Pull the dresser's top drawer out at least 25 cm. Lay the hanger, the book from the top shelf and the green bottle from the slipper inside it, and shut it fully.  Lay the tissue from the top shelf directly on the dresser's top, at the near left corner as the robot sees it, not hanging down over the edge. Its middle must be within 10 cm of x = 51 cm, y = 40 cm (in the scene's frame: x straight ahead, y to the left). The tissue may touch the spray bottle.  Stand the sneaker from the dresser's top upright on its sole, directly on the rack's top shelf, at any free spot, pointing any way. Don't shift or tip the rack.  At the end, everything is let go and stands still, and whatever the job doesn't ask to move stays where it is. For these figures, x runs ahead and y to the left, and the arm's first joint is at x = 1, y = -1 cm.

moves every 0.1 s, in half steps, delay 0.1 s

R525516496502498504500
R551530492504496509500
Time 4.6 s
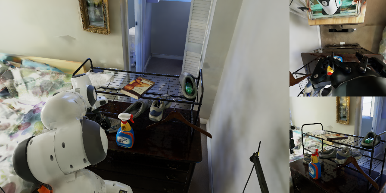C538 R438707426518597484405522522088e446604325

R575544490508494514500
R568536490509494512500
R570536487511492513500
R568536486513492514500
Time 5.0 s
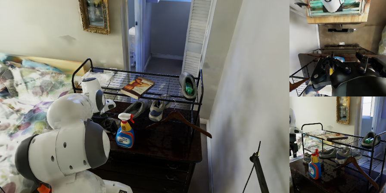C538 R447712426514598485404517521088e447604324

R575540485513490517500
R561530486511492513500
R564532486512492516500
R564534488512492516500
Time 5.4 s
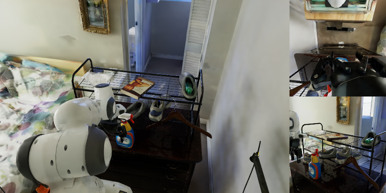C538 R457718424508599488402511518088e449604322

R574542487513492517500
R559532490513494514500
R559534490512494516500
R561536491512492516500
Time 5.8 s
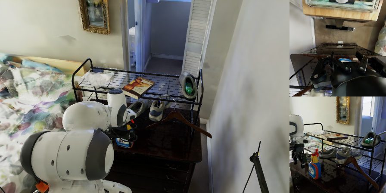C538 R468725422502600492401503515088e450604322

R572544491513492517500
R559538494511494513500
R562542496511494513500
R563546499513494514500
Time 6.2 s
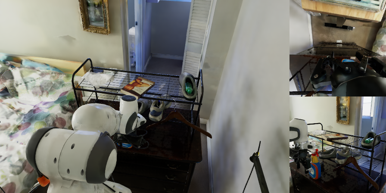C538 R478730419496600496401496512088e453604323

R573550498512492516500
R561542498511494513500
R564546500513496510500
R567550504514496508500
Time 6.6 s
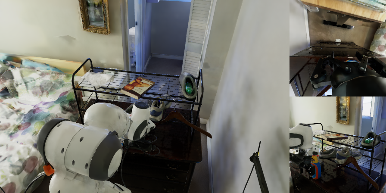C538 R486735418490599499401490510088e456603327

R577556503517496507500
R564546502513498505500
R568550502514498503500
R570552506516498500500
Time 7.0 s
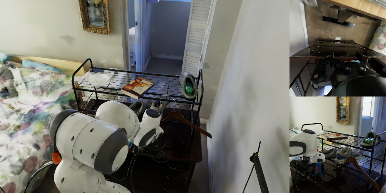C538 R495742418486599505401486508088e460603333

R581558507519500499500
R568548507515500497500
R568552509516500496500
R572556516518502492500
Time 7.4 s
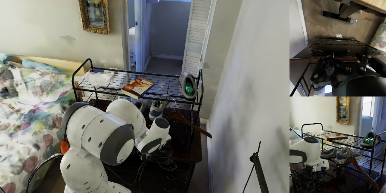C538 R505750417485598514402484508088e465604342

R581562516522502490500
R570552510516502488500
R576558509515502486500
R580560514519504483500
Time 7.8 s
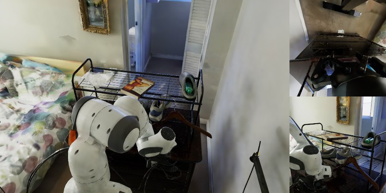C538 R512756418487596524402485509088e468606352

R588566516522506482500
R575556513516504484500
R581562512516504484500
R582564515519504483500
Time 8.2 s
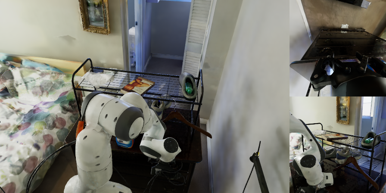C538 R521763419494593535401489512088e471610364

R581566519523504483500
R571558517520504486500
R566552517517504487500
R557546517516502488500
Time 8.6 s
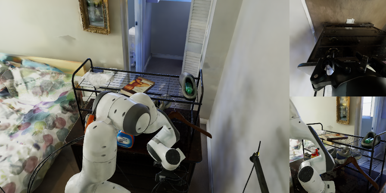C538 R530772420501590544401494515088e477616373

R550538517515502490500
R547532515514502492500
R544526511512502491500
R540520511511502493500
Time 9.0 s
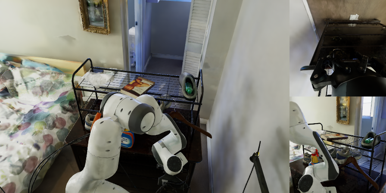C538 R535777421505587549401496516088e481621379

R534516508511502493500
R533514507509500492500
R531514506509500492500
R531514506508502493500
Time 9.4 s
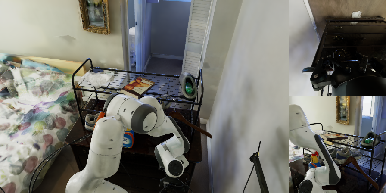C538 R538780422507585552402498517088e483623381

R527510506508502493500
R523506504506500494500
R519502504505500496500
R518500505505500496500
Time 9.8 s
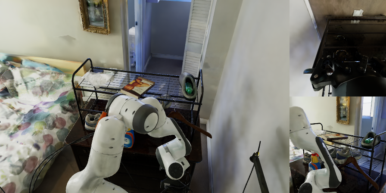C538 R540782422508584553402498518088e484625383

R516498504505500496500
R516498504505500496500
R512498502
R509500501
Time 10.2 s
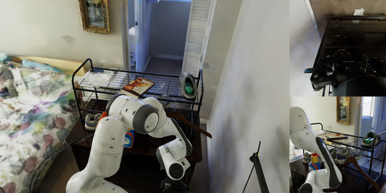C538 R541781422509583555402499518088e485625383

hold
hold
hold
hold
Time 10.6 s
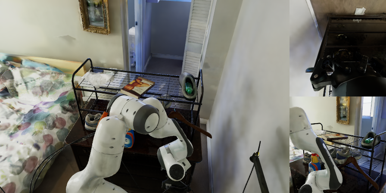C538 R542781422510583555402500518088e485626383

hold
R500512516
R504522530
R504530537
R501528531
R497528529
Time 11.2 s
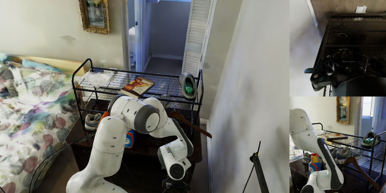C538 R543783425511582556402500518088e486627385

R498524524
R498522524
R499520522e491522527
R499518522e490520526
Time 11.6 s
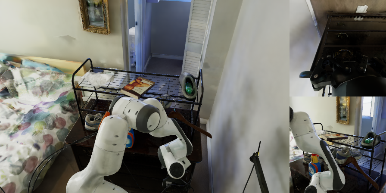C538 R544786429510582556402501517088e486631388

R498516520
R499516518
R501512514
R501508510
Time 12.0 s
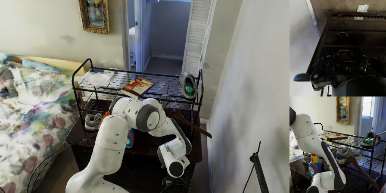C538 R544789431510582556401501516088e486633391

R499504506
R498502503500504504500
R496500502500504504500
R496500502
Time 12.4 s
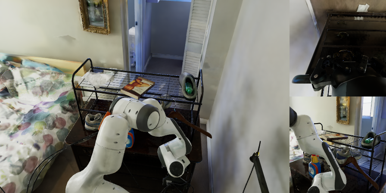C538 R544789432510582556401501517088e486634392

hold
R497500501499500502460
R498500499497500501460
R499500497498500499460
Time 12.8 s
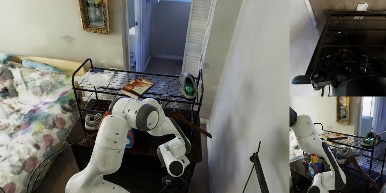C538 R544789432510583555402500518081e485634392

R501500498498500499460
R504500498498500499460
R504500498498500499460
R504500498498500499460
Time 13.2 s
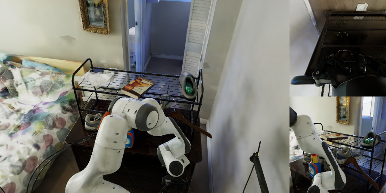C538 R543789433510583555402500518071e485634392

R504500498
R504500498
R504500498
R504500498
R504500498
R504500498
R504500498
R504500498
R504500498
R504500498
R502500488
R500500479
R498500464
R495500449
R491500431
R489500415
R485500397496500500490e498482483
R482500386493500500490e497480482
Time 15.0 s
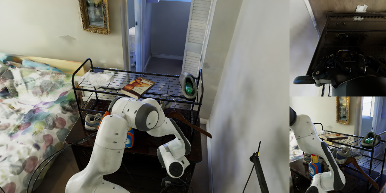C538 R543789429510583555402500518071e485633391

R481500376490500501490
R480500371486500501490
R481500369483500502490
R481500369482500503490
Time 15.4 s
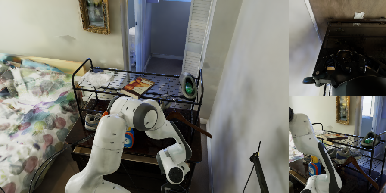C538 R540789415509586550402499518071e484631389

R479500368480500502490
R479500368478500501490e494484487
R481500369478500501490e493486489
R481500369478500501490
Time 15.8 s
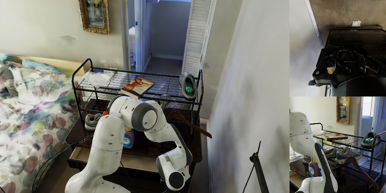C538 R538789403507589544402499518071e484628387

R481500369481500501490
R480500371483500502490
R481500369486500501490
R481500369488500500490
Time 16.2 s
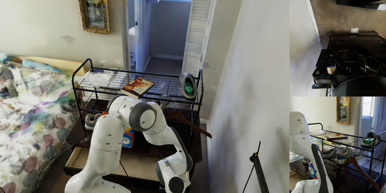C538 R536789390506592538402499517071e484627386

R482500374489500498490e511498493
R484500387492500498490e509502496
R487500402494500499490
R491502431
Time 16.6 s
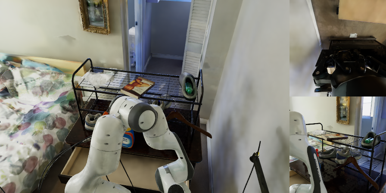C538 R533789376505594533402499517071e484626384

R495502444
R496502454
R497502457e500514516
R495502456501500498490e498516520
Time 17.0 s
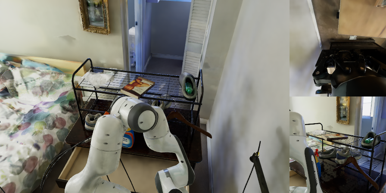C538 R532789369505595531402499518071e485626384

R496502454
R497502457
R496502459498500499490
R498502460e497516521
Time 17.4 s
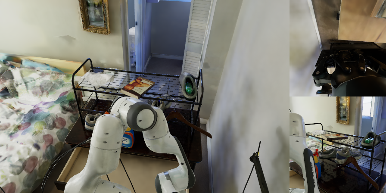C538 R531789366505595531402499518071e484627386

R499502465e495516520
R498502471
R500502477
R500502479
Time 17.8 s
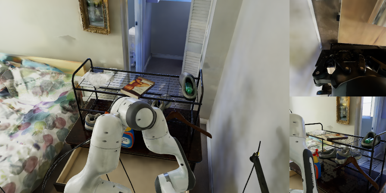C538 R531789364505595530402499518071e484628387

R502502480
R501502482
R501502482
R501502482
R501502482
R501502482
R501502482
R501502482
R501502482
R501502482501500498517
R501502482501500498517
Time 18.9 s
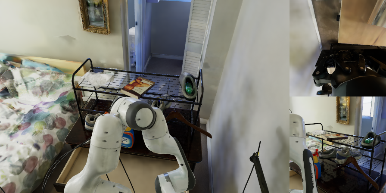C538 R531789364505595530402499518071e484629387

R501502482501500498517
R499502486501500498512e491518525
R490502501e488514521
R484502512
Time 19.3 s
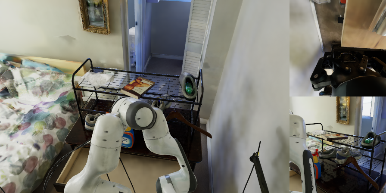C538 R533789360506596528402501519088e484630388

R483502513
R488500509
R494498506
R499496502
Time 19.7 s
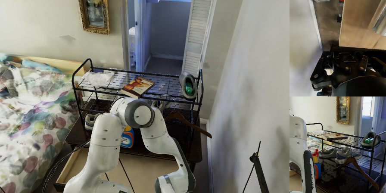C538 R531789361505595529401500517088e483631391

hold
hold
hold
R500498504
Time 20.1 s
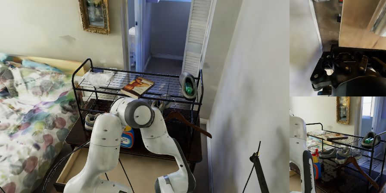C538 R531789361506595530402500518088e482631391

R500498504
R500498504
R500498504
R500498504
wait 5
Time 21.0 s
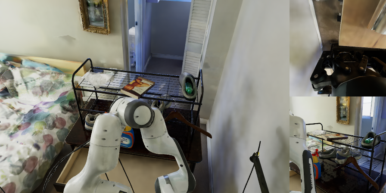C538 R531789362506595531402500518088e482630390

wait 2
R501478491
R501454482501500503500
R512410486508508514500
R520374498516516528500
R526360538525524537500
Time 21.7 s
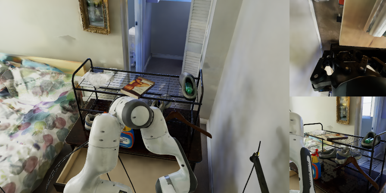C538 R532783359502595531402496518088e481626385

R523360576530528540500
R519372612533528542500
R515384631531528546500
R515390635529526546500
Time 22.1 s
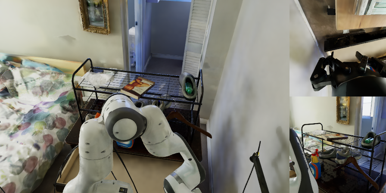C538 R536764368490588546407475527088e477611364

R518394630525524549500e493480436
R521394625523524548500
R525394621521524549500
R524394620521522549500
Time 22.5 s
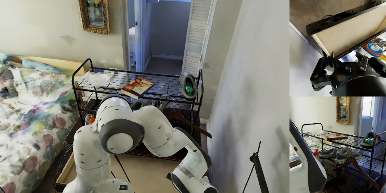C538 R538748388479575562418451531088e475608353

R522394619520522550500
R515396619520522550500
R507398621520522550500
R487398619518522549500e497494466
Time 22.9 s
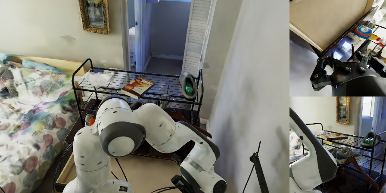C538 R541732407471559576435430529088e476607351

R472396618516520548500e496488426
R448392615517520547500
R435386610519520543500
R418388598519520539500e492500318
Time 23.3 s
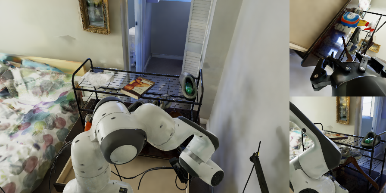C538 R537718424467544584454415526088e475606343

R401394588518520538500e489510318
R387398585518518538500
R378398584517518539500
R377404582515516538500
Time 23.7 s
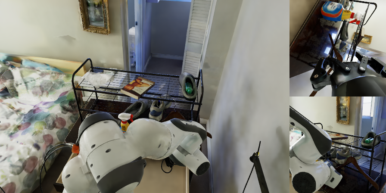C538 R525702439470529591469407519088e473606323

R378410580513514537500
R380418581511514536500
R382424582510514535500
R398452569505510531470
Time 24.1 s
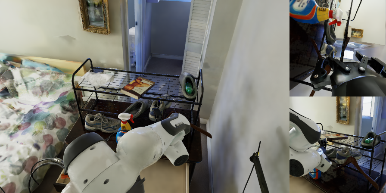C538 R506684453475512596488401509088e472609310

R419478553503506523470
R443500539501504514472
R460510530498502511482
R466512527496502507491
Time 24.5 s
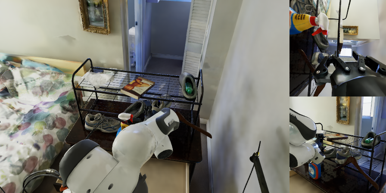C538 R497679459477505597497400505062e473610308

R472514525496500507500
R472516525494500506500
R474518525494500506500
R474520525495500504500
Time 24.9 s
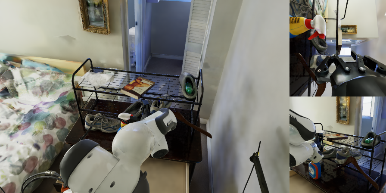C538 R494678461479503598500400503058e473610308

R474520525495500504500
R478522522494498503500
R482524520492498502500
R486524517493498500500
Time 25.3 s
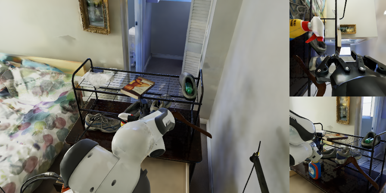C538 R492678462480501598502400502058e474610309

R488524516493498500500
R488524516493498500500
R488524516492498502500
R491522516493498500500
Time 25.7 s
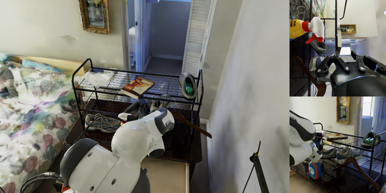C538 R491678463480502598502400502058e473610310

R495516513495498501500
R501506510
R505498507
R505494503
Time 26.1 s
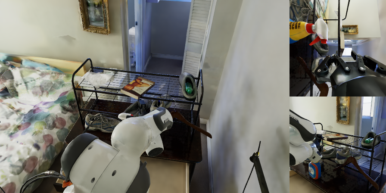C538 R490681465479505598501400505058e473609313

R503494499
R501494498
R499496497
R499498497
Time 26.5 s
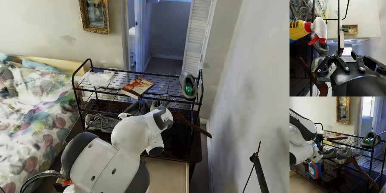C538 R490681465479505598502400505058e473608314

R498498496
R498498496
R498498496
R498498496
R498498496
R498498496
R498498496
R493500521
R488502546
R483504566
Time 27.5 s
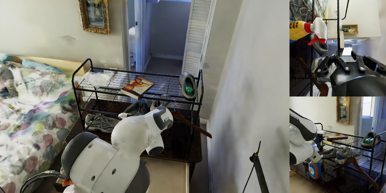C538 R490680466479504598503400505058e473608315

R484510576
R488516576
R496518560499500495500
R501516551500500493500
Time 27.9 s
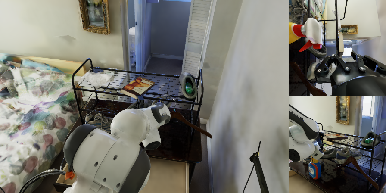C538 R487680473478504597505400505058e473607321

R502514545501502494500
R504510541
R500510539
R500510537
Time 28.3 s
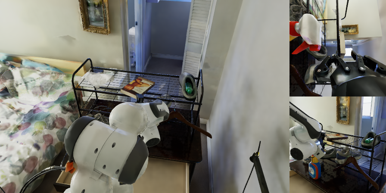C538 R486681477478504597505400505058e472605327

R500508537
R500508537
R500508532
R501508526
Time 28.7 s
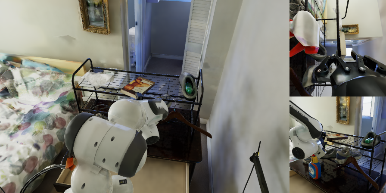C538 R485681480478504597504400505058e471605331

R504508521
R504506516
R505506515
R504506514
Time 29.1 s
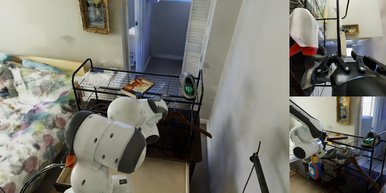C538 R486681482478504597504400505058e471605333

R501506510
R500504504
hold
hold
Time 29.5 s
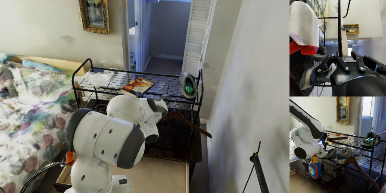C538 R486682483478504598502400505058e470604335

R499496497
R499496497
R499496497
R499496497
R499496497
R499496497
R499496497
R499496497
R499498497499500502460
R499498497499500502460
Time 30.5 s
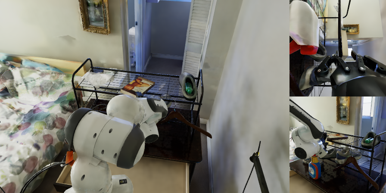C538 R486682484479504598502400505057e470604336

R499500497499500502460
R499500497499500502460
R499502497499500502463
R499504497497500501472
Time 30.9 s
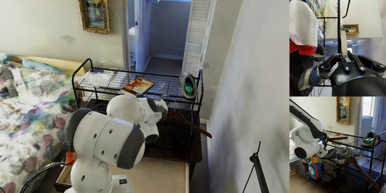C538 R486682484479504598502400504023e470604335

R499502497499500502477
R499502497499500502477
R499502497499500502477
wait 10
R503478495
R503452490
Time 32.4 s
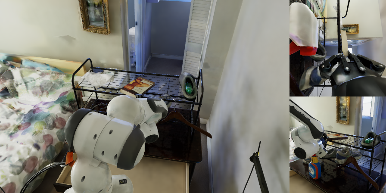C538 R486682483479504598503400505023e470605333

R499430469499492497490
R496412451501484498490
R488416429505474499490
R482426411509466501490
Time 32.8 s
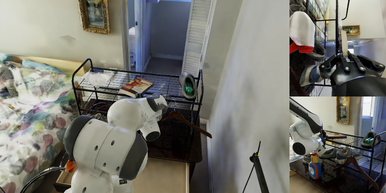C538 R485677479475508596502400509023e472606327

R476442405509464501490
R472454401510462503490
R468454399511460504490
R465456404511458504490e495530416
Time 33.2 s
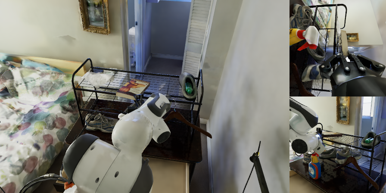C538 R483673467460510591500401510023e475609312

R464456401510458506490e488528424
R464458398509456505490
R466462402508458507490
R464468401506456506490
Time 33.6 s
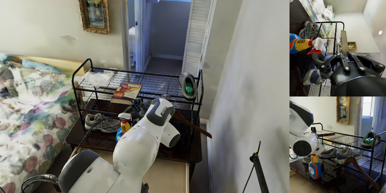C538 R479670453443508582498400509023e474613302

R461474399504454505490
R464478410502458504490
R458494416500458504490
R451508421495456504490
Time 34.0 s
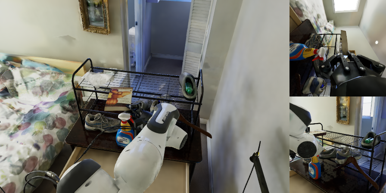C538 R473669439427508567496400508023e473616296

R456510436495460504490
R452524443492460502490
R448536450487458502490
R450538458487460502490
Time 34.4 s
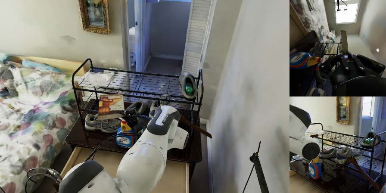C538 R466672431417510555495401510023e474616296

R449546459486460501490
R450550458484460500490
R455552458485460498490
R459558458485464498490
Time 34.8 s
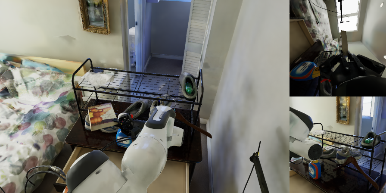C538 R457681425409514539491402516023e476614302

R463564460483468497490
R463570460484470496490
R473554466489476498490
R473558466488482498490
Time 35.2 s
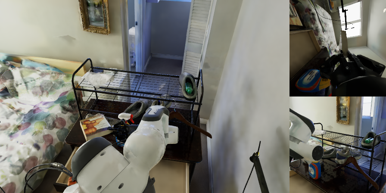C538 R450691421406521526485404524023e478611310

R476564465488486498490
R473574463484488496490e485480563
R479562472489490496490e484482556
R480570475488494493490
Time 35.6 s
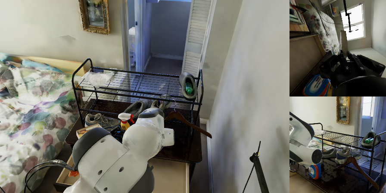C538 R445702416405525518482407532023e477609317

R481578477484496491490
R479588476483498490490
R481570480488498493490
R480574482490498494490
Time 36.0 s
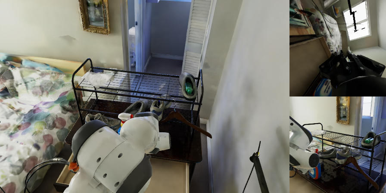C538 R442712413406531516477411539023e475607322

R481578489490500494490
R479588493490502494490
R482572495491502495490
R486578497494502499490
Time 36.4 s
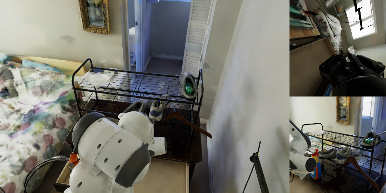C538 R439725410408537515473415545023e474606332

R490584501496504500490e456500650
R493596505497506501490
R496584502
R497588505500502500490
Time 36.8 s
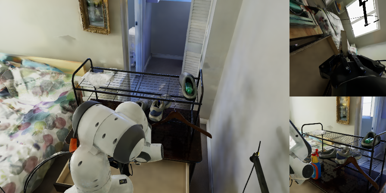C538 R437734410409538518474416548023e470605345

R497586514501502503490
R498590524502504504490
R499576522
R501576526501504505490
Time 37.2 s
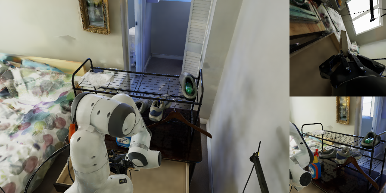C538 R436746411411540521475417550023e463609365

R504570533503506506490
R506562538505508507490
R507554536505508507490
R506546533505506507490
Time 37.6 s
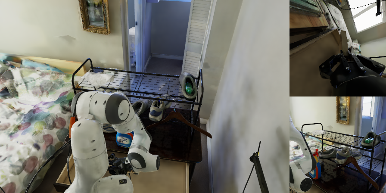C538 R436757414412541523476418552023e457617381

R505534528507504508490
R503524527507504508490
R502516524508502509490
R502512524508502509490
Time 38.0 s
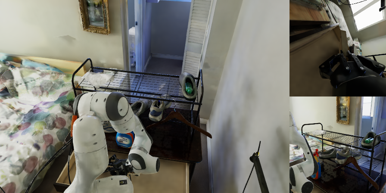C538 R437763417413542525477419554023e455623389

R501510522509502508490
R501512522508502507490
R501514522508502507490
R501512519506500506490
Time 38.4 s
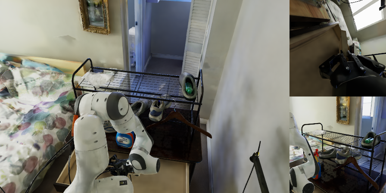C538 R437765418412541526478418553023e455625392

R501510514506500506490
R500508512506500506490
R501508510506500506490
R499508509506500506490
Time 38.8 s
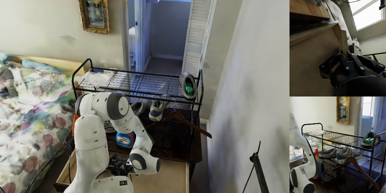C538 R437765419412540526478418553023e455626393

R499506509506500506490
R500506507504500505490e508514514
R500502504
hold
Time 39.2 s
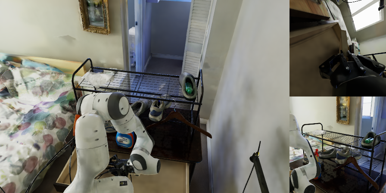C538 R437766420411538527479417551023e455628395

R501496503
R501496503
R500496500
R500496500
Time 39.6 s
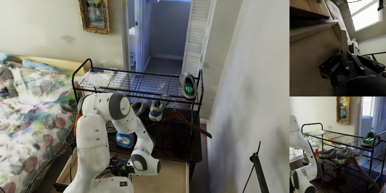C538 R437767420411537527480416550023e456629396

R498496499
R498496499
R498496499
R498496499
R497496501500502500521
R498496503500502500521
R498508499497502498539
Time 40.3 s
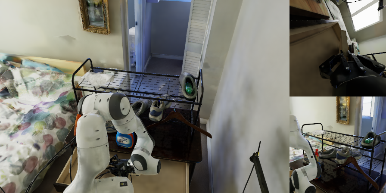C538 R437767421411537527480416550026e456629396

R500520496492502498532
R504544489487502495524
R510562483482502492515
R513566482483500490506
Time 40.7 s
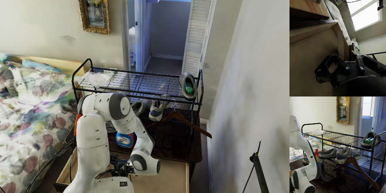C538 R436768420411537527481417552059e456630396

R513568485483500490500
R513566489484498491500
R512564491484500491500
R511558493487500490500
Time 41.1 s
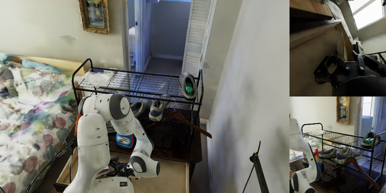C538 R437774418412541524479421557062e455634400

R510548494489500491500
R509542496491498492500
R510540499489498491500
R510540499489500491500
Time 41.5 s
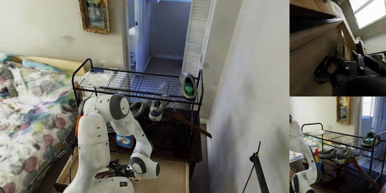C538 R437778417413543523478423560062e455637402

R508542498487500490500
R506542497486500492500
R506538497489498491500
R506532497492498493500
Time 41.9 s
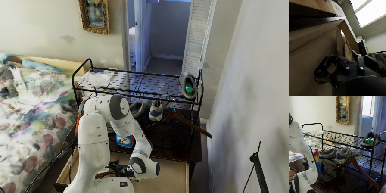C538 R438781417413545521477426563062e454638403

R506528497494498494500e498512508
R506524497494498494500
R505522499494500494500
R508520498494500494500
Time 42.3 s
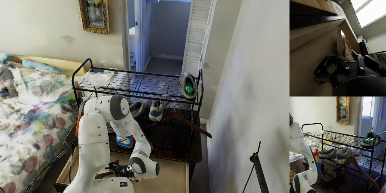C538 R438782417413545521477426563062e454639404

R505518499496500495500
R505514499
R503508499
R503504499
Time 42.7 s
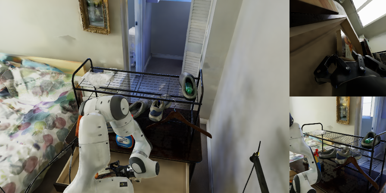C538 R438784417414548520475428565062e454640404

hold
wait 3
R515496490
R532494481
R546490471501498498500
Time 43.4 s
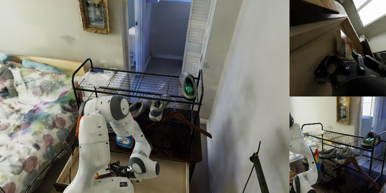C538 R439785417415548520475428565062e454640404

R555486460
R545446461507486488500
R533408466516478477500
R503382483521470468500
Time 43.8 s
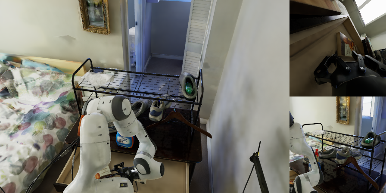C538 R449783413417553518470430565062e455635400

R471366502524466463500
R432370521525464461500e499324276
R408380532524466463500e525350272
R401396536522470469500
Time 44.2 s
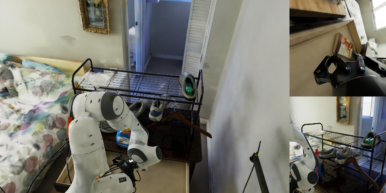C538 R447770417426567512448433553062e451620384

R407410534521472471500
R423430525518476476500
R431440525517476475500
R435446525515476474500
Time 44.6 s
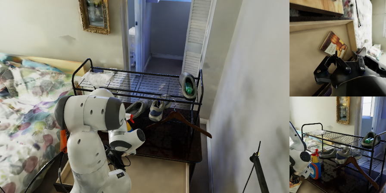C538 R434759425436577510432438539062e454608363

R440454523512476475500
R436454528513476473500
R437452533514474471500
R441456535513476473500
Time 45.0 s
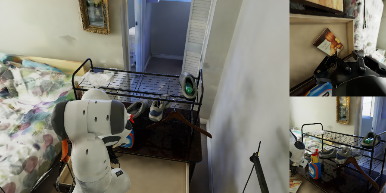C538 R425752431446584509421446528062e456605355

R439454539513476473500
R439456541514476471500
R445460540513476473500
R441460542514476471500
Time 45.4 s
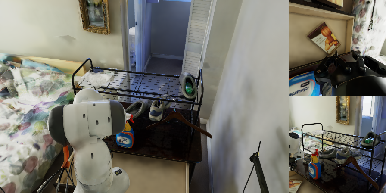C538 R416745437457590510411456516062e455604352

R442460545514476471500
R446464545514478471500
R450464552516480472500
R456468560519482471500
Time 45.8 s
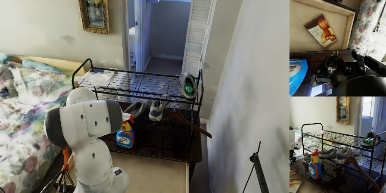C538 R407738445468594513405468504062e453604351

R460470569520484470500
R470476580521490471500
R479482589522494473500
R486484596524496474500
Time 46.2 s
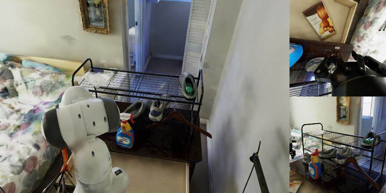C538 R399731454479595522402479496062e451605352

R497496574518496480500
R500498576520500481500
R503498583522502482500
R506496591524502482500
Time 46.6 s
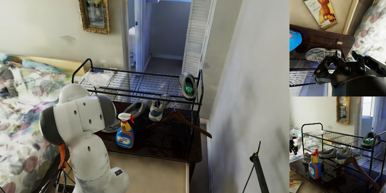C538 R397726467487593534401488495062e447606356

R507500576520502486500
R508508571517502487494
R507512564517502487494
R506514559515500486495
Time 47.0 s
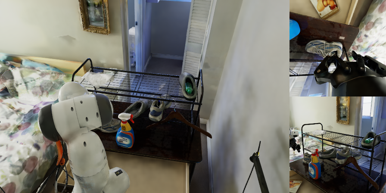C538 R398724477492590543400492498056e444607360

R503516550514500487500
R503516543511498488500
R503514539509498489500
R504514533508498491500
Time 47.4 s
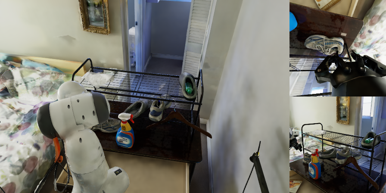C538 R397724482495587548400495499056e441609363

R504512530508498491500e486512524
R505512528508496491500
R506512529508496491500
R508512523505496491500
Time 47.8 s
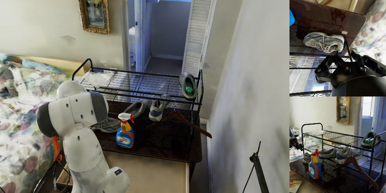C538 R397724486497586551400496500056e440610365

R506514517502496492500
R506514510502496492500
R507514508501496494500
R508514507501496494500
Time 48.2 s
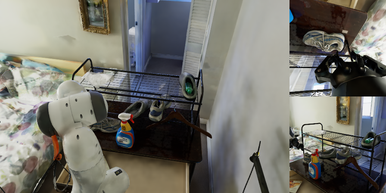C538 R397724487498585553400497501056e439610366

R508514507501496494500
R506512506501496494500
R504508505
R504504505
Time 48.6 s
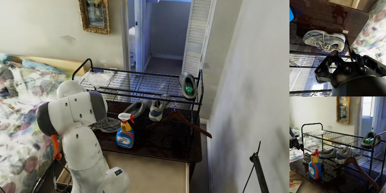C538 R397726488499585553400499499056e439611367

R502500504
hold
hold
hold
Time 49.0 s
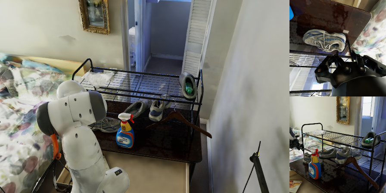C538 R398726489499585553400500499056e438611368

R499498497
R499498497
R499498497
R499498497
R499498497
hold
R500520512
R501540526
R501556538
R500564544
R500560544
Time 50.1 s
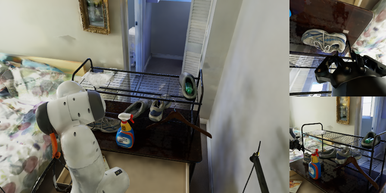C538 R398730490499585553400500498056e436613370

R498544536
R498536531
R496528528
R495526525
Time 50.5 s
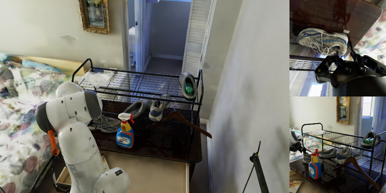C538 R399736495500585553400501498056e432617376

R496526523
R495526520498504503500
R496526519
R495524518
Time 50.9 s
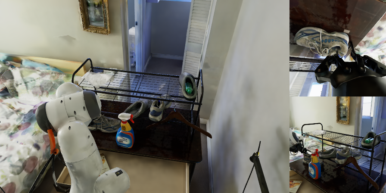C538 R399738497500584554400501498056e431619378

R494522515
R495516513
R495512509
R496510507
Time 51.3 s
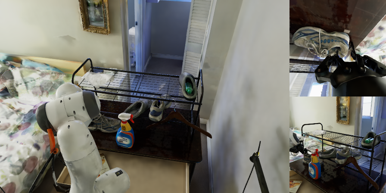C538 R399740498501584554400502499056e430620380

R494508506
R495508504
R497508505
R498506503500500500460
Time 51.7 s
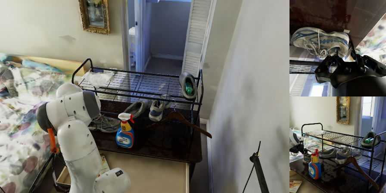C538 R398741499500585553400500500056e430621380

R499502502500498500460
R500500500501498498460
R500498500499498497460
R500498500498498499465
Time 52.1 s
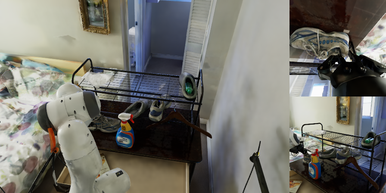C538 R398742499500585553400500501033e429621381

R498498499498498499467
R499498497500498500467
R499498497500500500467
hold
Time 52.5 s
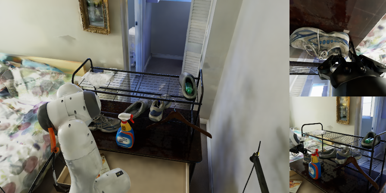C538 R398742499500585553400500500033e430621381

hold
hold
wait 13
R504498498
R505498499
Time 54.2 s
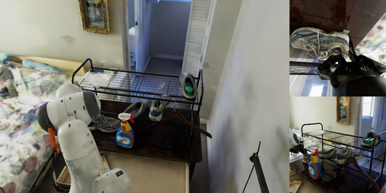C538 R398742499499585553400500499033e429621381

R497494482
R489492464500504500490
R470486444500506500490
R455482430500508500490
R460482440498508499490
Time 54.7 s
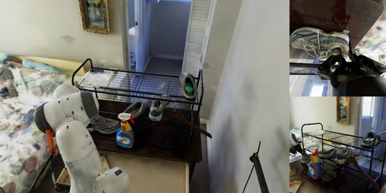C538 R394741495500585553400499500033e428620378

R456474447499510497490
R457464455499510497490
R451456456502512497490
R467462469502510497490
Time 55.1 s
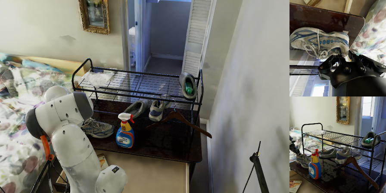C538 R385739485501585553400499504033e425617372

R477428475502508497490
R488392481499508497490
R502354488499506497490
R506328490
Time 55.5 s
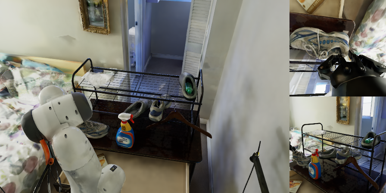C538 R379730481503585553400499507033e428613366

R509320489
R510322487
R508326486
R505330487
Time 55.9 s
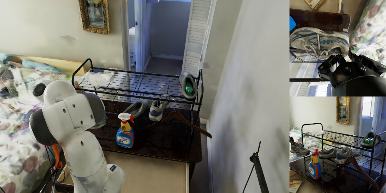C538 R380705480504584554400499510033e440607357

R503332490
R501332491497496498490
R502332492497496498490
R501332494495496497490
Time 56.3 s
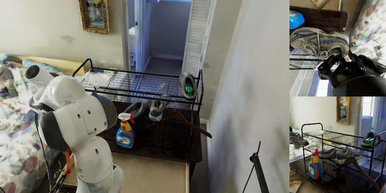C538 R381680478504584554401498510033e450604351

R530346504495496497490
R557360514496496495490
R577402523498496496490
R587436529497496498490
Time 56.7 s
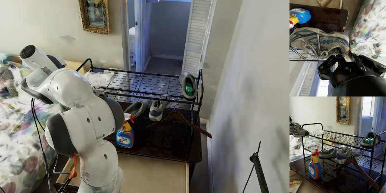C538 R387658478505584554401499510033e456604347

R589462530495494497490
R567478524495494497490e502500492
R565482523495494497490e501500491
R565482523497494498490
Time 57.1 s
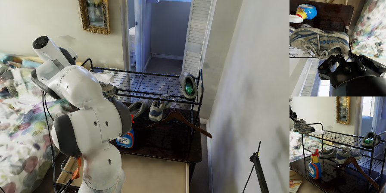C538 R402652482506584554401500511033e461604345

R573480526498494499490
R557480521498494499490
R560478523499492502490
R565480528499492502490
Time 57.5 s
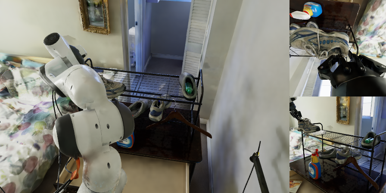C538 R413650485507584553401501512033e463604343

R576478532499492502490
R561480530499492502490
R561480538502492501490
R560480544502492501490
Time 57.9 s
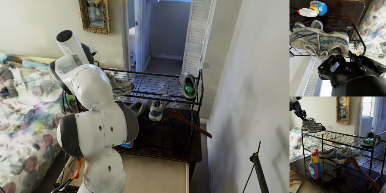C538 R424649487507585552401501511033e466604343

R570478551503492502490
R557478549504494500490
R560480555504494500490
R560484560504494500490
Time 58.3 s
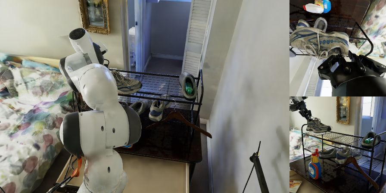C538 R436649491506586552401500511033e467604343

R568486567503494499490
R557486565504494498490
R559488571505494496490
R559490578507494495490
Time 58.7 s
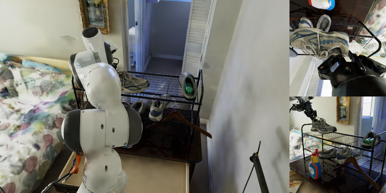C538 R446649494504586551401499510033e467604344

R568492583507496495490
R557490577506496494490
R561490579506496494490
R563490582506496494490
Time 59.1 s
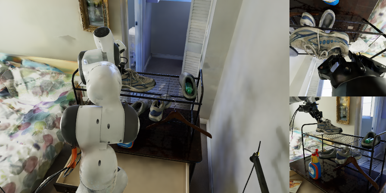C538 R456651501503586551401498510033e464605349

R572490587507496492490
R563488580508498491490
R564490581508498491490
R565494583508496491490
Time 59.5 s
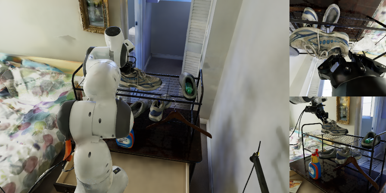C538 R465653506502586550401497510033e460605354

R572496587508496491490
R564494581509496489490
R549508572509496489490
R529518563509496489490
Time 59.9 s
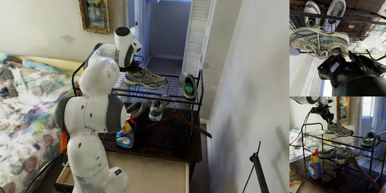C538 R476656513502586550401497510033e455607362

R518524554508496491490
R513514546508496491490
R507512541507496492490
R505508535508496493490
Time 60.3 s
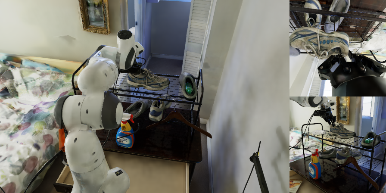C538 R478660516504586550401499510033e452608365

R502508533507496495490e496508519
R503510532509494496490
R504510530507494495490
R504510525507496495490
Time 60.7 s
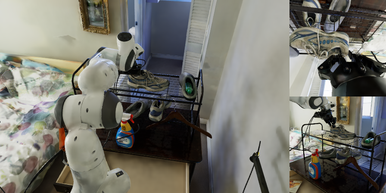C538 R478663517504586550401499510033e452609366

R502508524507496495490
R501504526508494493490
R502502524507494495490
R500502523507494495490
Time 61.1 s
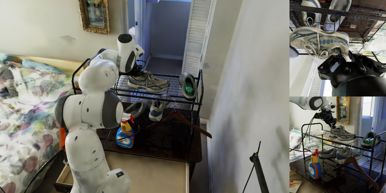C538 R478664517504586551401499510032e452609367

R501504522506496494490
R501504522506496494490
R501504522506496494490
R502504520505496496490
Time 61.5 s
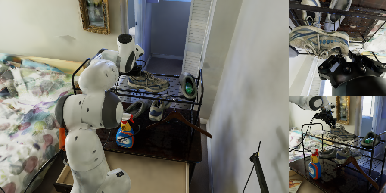C538 R478664518504586552400499510032e452609367

R502504517
R502504513
R502504508
R503506506
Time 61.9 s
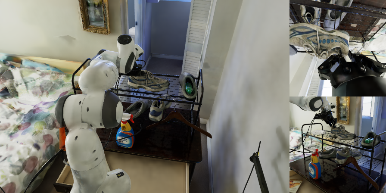C538 R478664519505584554400500508032e452609367

R502506504
R502506504
R502506501
R503506499
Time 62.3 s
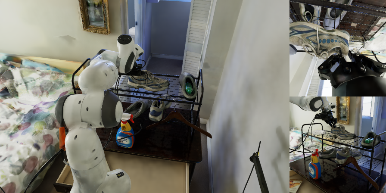C538 R478664520505584554400500508032e452610368

R502506497
R502506497
R503506495
R503506495
R503506495
R503506495498500499524
R503506495498500499524
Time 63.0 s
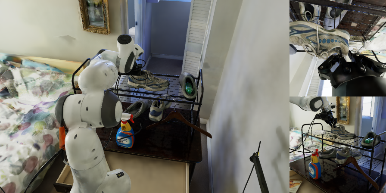C538 R478664520505584554400500508032e451610369

R503506495498500499524
R500502496499500502517
R493488496501500503508
R490480497
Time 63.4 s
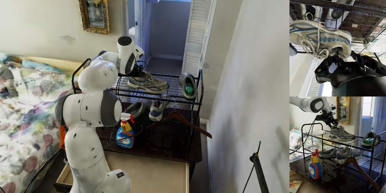C538 R479667520506585552400502509056e451610370

R491480495
R491482495
R492486493
R492492493
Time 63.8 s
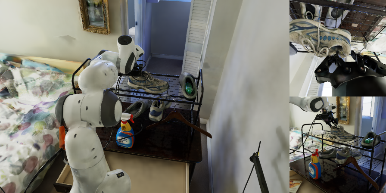C538 R479665521506584554400501508056e451610369

R494498494
R496504495
R499508495
R500508496
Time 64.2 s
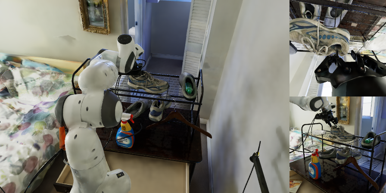C538 R478664520505584554400501508056e451610368

R502506497
R501504498
hold
hold
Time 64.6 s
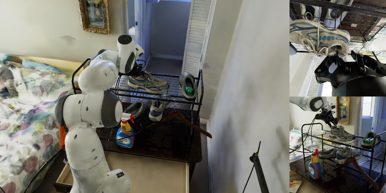C538 R478665520505585553400501508056e451610368

hold
hold
R499474486
R497448468
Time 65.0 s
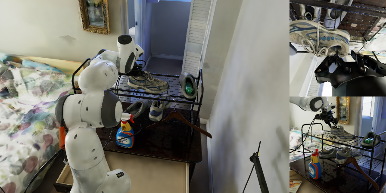C538 R478665520505585553400500508056e452609368

R496424454
R498408443
R499392449501498498532
R502382457499498497532
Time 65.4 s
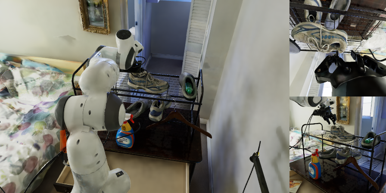C538 R477655515504585553400499509057e455607363

R503412474500500496530
R506444490500502496521
R507478500500502493512
R506494506498502492500
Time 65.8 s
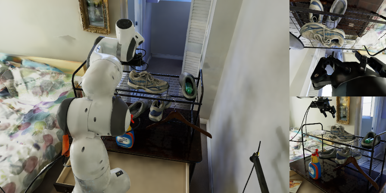C538 R476643510501584554400497507088e458606357

R506498506499502490500
R508496507499502490500
R507496508500502493500
R505496507
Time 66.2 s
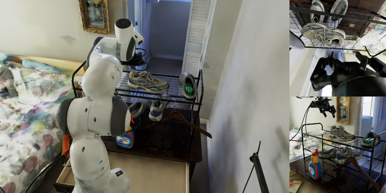C538 R477643510503585553400499507088e458606357

R503496506
R504498505
R503498502
R504500500
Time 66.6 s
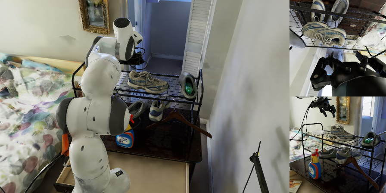C538 R477642511505585553400501508088e458606358

R504500500
hold
hold
hold
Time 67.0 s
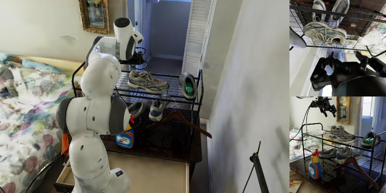C538 R478642511505585553400501509088e457606358

R496500500
R496500500
R492500502500496500500e499500502
R477498512499490495500e490504513
R451496525497478489500e479508529
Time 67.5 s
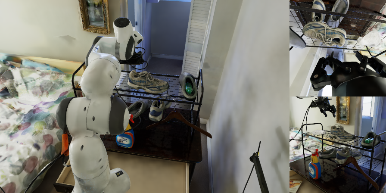C538 R477642511505585553400501508088e457606359

R422502543494462483500e466516552
R395514562491448479500e456528576
R376534579487436479500e455540599
R366558589485426482500e459556620
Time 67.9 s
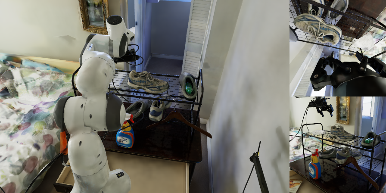C538 R462643516501587550401509486088e453609366

R364580593485418487500e470570633
R368592593487414495500e484582636
R377594586491412504500e501590634
R392584576495412513500e518596626
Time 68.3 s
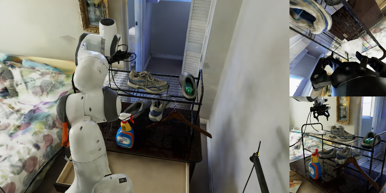C538 R443656525489591540413511452088e449616380

R409566566501418522500e531598615
R429544556507426527500e538594598
R448522546511436529500e539586580
R460504537513450526500e533572563
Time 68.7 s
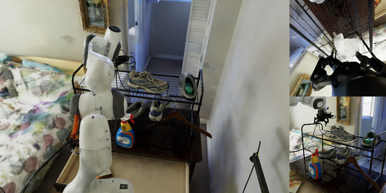C538 R430671533464589527440500420088e453629395

R470492529513464521500e524554543
R475486520511476513500e510534527
R476484514509484508500
R477482508507490504500
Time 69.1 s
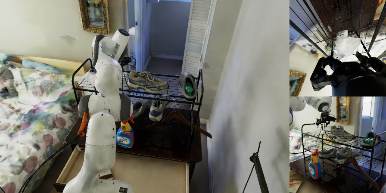C538 R429672536454585525449498414088e457635401

R476484505507492504500
R479486504505492503500
R485492503504494500500
R489496503
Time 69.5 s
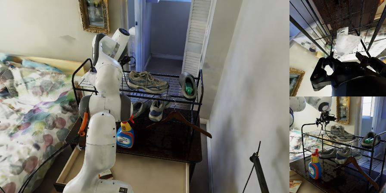C538 R427670537452584525452499412088e457637402

R495500501
hold
R503502502
R506502501
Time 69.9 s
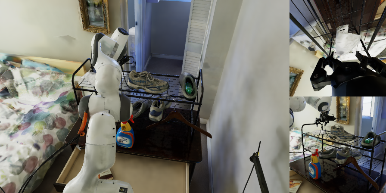C538 R426669537452584525454499411088e457637402

R504502500
hold
hold
hold
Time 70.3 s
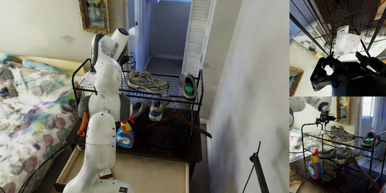C538 R426670537452584525453500412088e456637402

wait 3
R490518506
R480538514500504500500
R473554519
R471558523
R475552520
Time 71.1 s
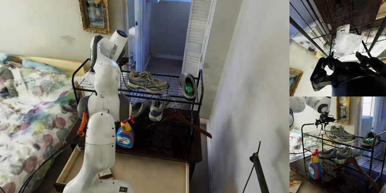C538 R424674538452584525453499412088e456638403

R485534514
R490524513502504501500
R493518512
R491518511
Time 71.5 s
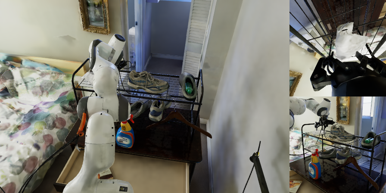C538 R421680540452584525453499412088e454639404

R490520510
R489520512502504501500
R489520512
R489520512
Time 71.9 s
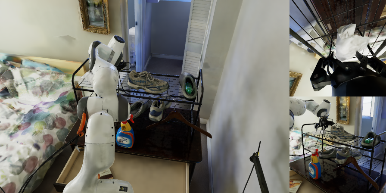C538 R420682540452584525452499412088e454640404

R492514509
R493512508
R496512507
R496510507
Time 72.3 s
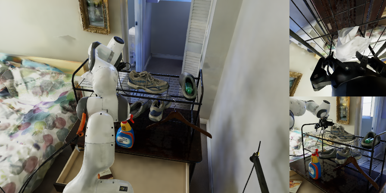C538 R419683541452584526452500412088e454640404

R497510505
R498508503
R499508502
R499506502
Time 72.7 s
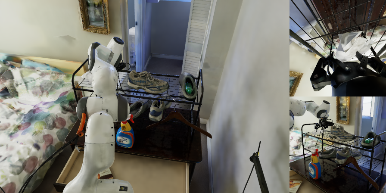C538 R419684542452584527451500413088e453640404

R500506500
R500504500
hold
R500502500500502500460
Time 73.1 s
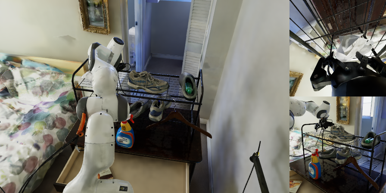C538 R419684542452584527451500413088e453640404

R498502499500502500460
R500502500500500500460
R501502498500500500460
R504504498499500497460
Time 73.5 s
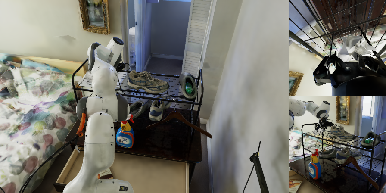C538 R418684542452583527450500413062e453640404

R507506500499500497460
R512510500499500497460
R512508500499500497460
R513508501499500497460
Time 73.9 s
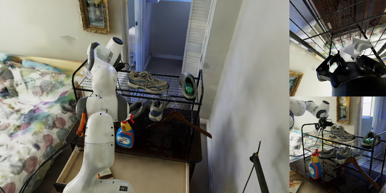C538 R417683542452583527451499413045e453640404

R513508501499500497460
R513508501499500497460
R513508501
R513508501
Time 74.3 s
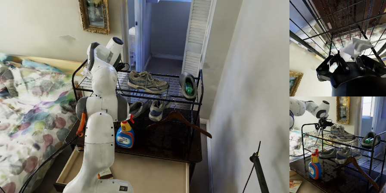C538 R417683542452583527451499413044e453640404

R513508501
R513508501
R513508501
R513508501
R513508501
R513508501
R513508501
R513508501
R513508501
R513508501
R513508501
R513508501
R513508501
R513508501
R513508501
R513508501
R513508501
R527484493
R541460484
R550434473
R555412460
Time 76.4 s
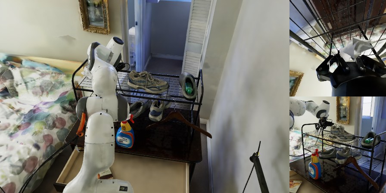C538 R418683542452583527450499413045e454639404

R547380435
R534360409
R517386415
R503390394495498497490
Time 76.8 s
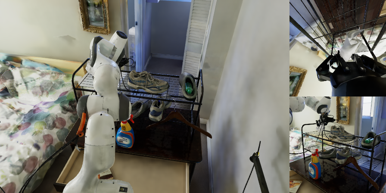C538 R424670538452583529449501414044e456634400

R495396375495500497490
R486416363493502496490
R479430356494504494490
R476446357495506493490
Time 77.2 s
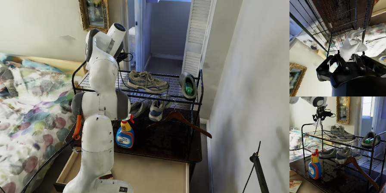C538 R423657525453583529449501414044e455622387

R483464384495506493490
R485478390497508489490
R484486392499510490490
R480490387500512488490
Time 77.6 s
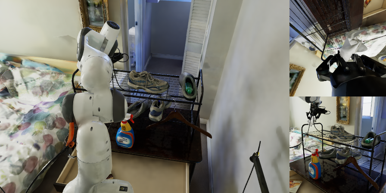C538 R419654513455585528447500415044e454613375

R483486400501510491490
R482484395502510489490
R481482392502510489490
R476484385502510489490
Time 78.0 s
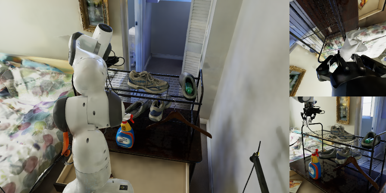C538 R414655500460587529443501418044e453607362

R481482401502508489490
R478492402503508490490
R477504404503510490490
R473514399502512489490
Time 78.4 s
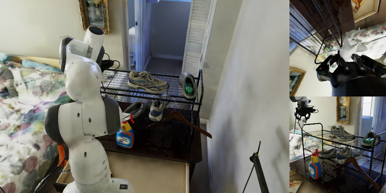C538 R410655490463588530440503420044e453604351

R479510416502510492490
R479524428502508492490
R482540439504506493490
R481556445502506492490
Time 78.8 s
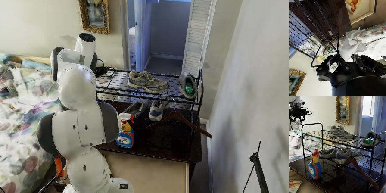C538 R405661479467589531437504422044e452603342

R485544454504504493490
R487548467504504493490
R488552477505502496490
R487564483503502495490
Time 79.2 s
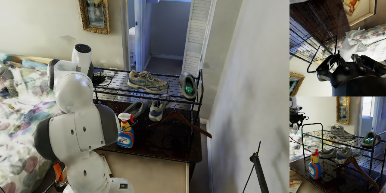C538 R402671475469590531436504423044e452603339

R488550489
R483552493
R479558500
R476568502
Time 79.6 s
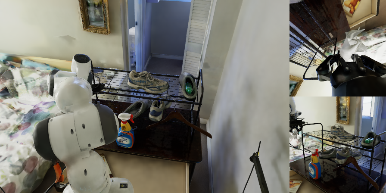C538 R401683474470590532436506424044e451603340

R477554503
R476558505
R475560507
R471568506
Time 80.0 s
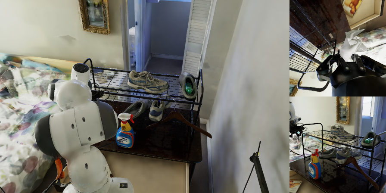C538 R399694474471590532436506424044e450603344

R474552506
R474556506
R474560508
R474570508
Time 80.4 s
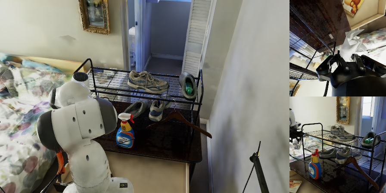C538 R397706474472591532435507424044e449604350

R477554508
R481558510
R482562511
R484570512503496502490
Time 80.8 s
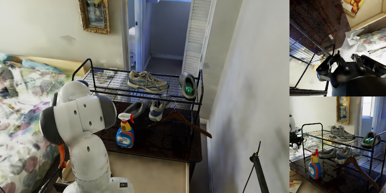C538 R396717474472591532434506425044e448606356

R484556512503496502490
R486560513503496502490
R485564514503494502490
R485572514503494502490
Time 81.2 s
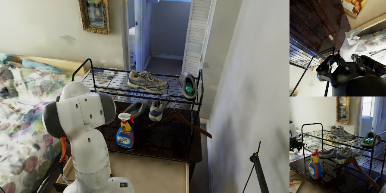C538 R396729474472590532434506425044e446608364

R485558514503494502490
R487554515503496502490
R488544516503496502490
R489536519503496502490
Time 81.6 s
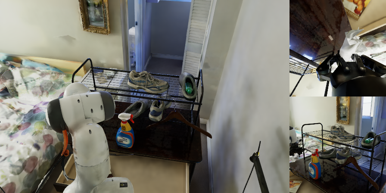C538 R395741473472591532434507425044e445612371

R489530519502494504490
R486516520502494504490
R485510522502496504490
R484504523504496505490
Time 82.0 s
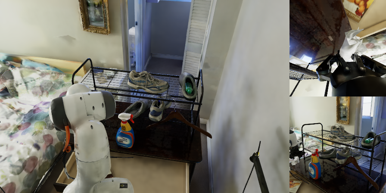C538 R396748473473591532434506425044e444614376

R483504522504496505490
R483504522502496504490
R484504523503496502490
R484504523503496502490
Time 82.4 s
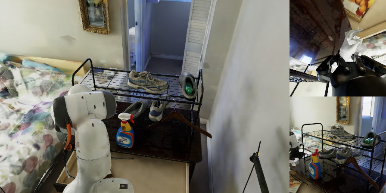C538 R396751473472591532434506425044e445616379

R484498523503494502490
R485494522503494502490
R484488523505494503490
R484484523505496503490
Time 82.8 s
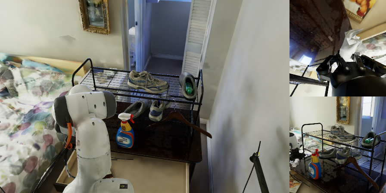C538 R396753473473591532434507425044e444617381

R484484521502496504490
R485484519502496504490
R486486517
R491492511
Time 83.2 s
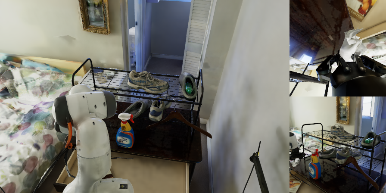C538 R395751475471590534435508424044e445617381

R495498504
hold
R499502495
R499502495
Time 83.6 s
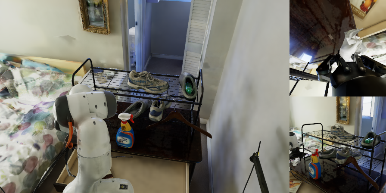C538 R394751476471589534435508424044e445618382

R500500496
hold
hold
R501498498500500500517
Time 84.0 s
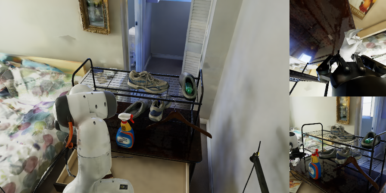C538 R394751476470590533436507424044e445618382

R501496498500500500517
R500496500500500500517
R500496500500500500512
hold
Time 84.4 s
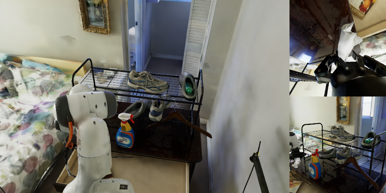C538 R394751476470590533436507424061e445618382

hold
hold
hold
hold
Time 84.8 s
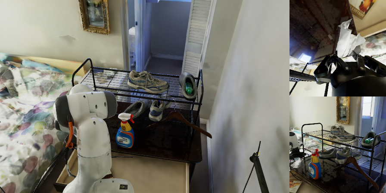C538 R394751476470590533436507424061e445618382

hold
hold
hold
hold
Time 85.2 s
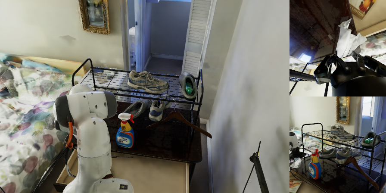C538 R394751476470590533436506424061e445618382

hold
hold
R504502498
R504502498
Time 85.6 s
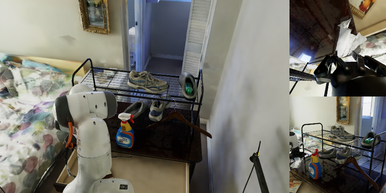C538 R394751476470590533436507424061e445617381

R504502498
R504502498
hold
hold
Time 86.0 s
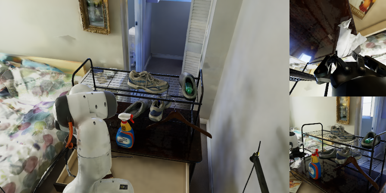C538 R394751476470590533436506424061e445617381

R509474489
R516448479
R524422470
R530406464
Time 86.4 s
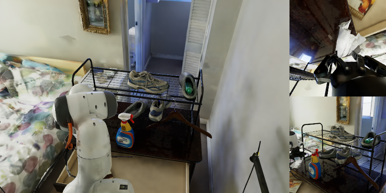C538 R396747475470590533435506424061e446615377

R531388462498500499500
R531376462
R532360465495504497500
R534348469493508496500
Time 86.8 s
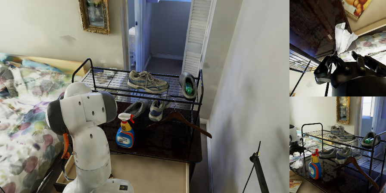C538 R399733471469590532436505423061e447609364

R538342471491510495500
R538340474491510495500
R545342477492512493500
R550344485491514492500
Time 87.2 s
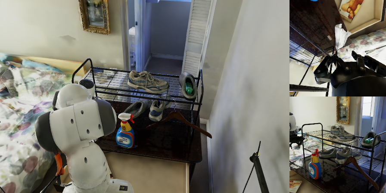C538 R403707466471591528434502425061e449604344

R568354490491516492500
R582362494492518493500
R604378500494522494500
R619392501494526494500
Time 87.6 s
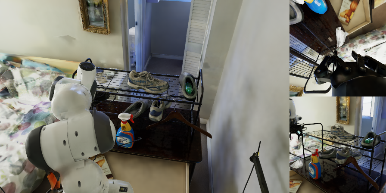C538 R411688463473593526431500428061e450603332

R620418504495526493500
R613440507495524493500
R603454509497522494500
R576472512497518494500
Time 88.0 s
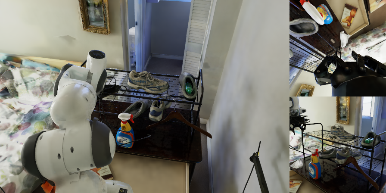C538 R430674462477594527423499436061e450604325

R578476513499518495500
R584478514498518492500
R597476512498520492500
R583478513499518495500
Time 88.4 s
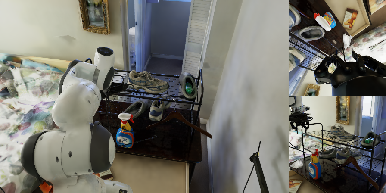C538 R440671462479594528420500440061e451604323

R585476512499518495500
R590476512499518495500
R601474512498520492500
R585478512498518492500
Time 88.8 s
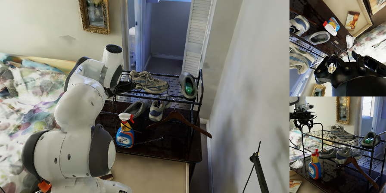C538 R450668461481594529416499445061e451604323

R588478511498518492500
R591478511500518493500
R601476512497520494500
R586480510497518494500
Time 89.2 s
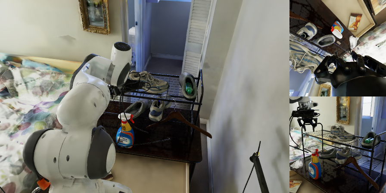C538 R461665461484594530413500451061e451604323

R590478512497518494500
R593480514497518494500
R604478516497518494500
R589484518497516494500
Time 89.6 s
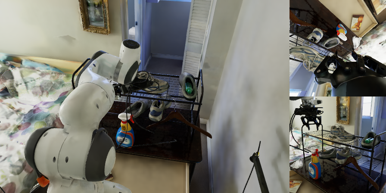C538 R473662460486594531410501457061e451604323

R594484521497516494500
R598484522495516493500
R610482521495518493500
R594486521495516493500
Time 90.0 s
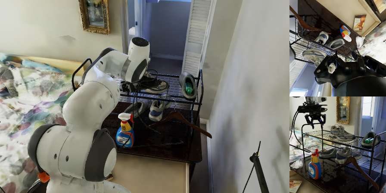C538 R484659459488594533407501464061e452604324

R596486521495516493500
R601486521495516493500
R613482521495518493500
R596486521495516493500
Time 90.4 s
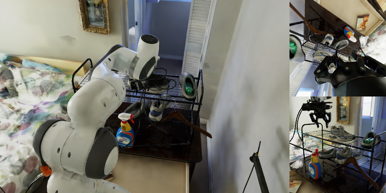C538 R495656459491594533405502470061e453603327

R600488523495516493500
R602490526495516493500
R615490529495518493500
R600494527494516494500
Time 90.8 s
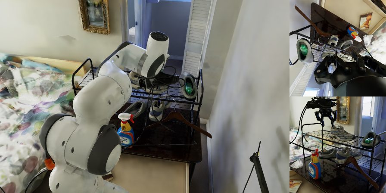C538 R507653460494594534403502476061e455603331

R602498531492518493500
R606500536492518493500
R616500539493520492500
R600502534492518493500
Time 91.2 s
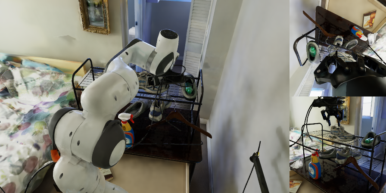C538 R520651462497594534401503483061e459603337

R602506540492518493500
R605508546492520493500
R614510551494522494500
R599512545494520494500
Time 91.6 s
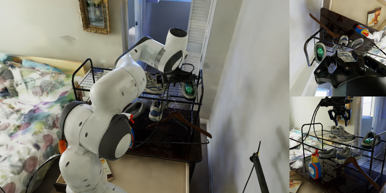C538 R530651464499594534401503489061e462604343

R598516550494520494500
R600518555494520494500
R608520562494522494500
R591520554496520495500
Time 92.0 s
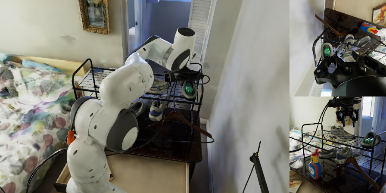C538 R543653469503594533400505496061e468606352

R593524558495520497500
R596526562495520497500
R599526564497522498500
R586524559497520498500
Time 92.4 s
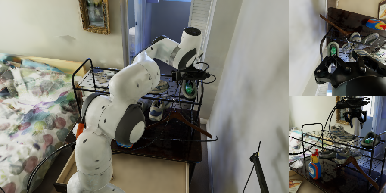C538 R552655473506595532400506502061e472609360

R569536556497516498471
R552542550498512499471
R539544545498510499473
R534542540499510497482
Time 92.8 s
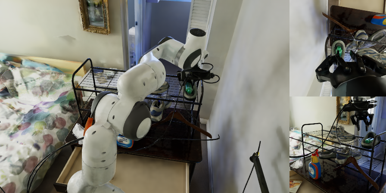C538 R559659478507595530400506506045e477613367

R534536538499510497492
R532532537502510497500
R532528537503510495500
R533528535503510495500
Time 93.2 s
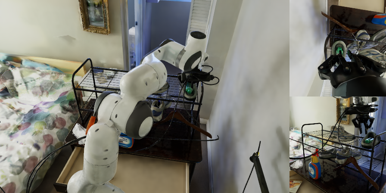C538 R560663480507596529400505507031e478614369

R533528535503508495500
R533528535503508495500
R531524534503508495500
R530518531505508496500
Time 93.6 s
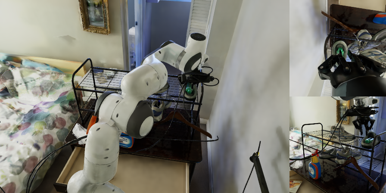C538 R561665481507596529400505507031e479615371

R529514530505508496500
R528512528505508496500
R526512527503508495500
R526512527503508495500
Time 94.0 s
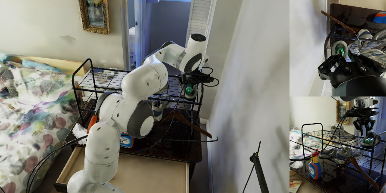C538 R562666481507595529400505508031e479615371

R523512525502506497500
R516510516
R508504509
R503498502
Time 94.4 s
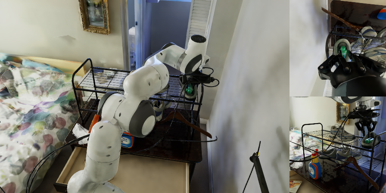C538 R565668485509595530401506510031e481617373

R498496499
R498496496
R496498495
R496500495
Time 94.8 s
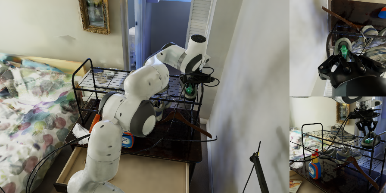C538 R565667485510595531401507511031e481618374

R496500495
R496500495
R496500495
R496500495
R496500495
R496512495
R498524496
R499534497498502499500
R501540498
R503540502
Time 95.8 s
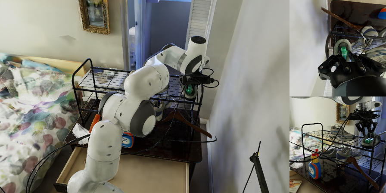C538 R565670485509595530401506511031e481618374

R503536502
R505530503
R505520503
R505518503
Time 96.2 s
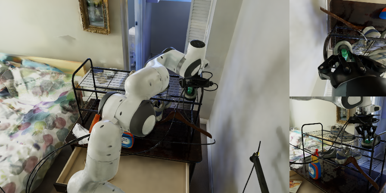C538 R565675485509595529401506511031e481618374

R505520503
R505522503502502497500
R505524503
R505518503
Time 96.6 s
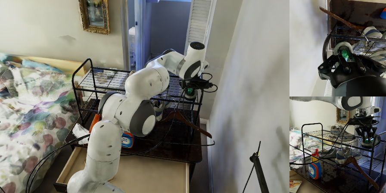C538 R565677485509595529401506512031e481618374

R505512503
R503508502
R503506502
R502506504
R502506504
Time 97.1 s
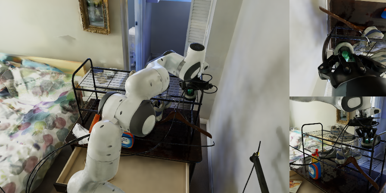C538 R565678485510595529401507512031e481618374

R502506501
hold
hold
hold
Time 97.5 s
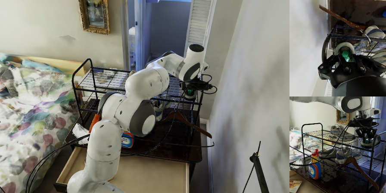C538 R566679486511595530401507512031e481618374

R499500497500500500468
R499500497500500500468
R499498497500500500470
R499498497500500500477
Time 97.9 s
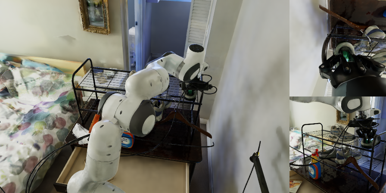C538 R566679486511595530401507512023e481618374

R499498497499500502477
R499498497500500500477
hold
hold
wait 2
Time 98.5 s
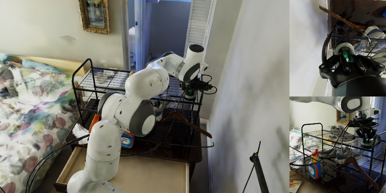C538 R566679485511595530401507512023e480617374

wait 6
R498482492
R497466482
R493446457
R488432433
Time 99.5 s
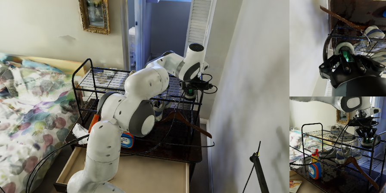C538 R566676485512594531401508512023e480616373

R479440412
R472450401497500505490
R466464395497498505490
R468482419495498504490
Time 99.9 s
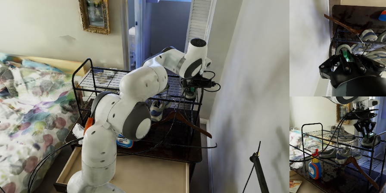C538 R565667474513594531401508514023e476612365

R462496421495496504490
R457504418495496504490
R452508410497498505490
R459506426
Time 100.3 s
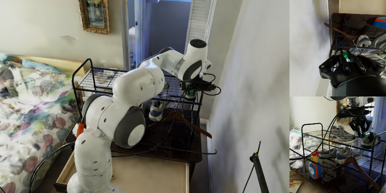C538 R560665462511595529401507515023e471607354

R460502422
R461502420499498502490
R458504412
R468502431
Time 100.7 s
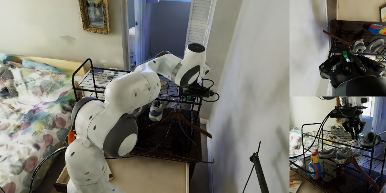C538 R555666452510596528401506515023e466605346

R469508429502500501490
R468516427
R468524419
R476520438
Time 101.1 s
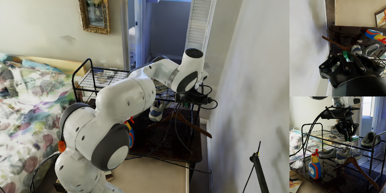C538 R550667441508596527401504515023e461603336

R477528440503500499490
R477538440501500498490
R478552434500502500490
R486542448
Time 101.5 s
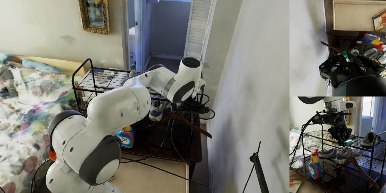C538 R546673431508596526401503516023e457603328

R489548455
R493556459
R494570458
R498554467501500498490
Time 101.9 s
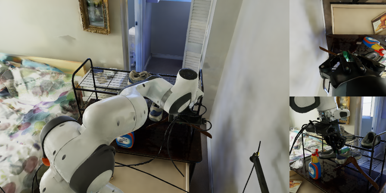C538 R542682424507596526402502518023e454604323

R501558470
R504562472
R507574472
R508558477501498498490
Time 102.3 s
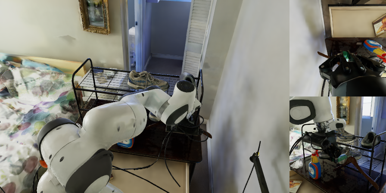C538 R540693420507597525402502519023e453604321

R509560475
R511564476
R512576475501498498490
R515562478
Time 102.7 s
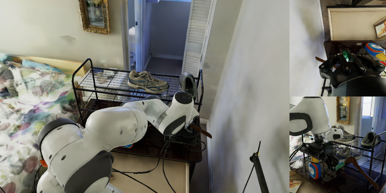C538 R539703416506597525402501519023e453604321

R515566478
R516570479501500498490
R517582478
R519566483
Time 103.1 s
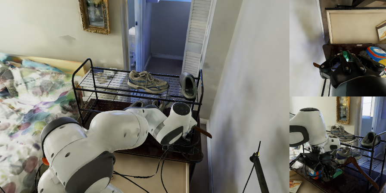C538 R537716411506597524402502520023e454604322

R519570483
R519574483502500501490
R517584482
R519568488
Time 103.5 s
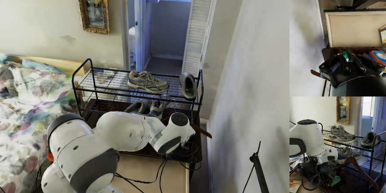C538 R537725408506597524402501520023e457604324

R519572490500500500490
R519576490500502500490
R519588490
R521574491
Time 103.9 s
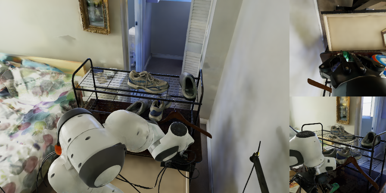C538 R536736405505597524402500521023e461604330

R524578491
R526582492
R527592490
R528576491
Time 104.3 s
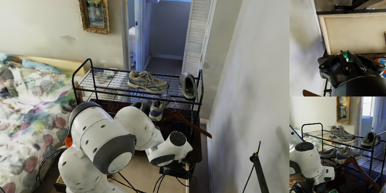C538 R534749403504596526402498522023e467604340

R532582493493498496490
R538586499496498495490
R540594502496498495490
R540580507497498494490
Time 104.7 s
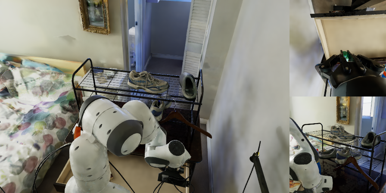C538 R533758401503597526403497523023e471606352

R538588510494496494490
R536594514496496495490
R535600515
R535586515
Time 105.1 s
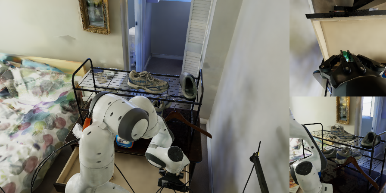C538 R534769400504597524403499522023e476612366

R533582519
R531574522
R527566525
R525558526505498499490
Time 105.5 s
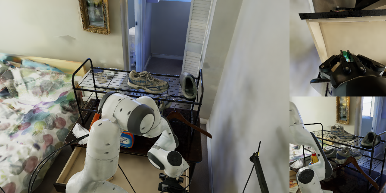C538 R535780399505598521402500522023e481619377

R525552526507498500490
R524544527507498500490
R522538526507498500490
R522536526507498500490
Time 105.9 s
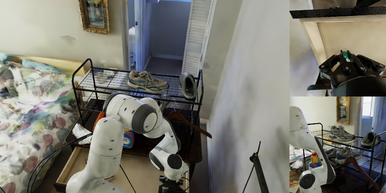C538 R535785399505598520402500522023e483623381

R519534527508498498490
R519534527508498498490
R519530527507498500490
R519524527507498500490
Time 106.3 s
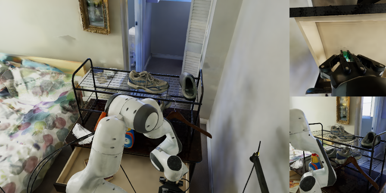C538 R535788399505598520402500522023e484625384

R519520527507498500490
R517516526507500500490
R517516526507500500490
R516516525507500500490
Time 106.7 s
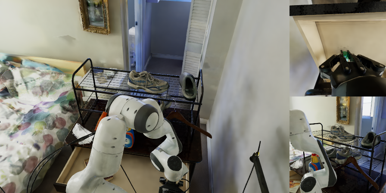C538 R536789399505598521402500522023e485626384

R516514521507498500490
R512512511
R506508506
R502506501
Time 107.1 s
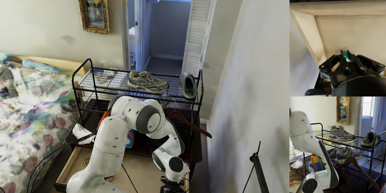C538 R538790402505597524402500521023e486628385

hold
hold
R497500498
R497498498
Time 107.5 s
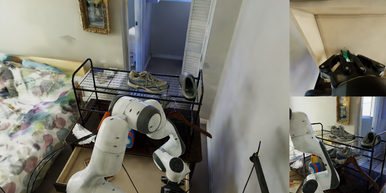C538 R538791402505597524402500521023e487629386

R497498498
R497498498
R497498498
R497498498
R497498498
R497498498498500499519
R497498498498500499519
R497498498498500499519
R499496497498500499512
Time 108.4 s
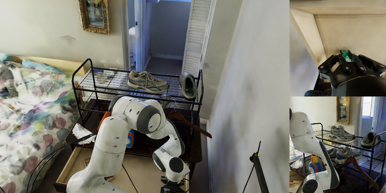C538 R538791402505597524402499521034e487629386

R502496497
R504496498
R504496498
R504496498
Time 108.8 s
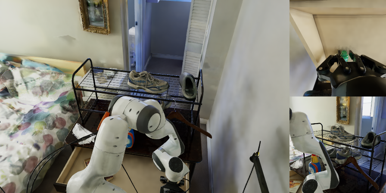C538 R537791402505597524402500521042e486629386

R503496499
R502496501
R502496501
R501496503
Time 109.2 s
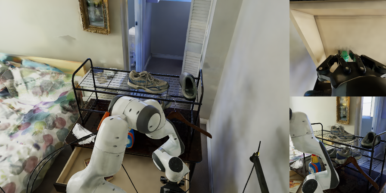C538 R538791402505597523402500521042e486629386

R501496503
R501496503
R502496501
R502496501
R502496501
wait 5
R498454496
R497406494
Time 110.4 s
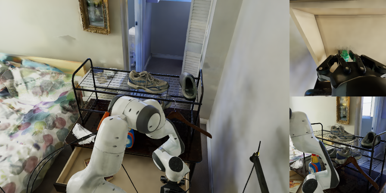C538 R538790402505597523402500521042e486627384

R500372500508510509500
R500352512518518517500
R500368521526526527500
R495394525531530534500
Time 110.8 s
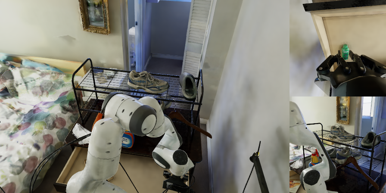C538 R541775402504597525404497526042e482619375

R495418525531530538500
R499434525530530540500
R504442525528530539500
R511442529528530539500
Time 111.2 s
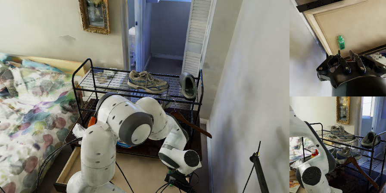C538 R542762406494592540411477540042e479611362

R519440532529530538500
R522438534529530538500
R525438533527530537500
R525436533527532537500
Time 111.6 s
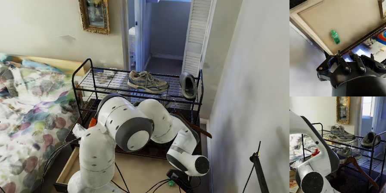C538 R544753411485582555427453550042e480610356

R526436536529532538500
R526436538532534537500
R528436539532534537500
R529438538530534536500
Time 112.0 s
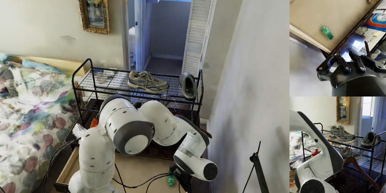C538 R547745415482572567443437553042e481609354

R530440540530532536500
R531440543530532536500
R531442546532534537500
R533446547532534537500
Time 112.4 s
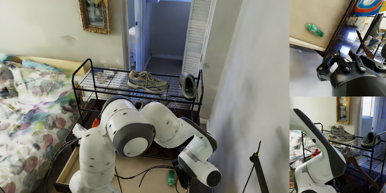C538 R550735421484557580468420550042e481609353

R535452548530534536500
R537456549530532536500
R536460553530532536510
R537464556529532538510
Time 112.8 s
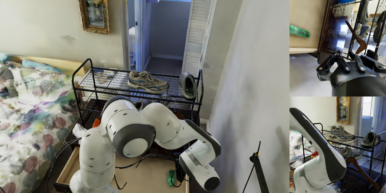C538 R553728427490544589488411543042e482610352

R537468556529532538508
R536470558529530538500
R537470556530530536500
R537470556530532536500
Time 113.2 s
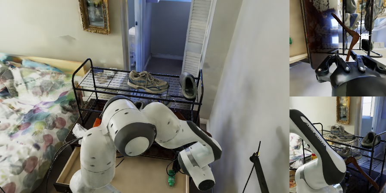C538 R558720435500529596513405528051e482610354

R538470554530532536500
R535470555530532536500
R525482540522522526500
R516494525514512515500
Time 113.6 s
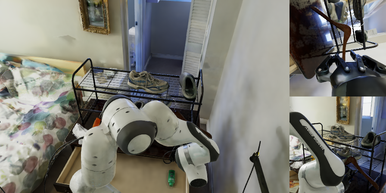C538 R562715443513517598532406512051e482611356

R510502510509504508500
R510504506507502504500
R509506505505502503500
R509506505
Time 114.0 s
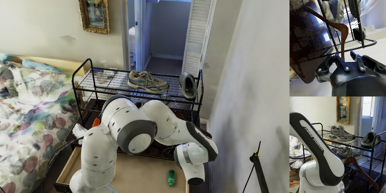C538 R563714443514516598535407510051e482611356

R509508505
R507506504
R507504504
R507500504
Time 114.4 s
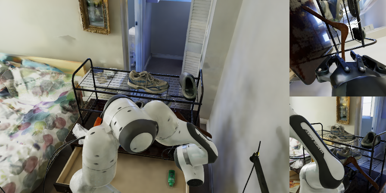C538 R563715444514514598536407508051e483611357

R505498503
R502496501
R500498500
hold
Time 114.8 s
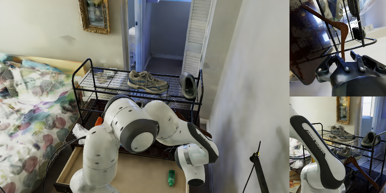C538 R564715444514514598536407508051e484612358

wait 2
R500504523
R505506547
R509510565
R511516569
R513522563
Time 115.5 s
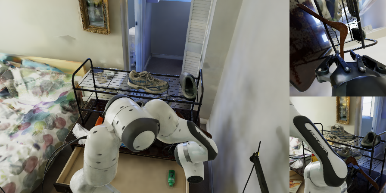C538 R564714449514512598536407506051e485613360

R510520543
R511518534
R512514528
R510512527
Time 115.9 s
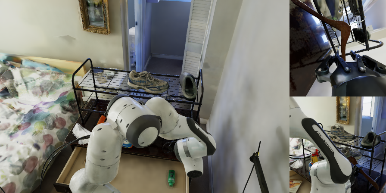C538 R565716456513512598535407506051e486615364

R510512527
R508512526
R507512525
R507512525
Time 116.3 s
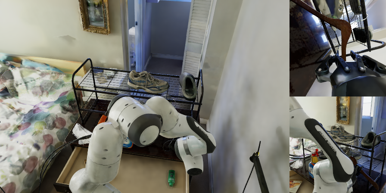C538 R566716460513512598535406506051e487616366

R506512522
R505510515
R506510510
R506508506
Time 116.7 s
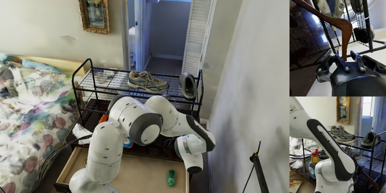C538 R566717462513512598535406507051e487617367

R504508505
R504508505
R502506504
R501504503497502501460
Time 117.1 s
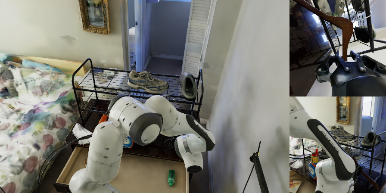C538 R566718462514514598535407508051e487617367

R502502501500500500460
R501500498500500500460
R502500497500500500460
R502500497500500500470
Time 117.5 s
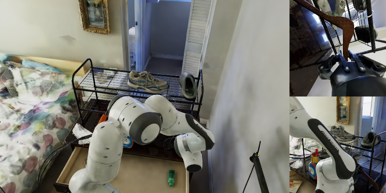C538 R566718463514514598536407508026e487617368

R499500497500500500479
R498500499500500500479
R498500499500500500479
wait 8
R496488484485500503490
R493478468471500506490
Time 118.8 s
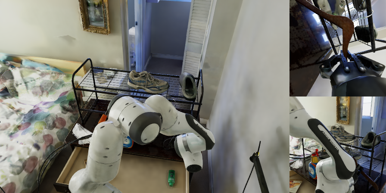C538 R566718462515515598536407508021e486616367

R489458459465498505490
R488438456466498503490
R486418464477498503490
R483406474487498502490
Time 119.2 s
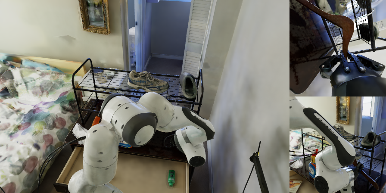C538 R567713458514531594539411524021e481612361

R479412465493498500490
R475422451495498501490
R469442429495498501490
R467458412495498501490
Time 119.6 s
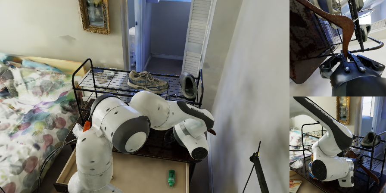C538 R567703453514535593540412527021e475607352

R463476400493496505490
R459486394489496507490
R461490404491498508490
R457498406487498511490
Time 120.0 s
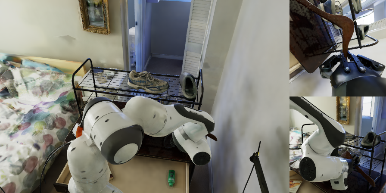C538 R564703442513540591542415531021e471605344

R453504409485498514490
R450510407482498515490
R459504426487498511490
R449508432484498512490
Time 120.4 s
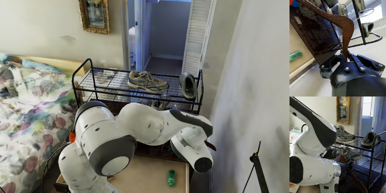C538 R560706429510548587548421538021e467604336

R441516434480498514490
R431524431474496517490
R443514447480498511490
R439514449478498510490
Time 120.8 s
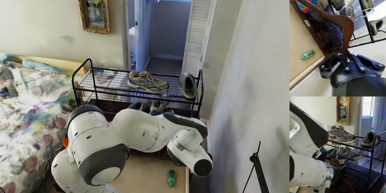C538 R553711420505558582555430546021e463604330

R432518450475498511490
R423526445471496514490
R421530441469496514490
R420532438469496514490
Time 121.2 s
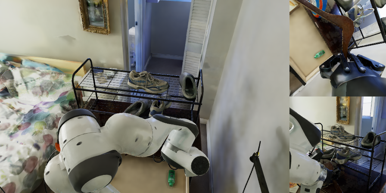C538 R543717412497569572560443556021e457604326

R422532439469498514490
R422534439467498513490
R420534438466498515490
R420534438468496516490
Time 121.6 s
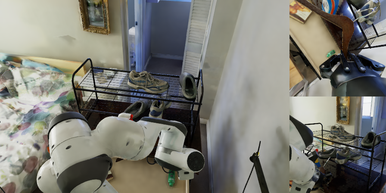C538 R532724405490580560564459565021e452604324

R422540439465496517490
R425546441462496518490
R437542450466496515490
R445552455461498512490
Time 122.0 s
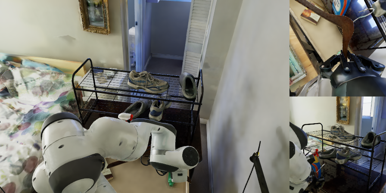C538 R524730398484587547566474571021e449604324

R454564455455498511490
R467552465463498509490
R475566467457496510490
R481576464453498510490
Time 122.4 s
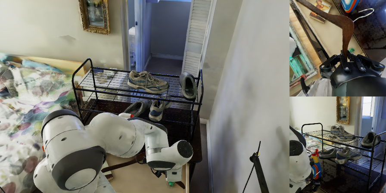C538 R516738394479593531567490574021e449603328

R492562470461498508490
R499572478465496505490
R503582483465496505490
R502590485465496505490
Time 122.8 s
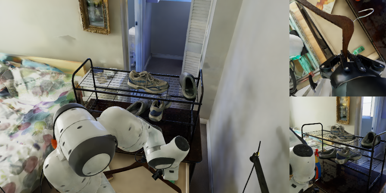C538 R513747390475596514567507574021e456603336

R506600494472496505490
R509604505479496504490
R515608511485496503490
R512588511489496503490
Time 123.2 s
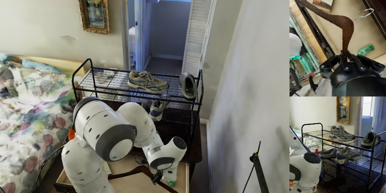C538 R512760389473596502567517572021e468605346

R514580524493496500490
R513572537
R515568550503496499490
R513568558504496500490
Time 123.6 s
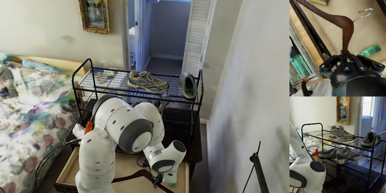C538 R514771391473596499567519572021e480610356

R510566552511498502490
R507564543513496501490
R506560529519494499490
R506556517522494499490
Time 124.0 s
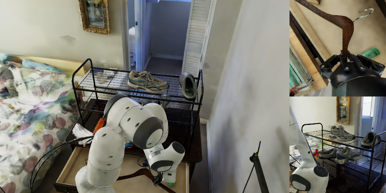C538 R514780398474597503568516572021e488615363

R506540510517494498490
R505534507517492498490
R506530510517492498490
R504528514517492498490
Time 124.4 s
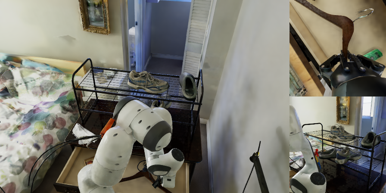C538 R515787399476596510568509573021e495620364

R503522511514494499490
R503520511512494500490
R503520511513494498490
R502520513513494498490
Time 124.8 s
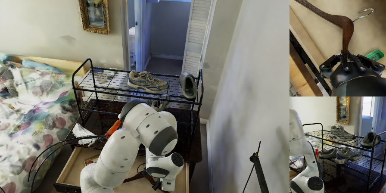C538 R515789399476596514568506573021e500623362

R502520513514494499490
R503520511514494499490
R505514512512494500490
R505508512510494499490
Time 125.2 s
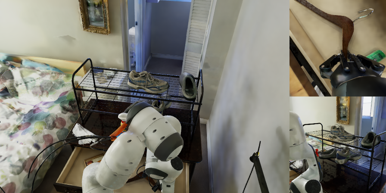C538 R515792399477596518568503573021e504625360

R505504512507494500490
R502500513505494499490
R502498513505494499490
R500498512505494499490
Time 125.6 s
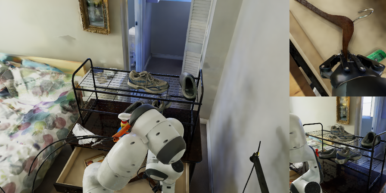C538 R515793399477595519568502573021e507627359

R501498510505494499490
R502500504
hold
hold
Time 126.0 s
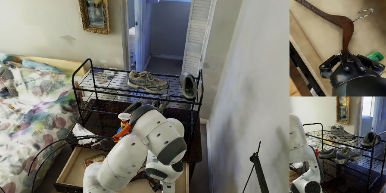C538 R515792401477595520566500575021e507627359

hold
hold
R497498501498500499521
R497498501498500499521
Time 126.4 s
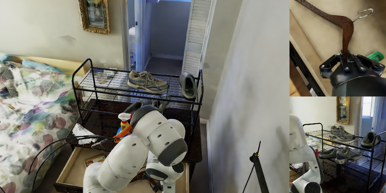C538 R515793401477595521566500575021e508627358

R498498499498500499521
R498498499498500499514
R498498499498500499505
hold
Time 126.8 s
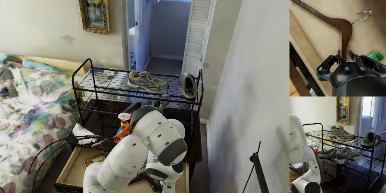C538 R515793401477595521566500575042e508627358

hold
hold
R500498496
R501498494
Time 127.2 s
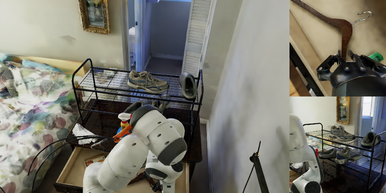C538 R515793401477595521565499576041e507627359

R500498496
R500498496
hold
hold
hold
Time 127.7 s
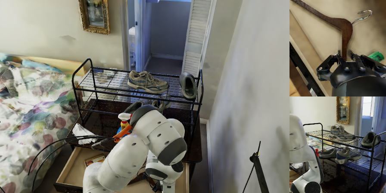C538 R515793401477595520566500575041e507627359

R500450500
R500404500
R502360497
R501332491502494501500
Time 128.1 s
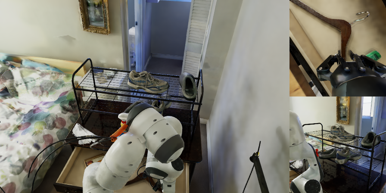C538 R516788401478595520567500575041e502623358

R512358463506478497500
R523398435508466493500
R517446434506468494500
R525480424508462493500
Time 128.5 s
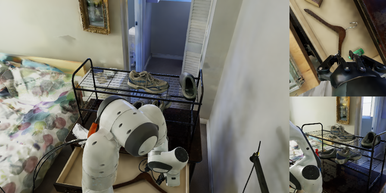C538 R520769398480596522561495579041e482610353

R531496421510454494500
R526502439509460496500
R533502434511458497460
R538500430513452494460
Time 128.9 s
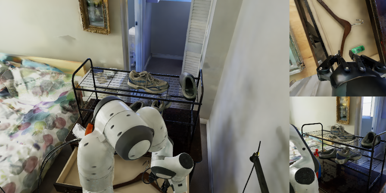C538 R525767387481596522546489588039e480608349

R531500446511460497461
R537498440512458495470
R543498437513452494479
R536498449512460495489
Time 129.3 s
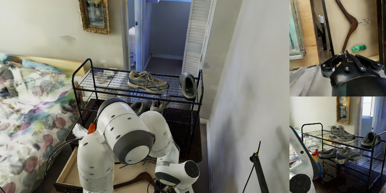C538 R529767380482596522531484594006e481608347

R543500442513458494500
R547502435513454494500
R537502447512460495500
R541504441512458495500
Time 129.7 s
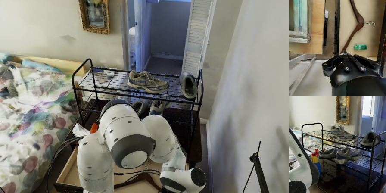C538 R535766371483596523513479597000e482608344

R547508435515452495500
R537510447511460497500
R541520445512458495500
R542528443513452494500
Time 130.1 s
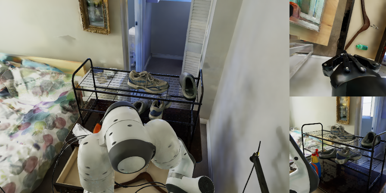C538 R540765363484595525495474596000e483609341

R532552456516448493500
R525566468515450495500
R516574484514456496500
R515572495512462495500
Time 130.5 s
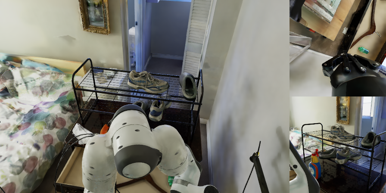C538 R544769358483595526474470592000e489611339

R516566500510470494500
R518558501510476494500
R517550503510480494500
R518544501507482495500
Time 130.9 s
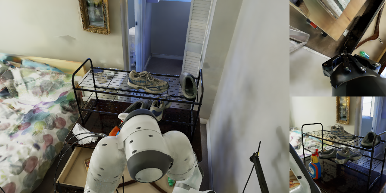C538 R543776357481594527461467586000e496615339

R516542500507484495500
R516540500507484495500
R515540502507484495500
R513536501507488495500
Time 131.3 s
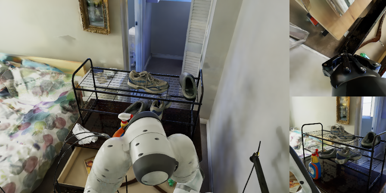C538 R544779357480594527456467583000e500617339

R513530501506490497500
R513524501505494496500
R514520499505494496500
R514518499505494496500
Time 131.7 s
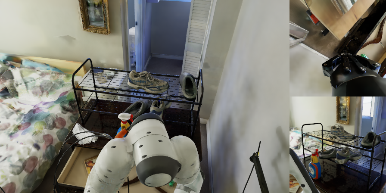C538 R544781358480594527453466582000e502618338

R512518500504496498500
R510516499
R507514500
R504508500
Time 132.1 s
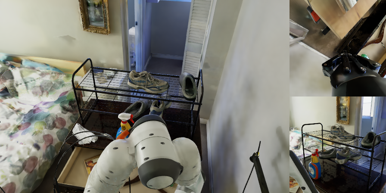C538 R545783357481594528452466581000e503619337

hold
hold
R499496502
R500496500
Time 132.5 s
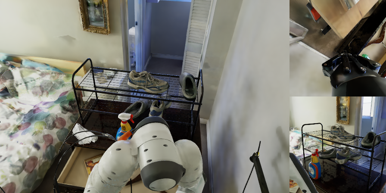C538 R546784358481594529451465580000e505620337

R498496499
R498496499
R498496499
R498496499
R498496499
R498496499
R501496514504496498500
R503498527507492495500
R507500541509488492500
R508502546510486490500
R512506560514480487500
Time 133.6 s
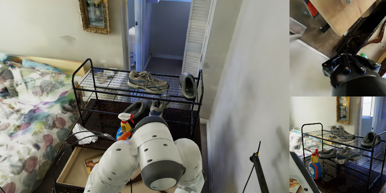C538 R546783361482593531448464578000e505621337

R515510578520476486500
R519512596522472485500
R520516610525472484500
R520518618527470485500
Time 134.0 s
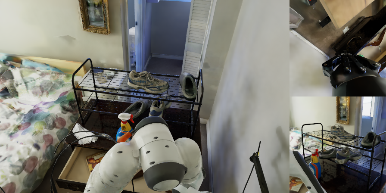C538 R548784371487592536436464568000e506622337

R521520620527470485500
R521522620529470486500
R520522618528470484500
R521524616530470485500
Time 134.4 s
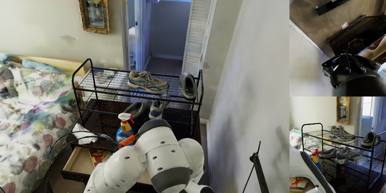C538 R550784383488590543425464555000e510625336

R523524617528470484500
R525524618530470485500
R526524619530472485500
R526522619530472485500
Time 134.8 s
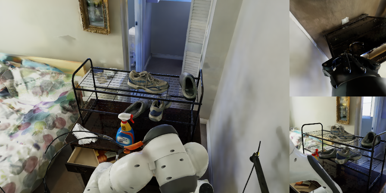C538 R552786399488585552414466537000e516632335

R526522619531472483500
R527520614527476485500
R525520609524480486500
R523518592519486490500
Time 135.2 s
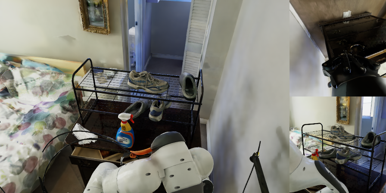C538 R554787411487580558408469523000e521638334

R520516578513492494500
R519514568508496498500
R517514563505498499500
R515512559
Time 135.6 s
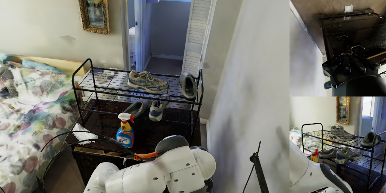C538 R556788420487577562406471517000e524643335

R515512555
R513512549
R512512539
R510512535
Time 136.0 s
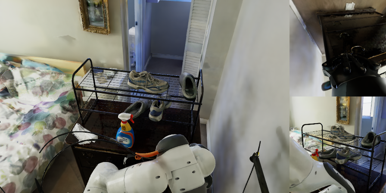C538 R557788425487577562405472515000e525644338

R511512534
R510512535
R511512536
R511512534
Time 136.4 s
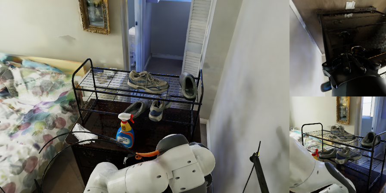C538 R558788427487577563405472515000e526645339

R509512528
R508512523
R508512518
R507512516
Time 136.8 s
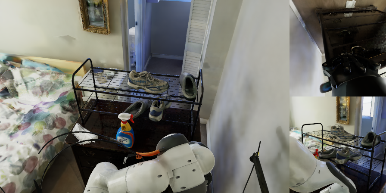C538 R558788429487577563405472515000e526646340

R507510516
R505508512
R502504508
R502498508
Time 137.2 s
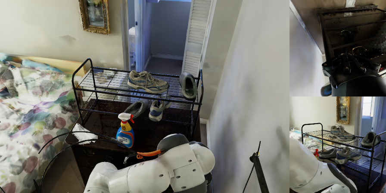C538 R559790430487577563406471517000e527647341

R500496507
R500494507
R500494507
R500494507
R500494507
R500494507
R500494507
R500494507
R497472485
R492448461
R488424440502498501540
R481404417502498501540
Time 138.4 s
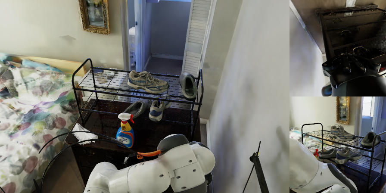C538 R560789429488577563406471517001e526646340

R469394397499498502540
R459394387499496502539
R454418407496496502530
R454444432496498502521
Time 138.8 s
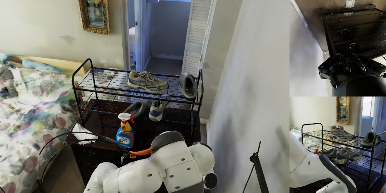C538 R561778420489575565406471517033e520637335

R457468455496498502513
R460480470
R464486475
R469486473
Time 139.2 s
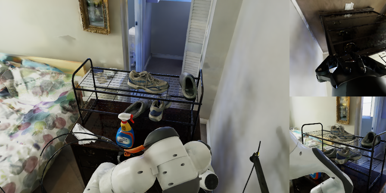C538 R559774417488576564406472517050e516631334

R475486474
R486486480
R493490489
R498494496
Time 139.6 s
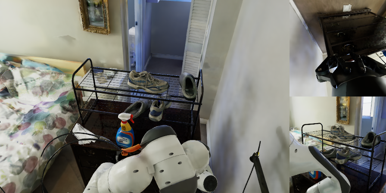C538 R556772413487576563406470517050e514629333

R501500503
R501504505
R502506504
R502506504
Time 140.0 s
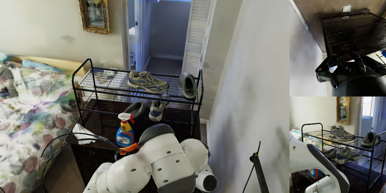C538 R555771413487577563406470517050e512627333

R502506504
R502506504
R502506504
R502506504
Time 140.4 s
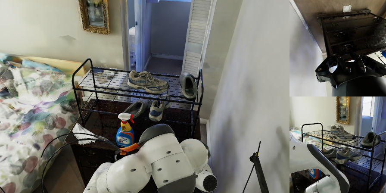C538 R555771413487577563406471516050e512627333

R502506504
R505504503
R505504503
R508502502
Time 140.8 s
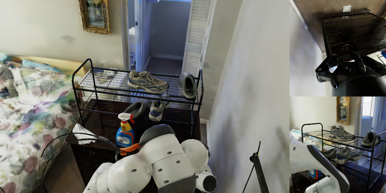C538 R555772413487576563406470516050e513628333

R506502501
R504502500
hold
hold
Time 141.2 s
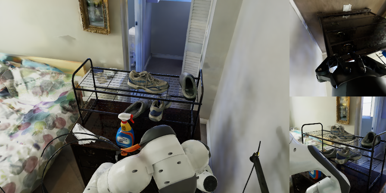C538 R556772414487576564406470516050e513628333

hold
hold
hold
hold
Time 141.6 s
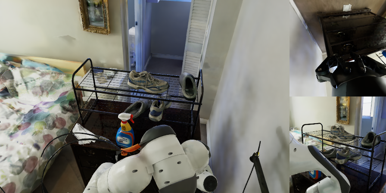C538 R556772414487576564406470516050e513628333

hold
hold
hold
hold
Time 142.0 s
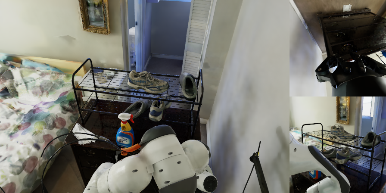C538 R556772414487576564406470516050e513628333

hold
hold
hold
hold
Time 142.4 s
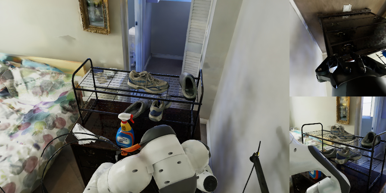C538 R556772414487576563406471516050e513628333

done
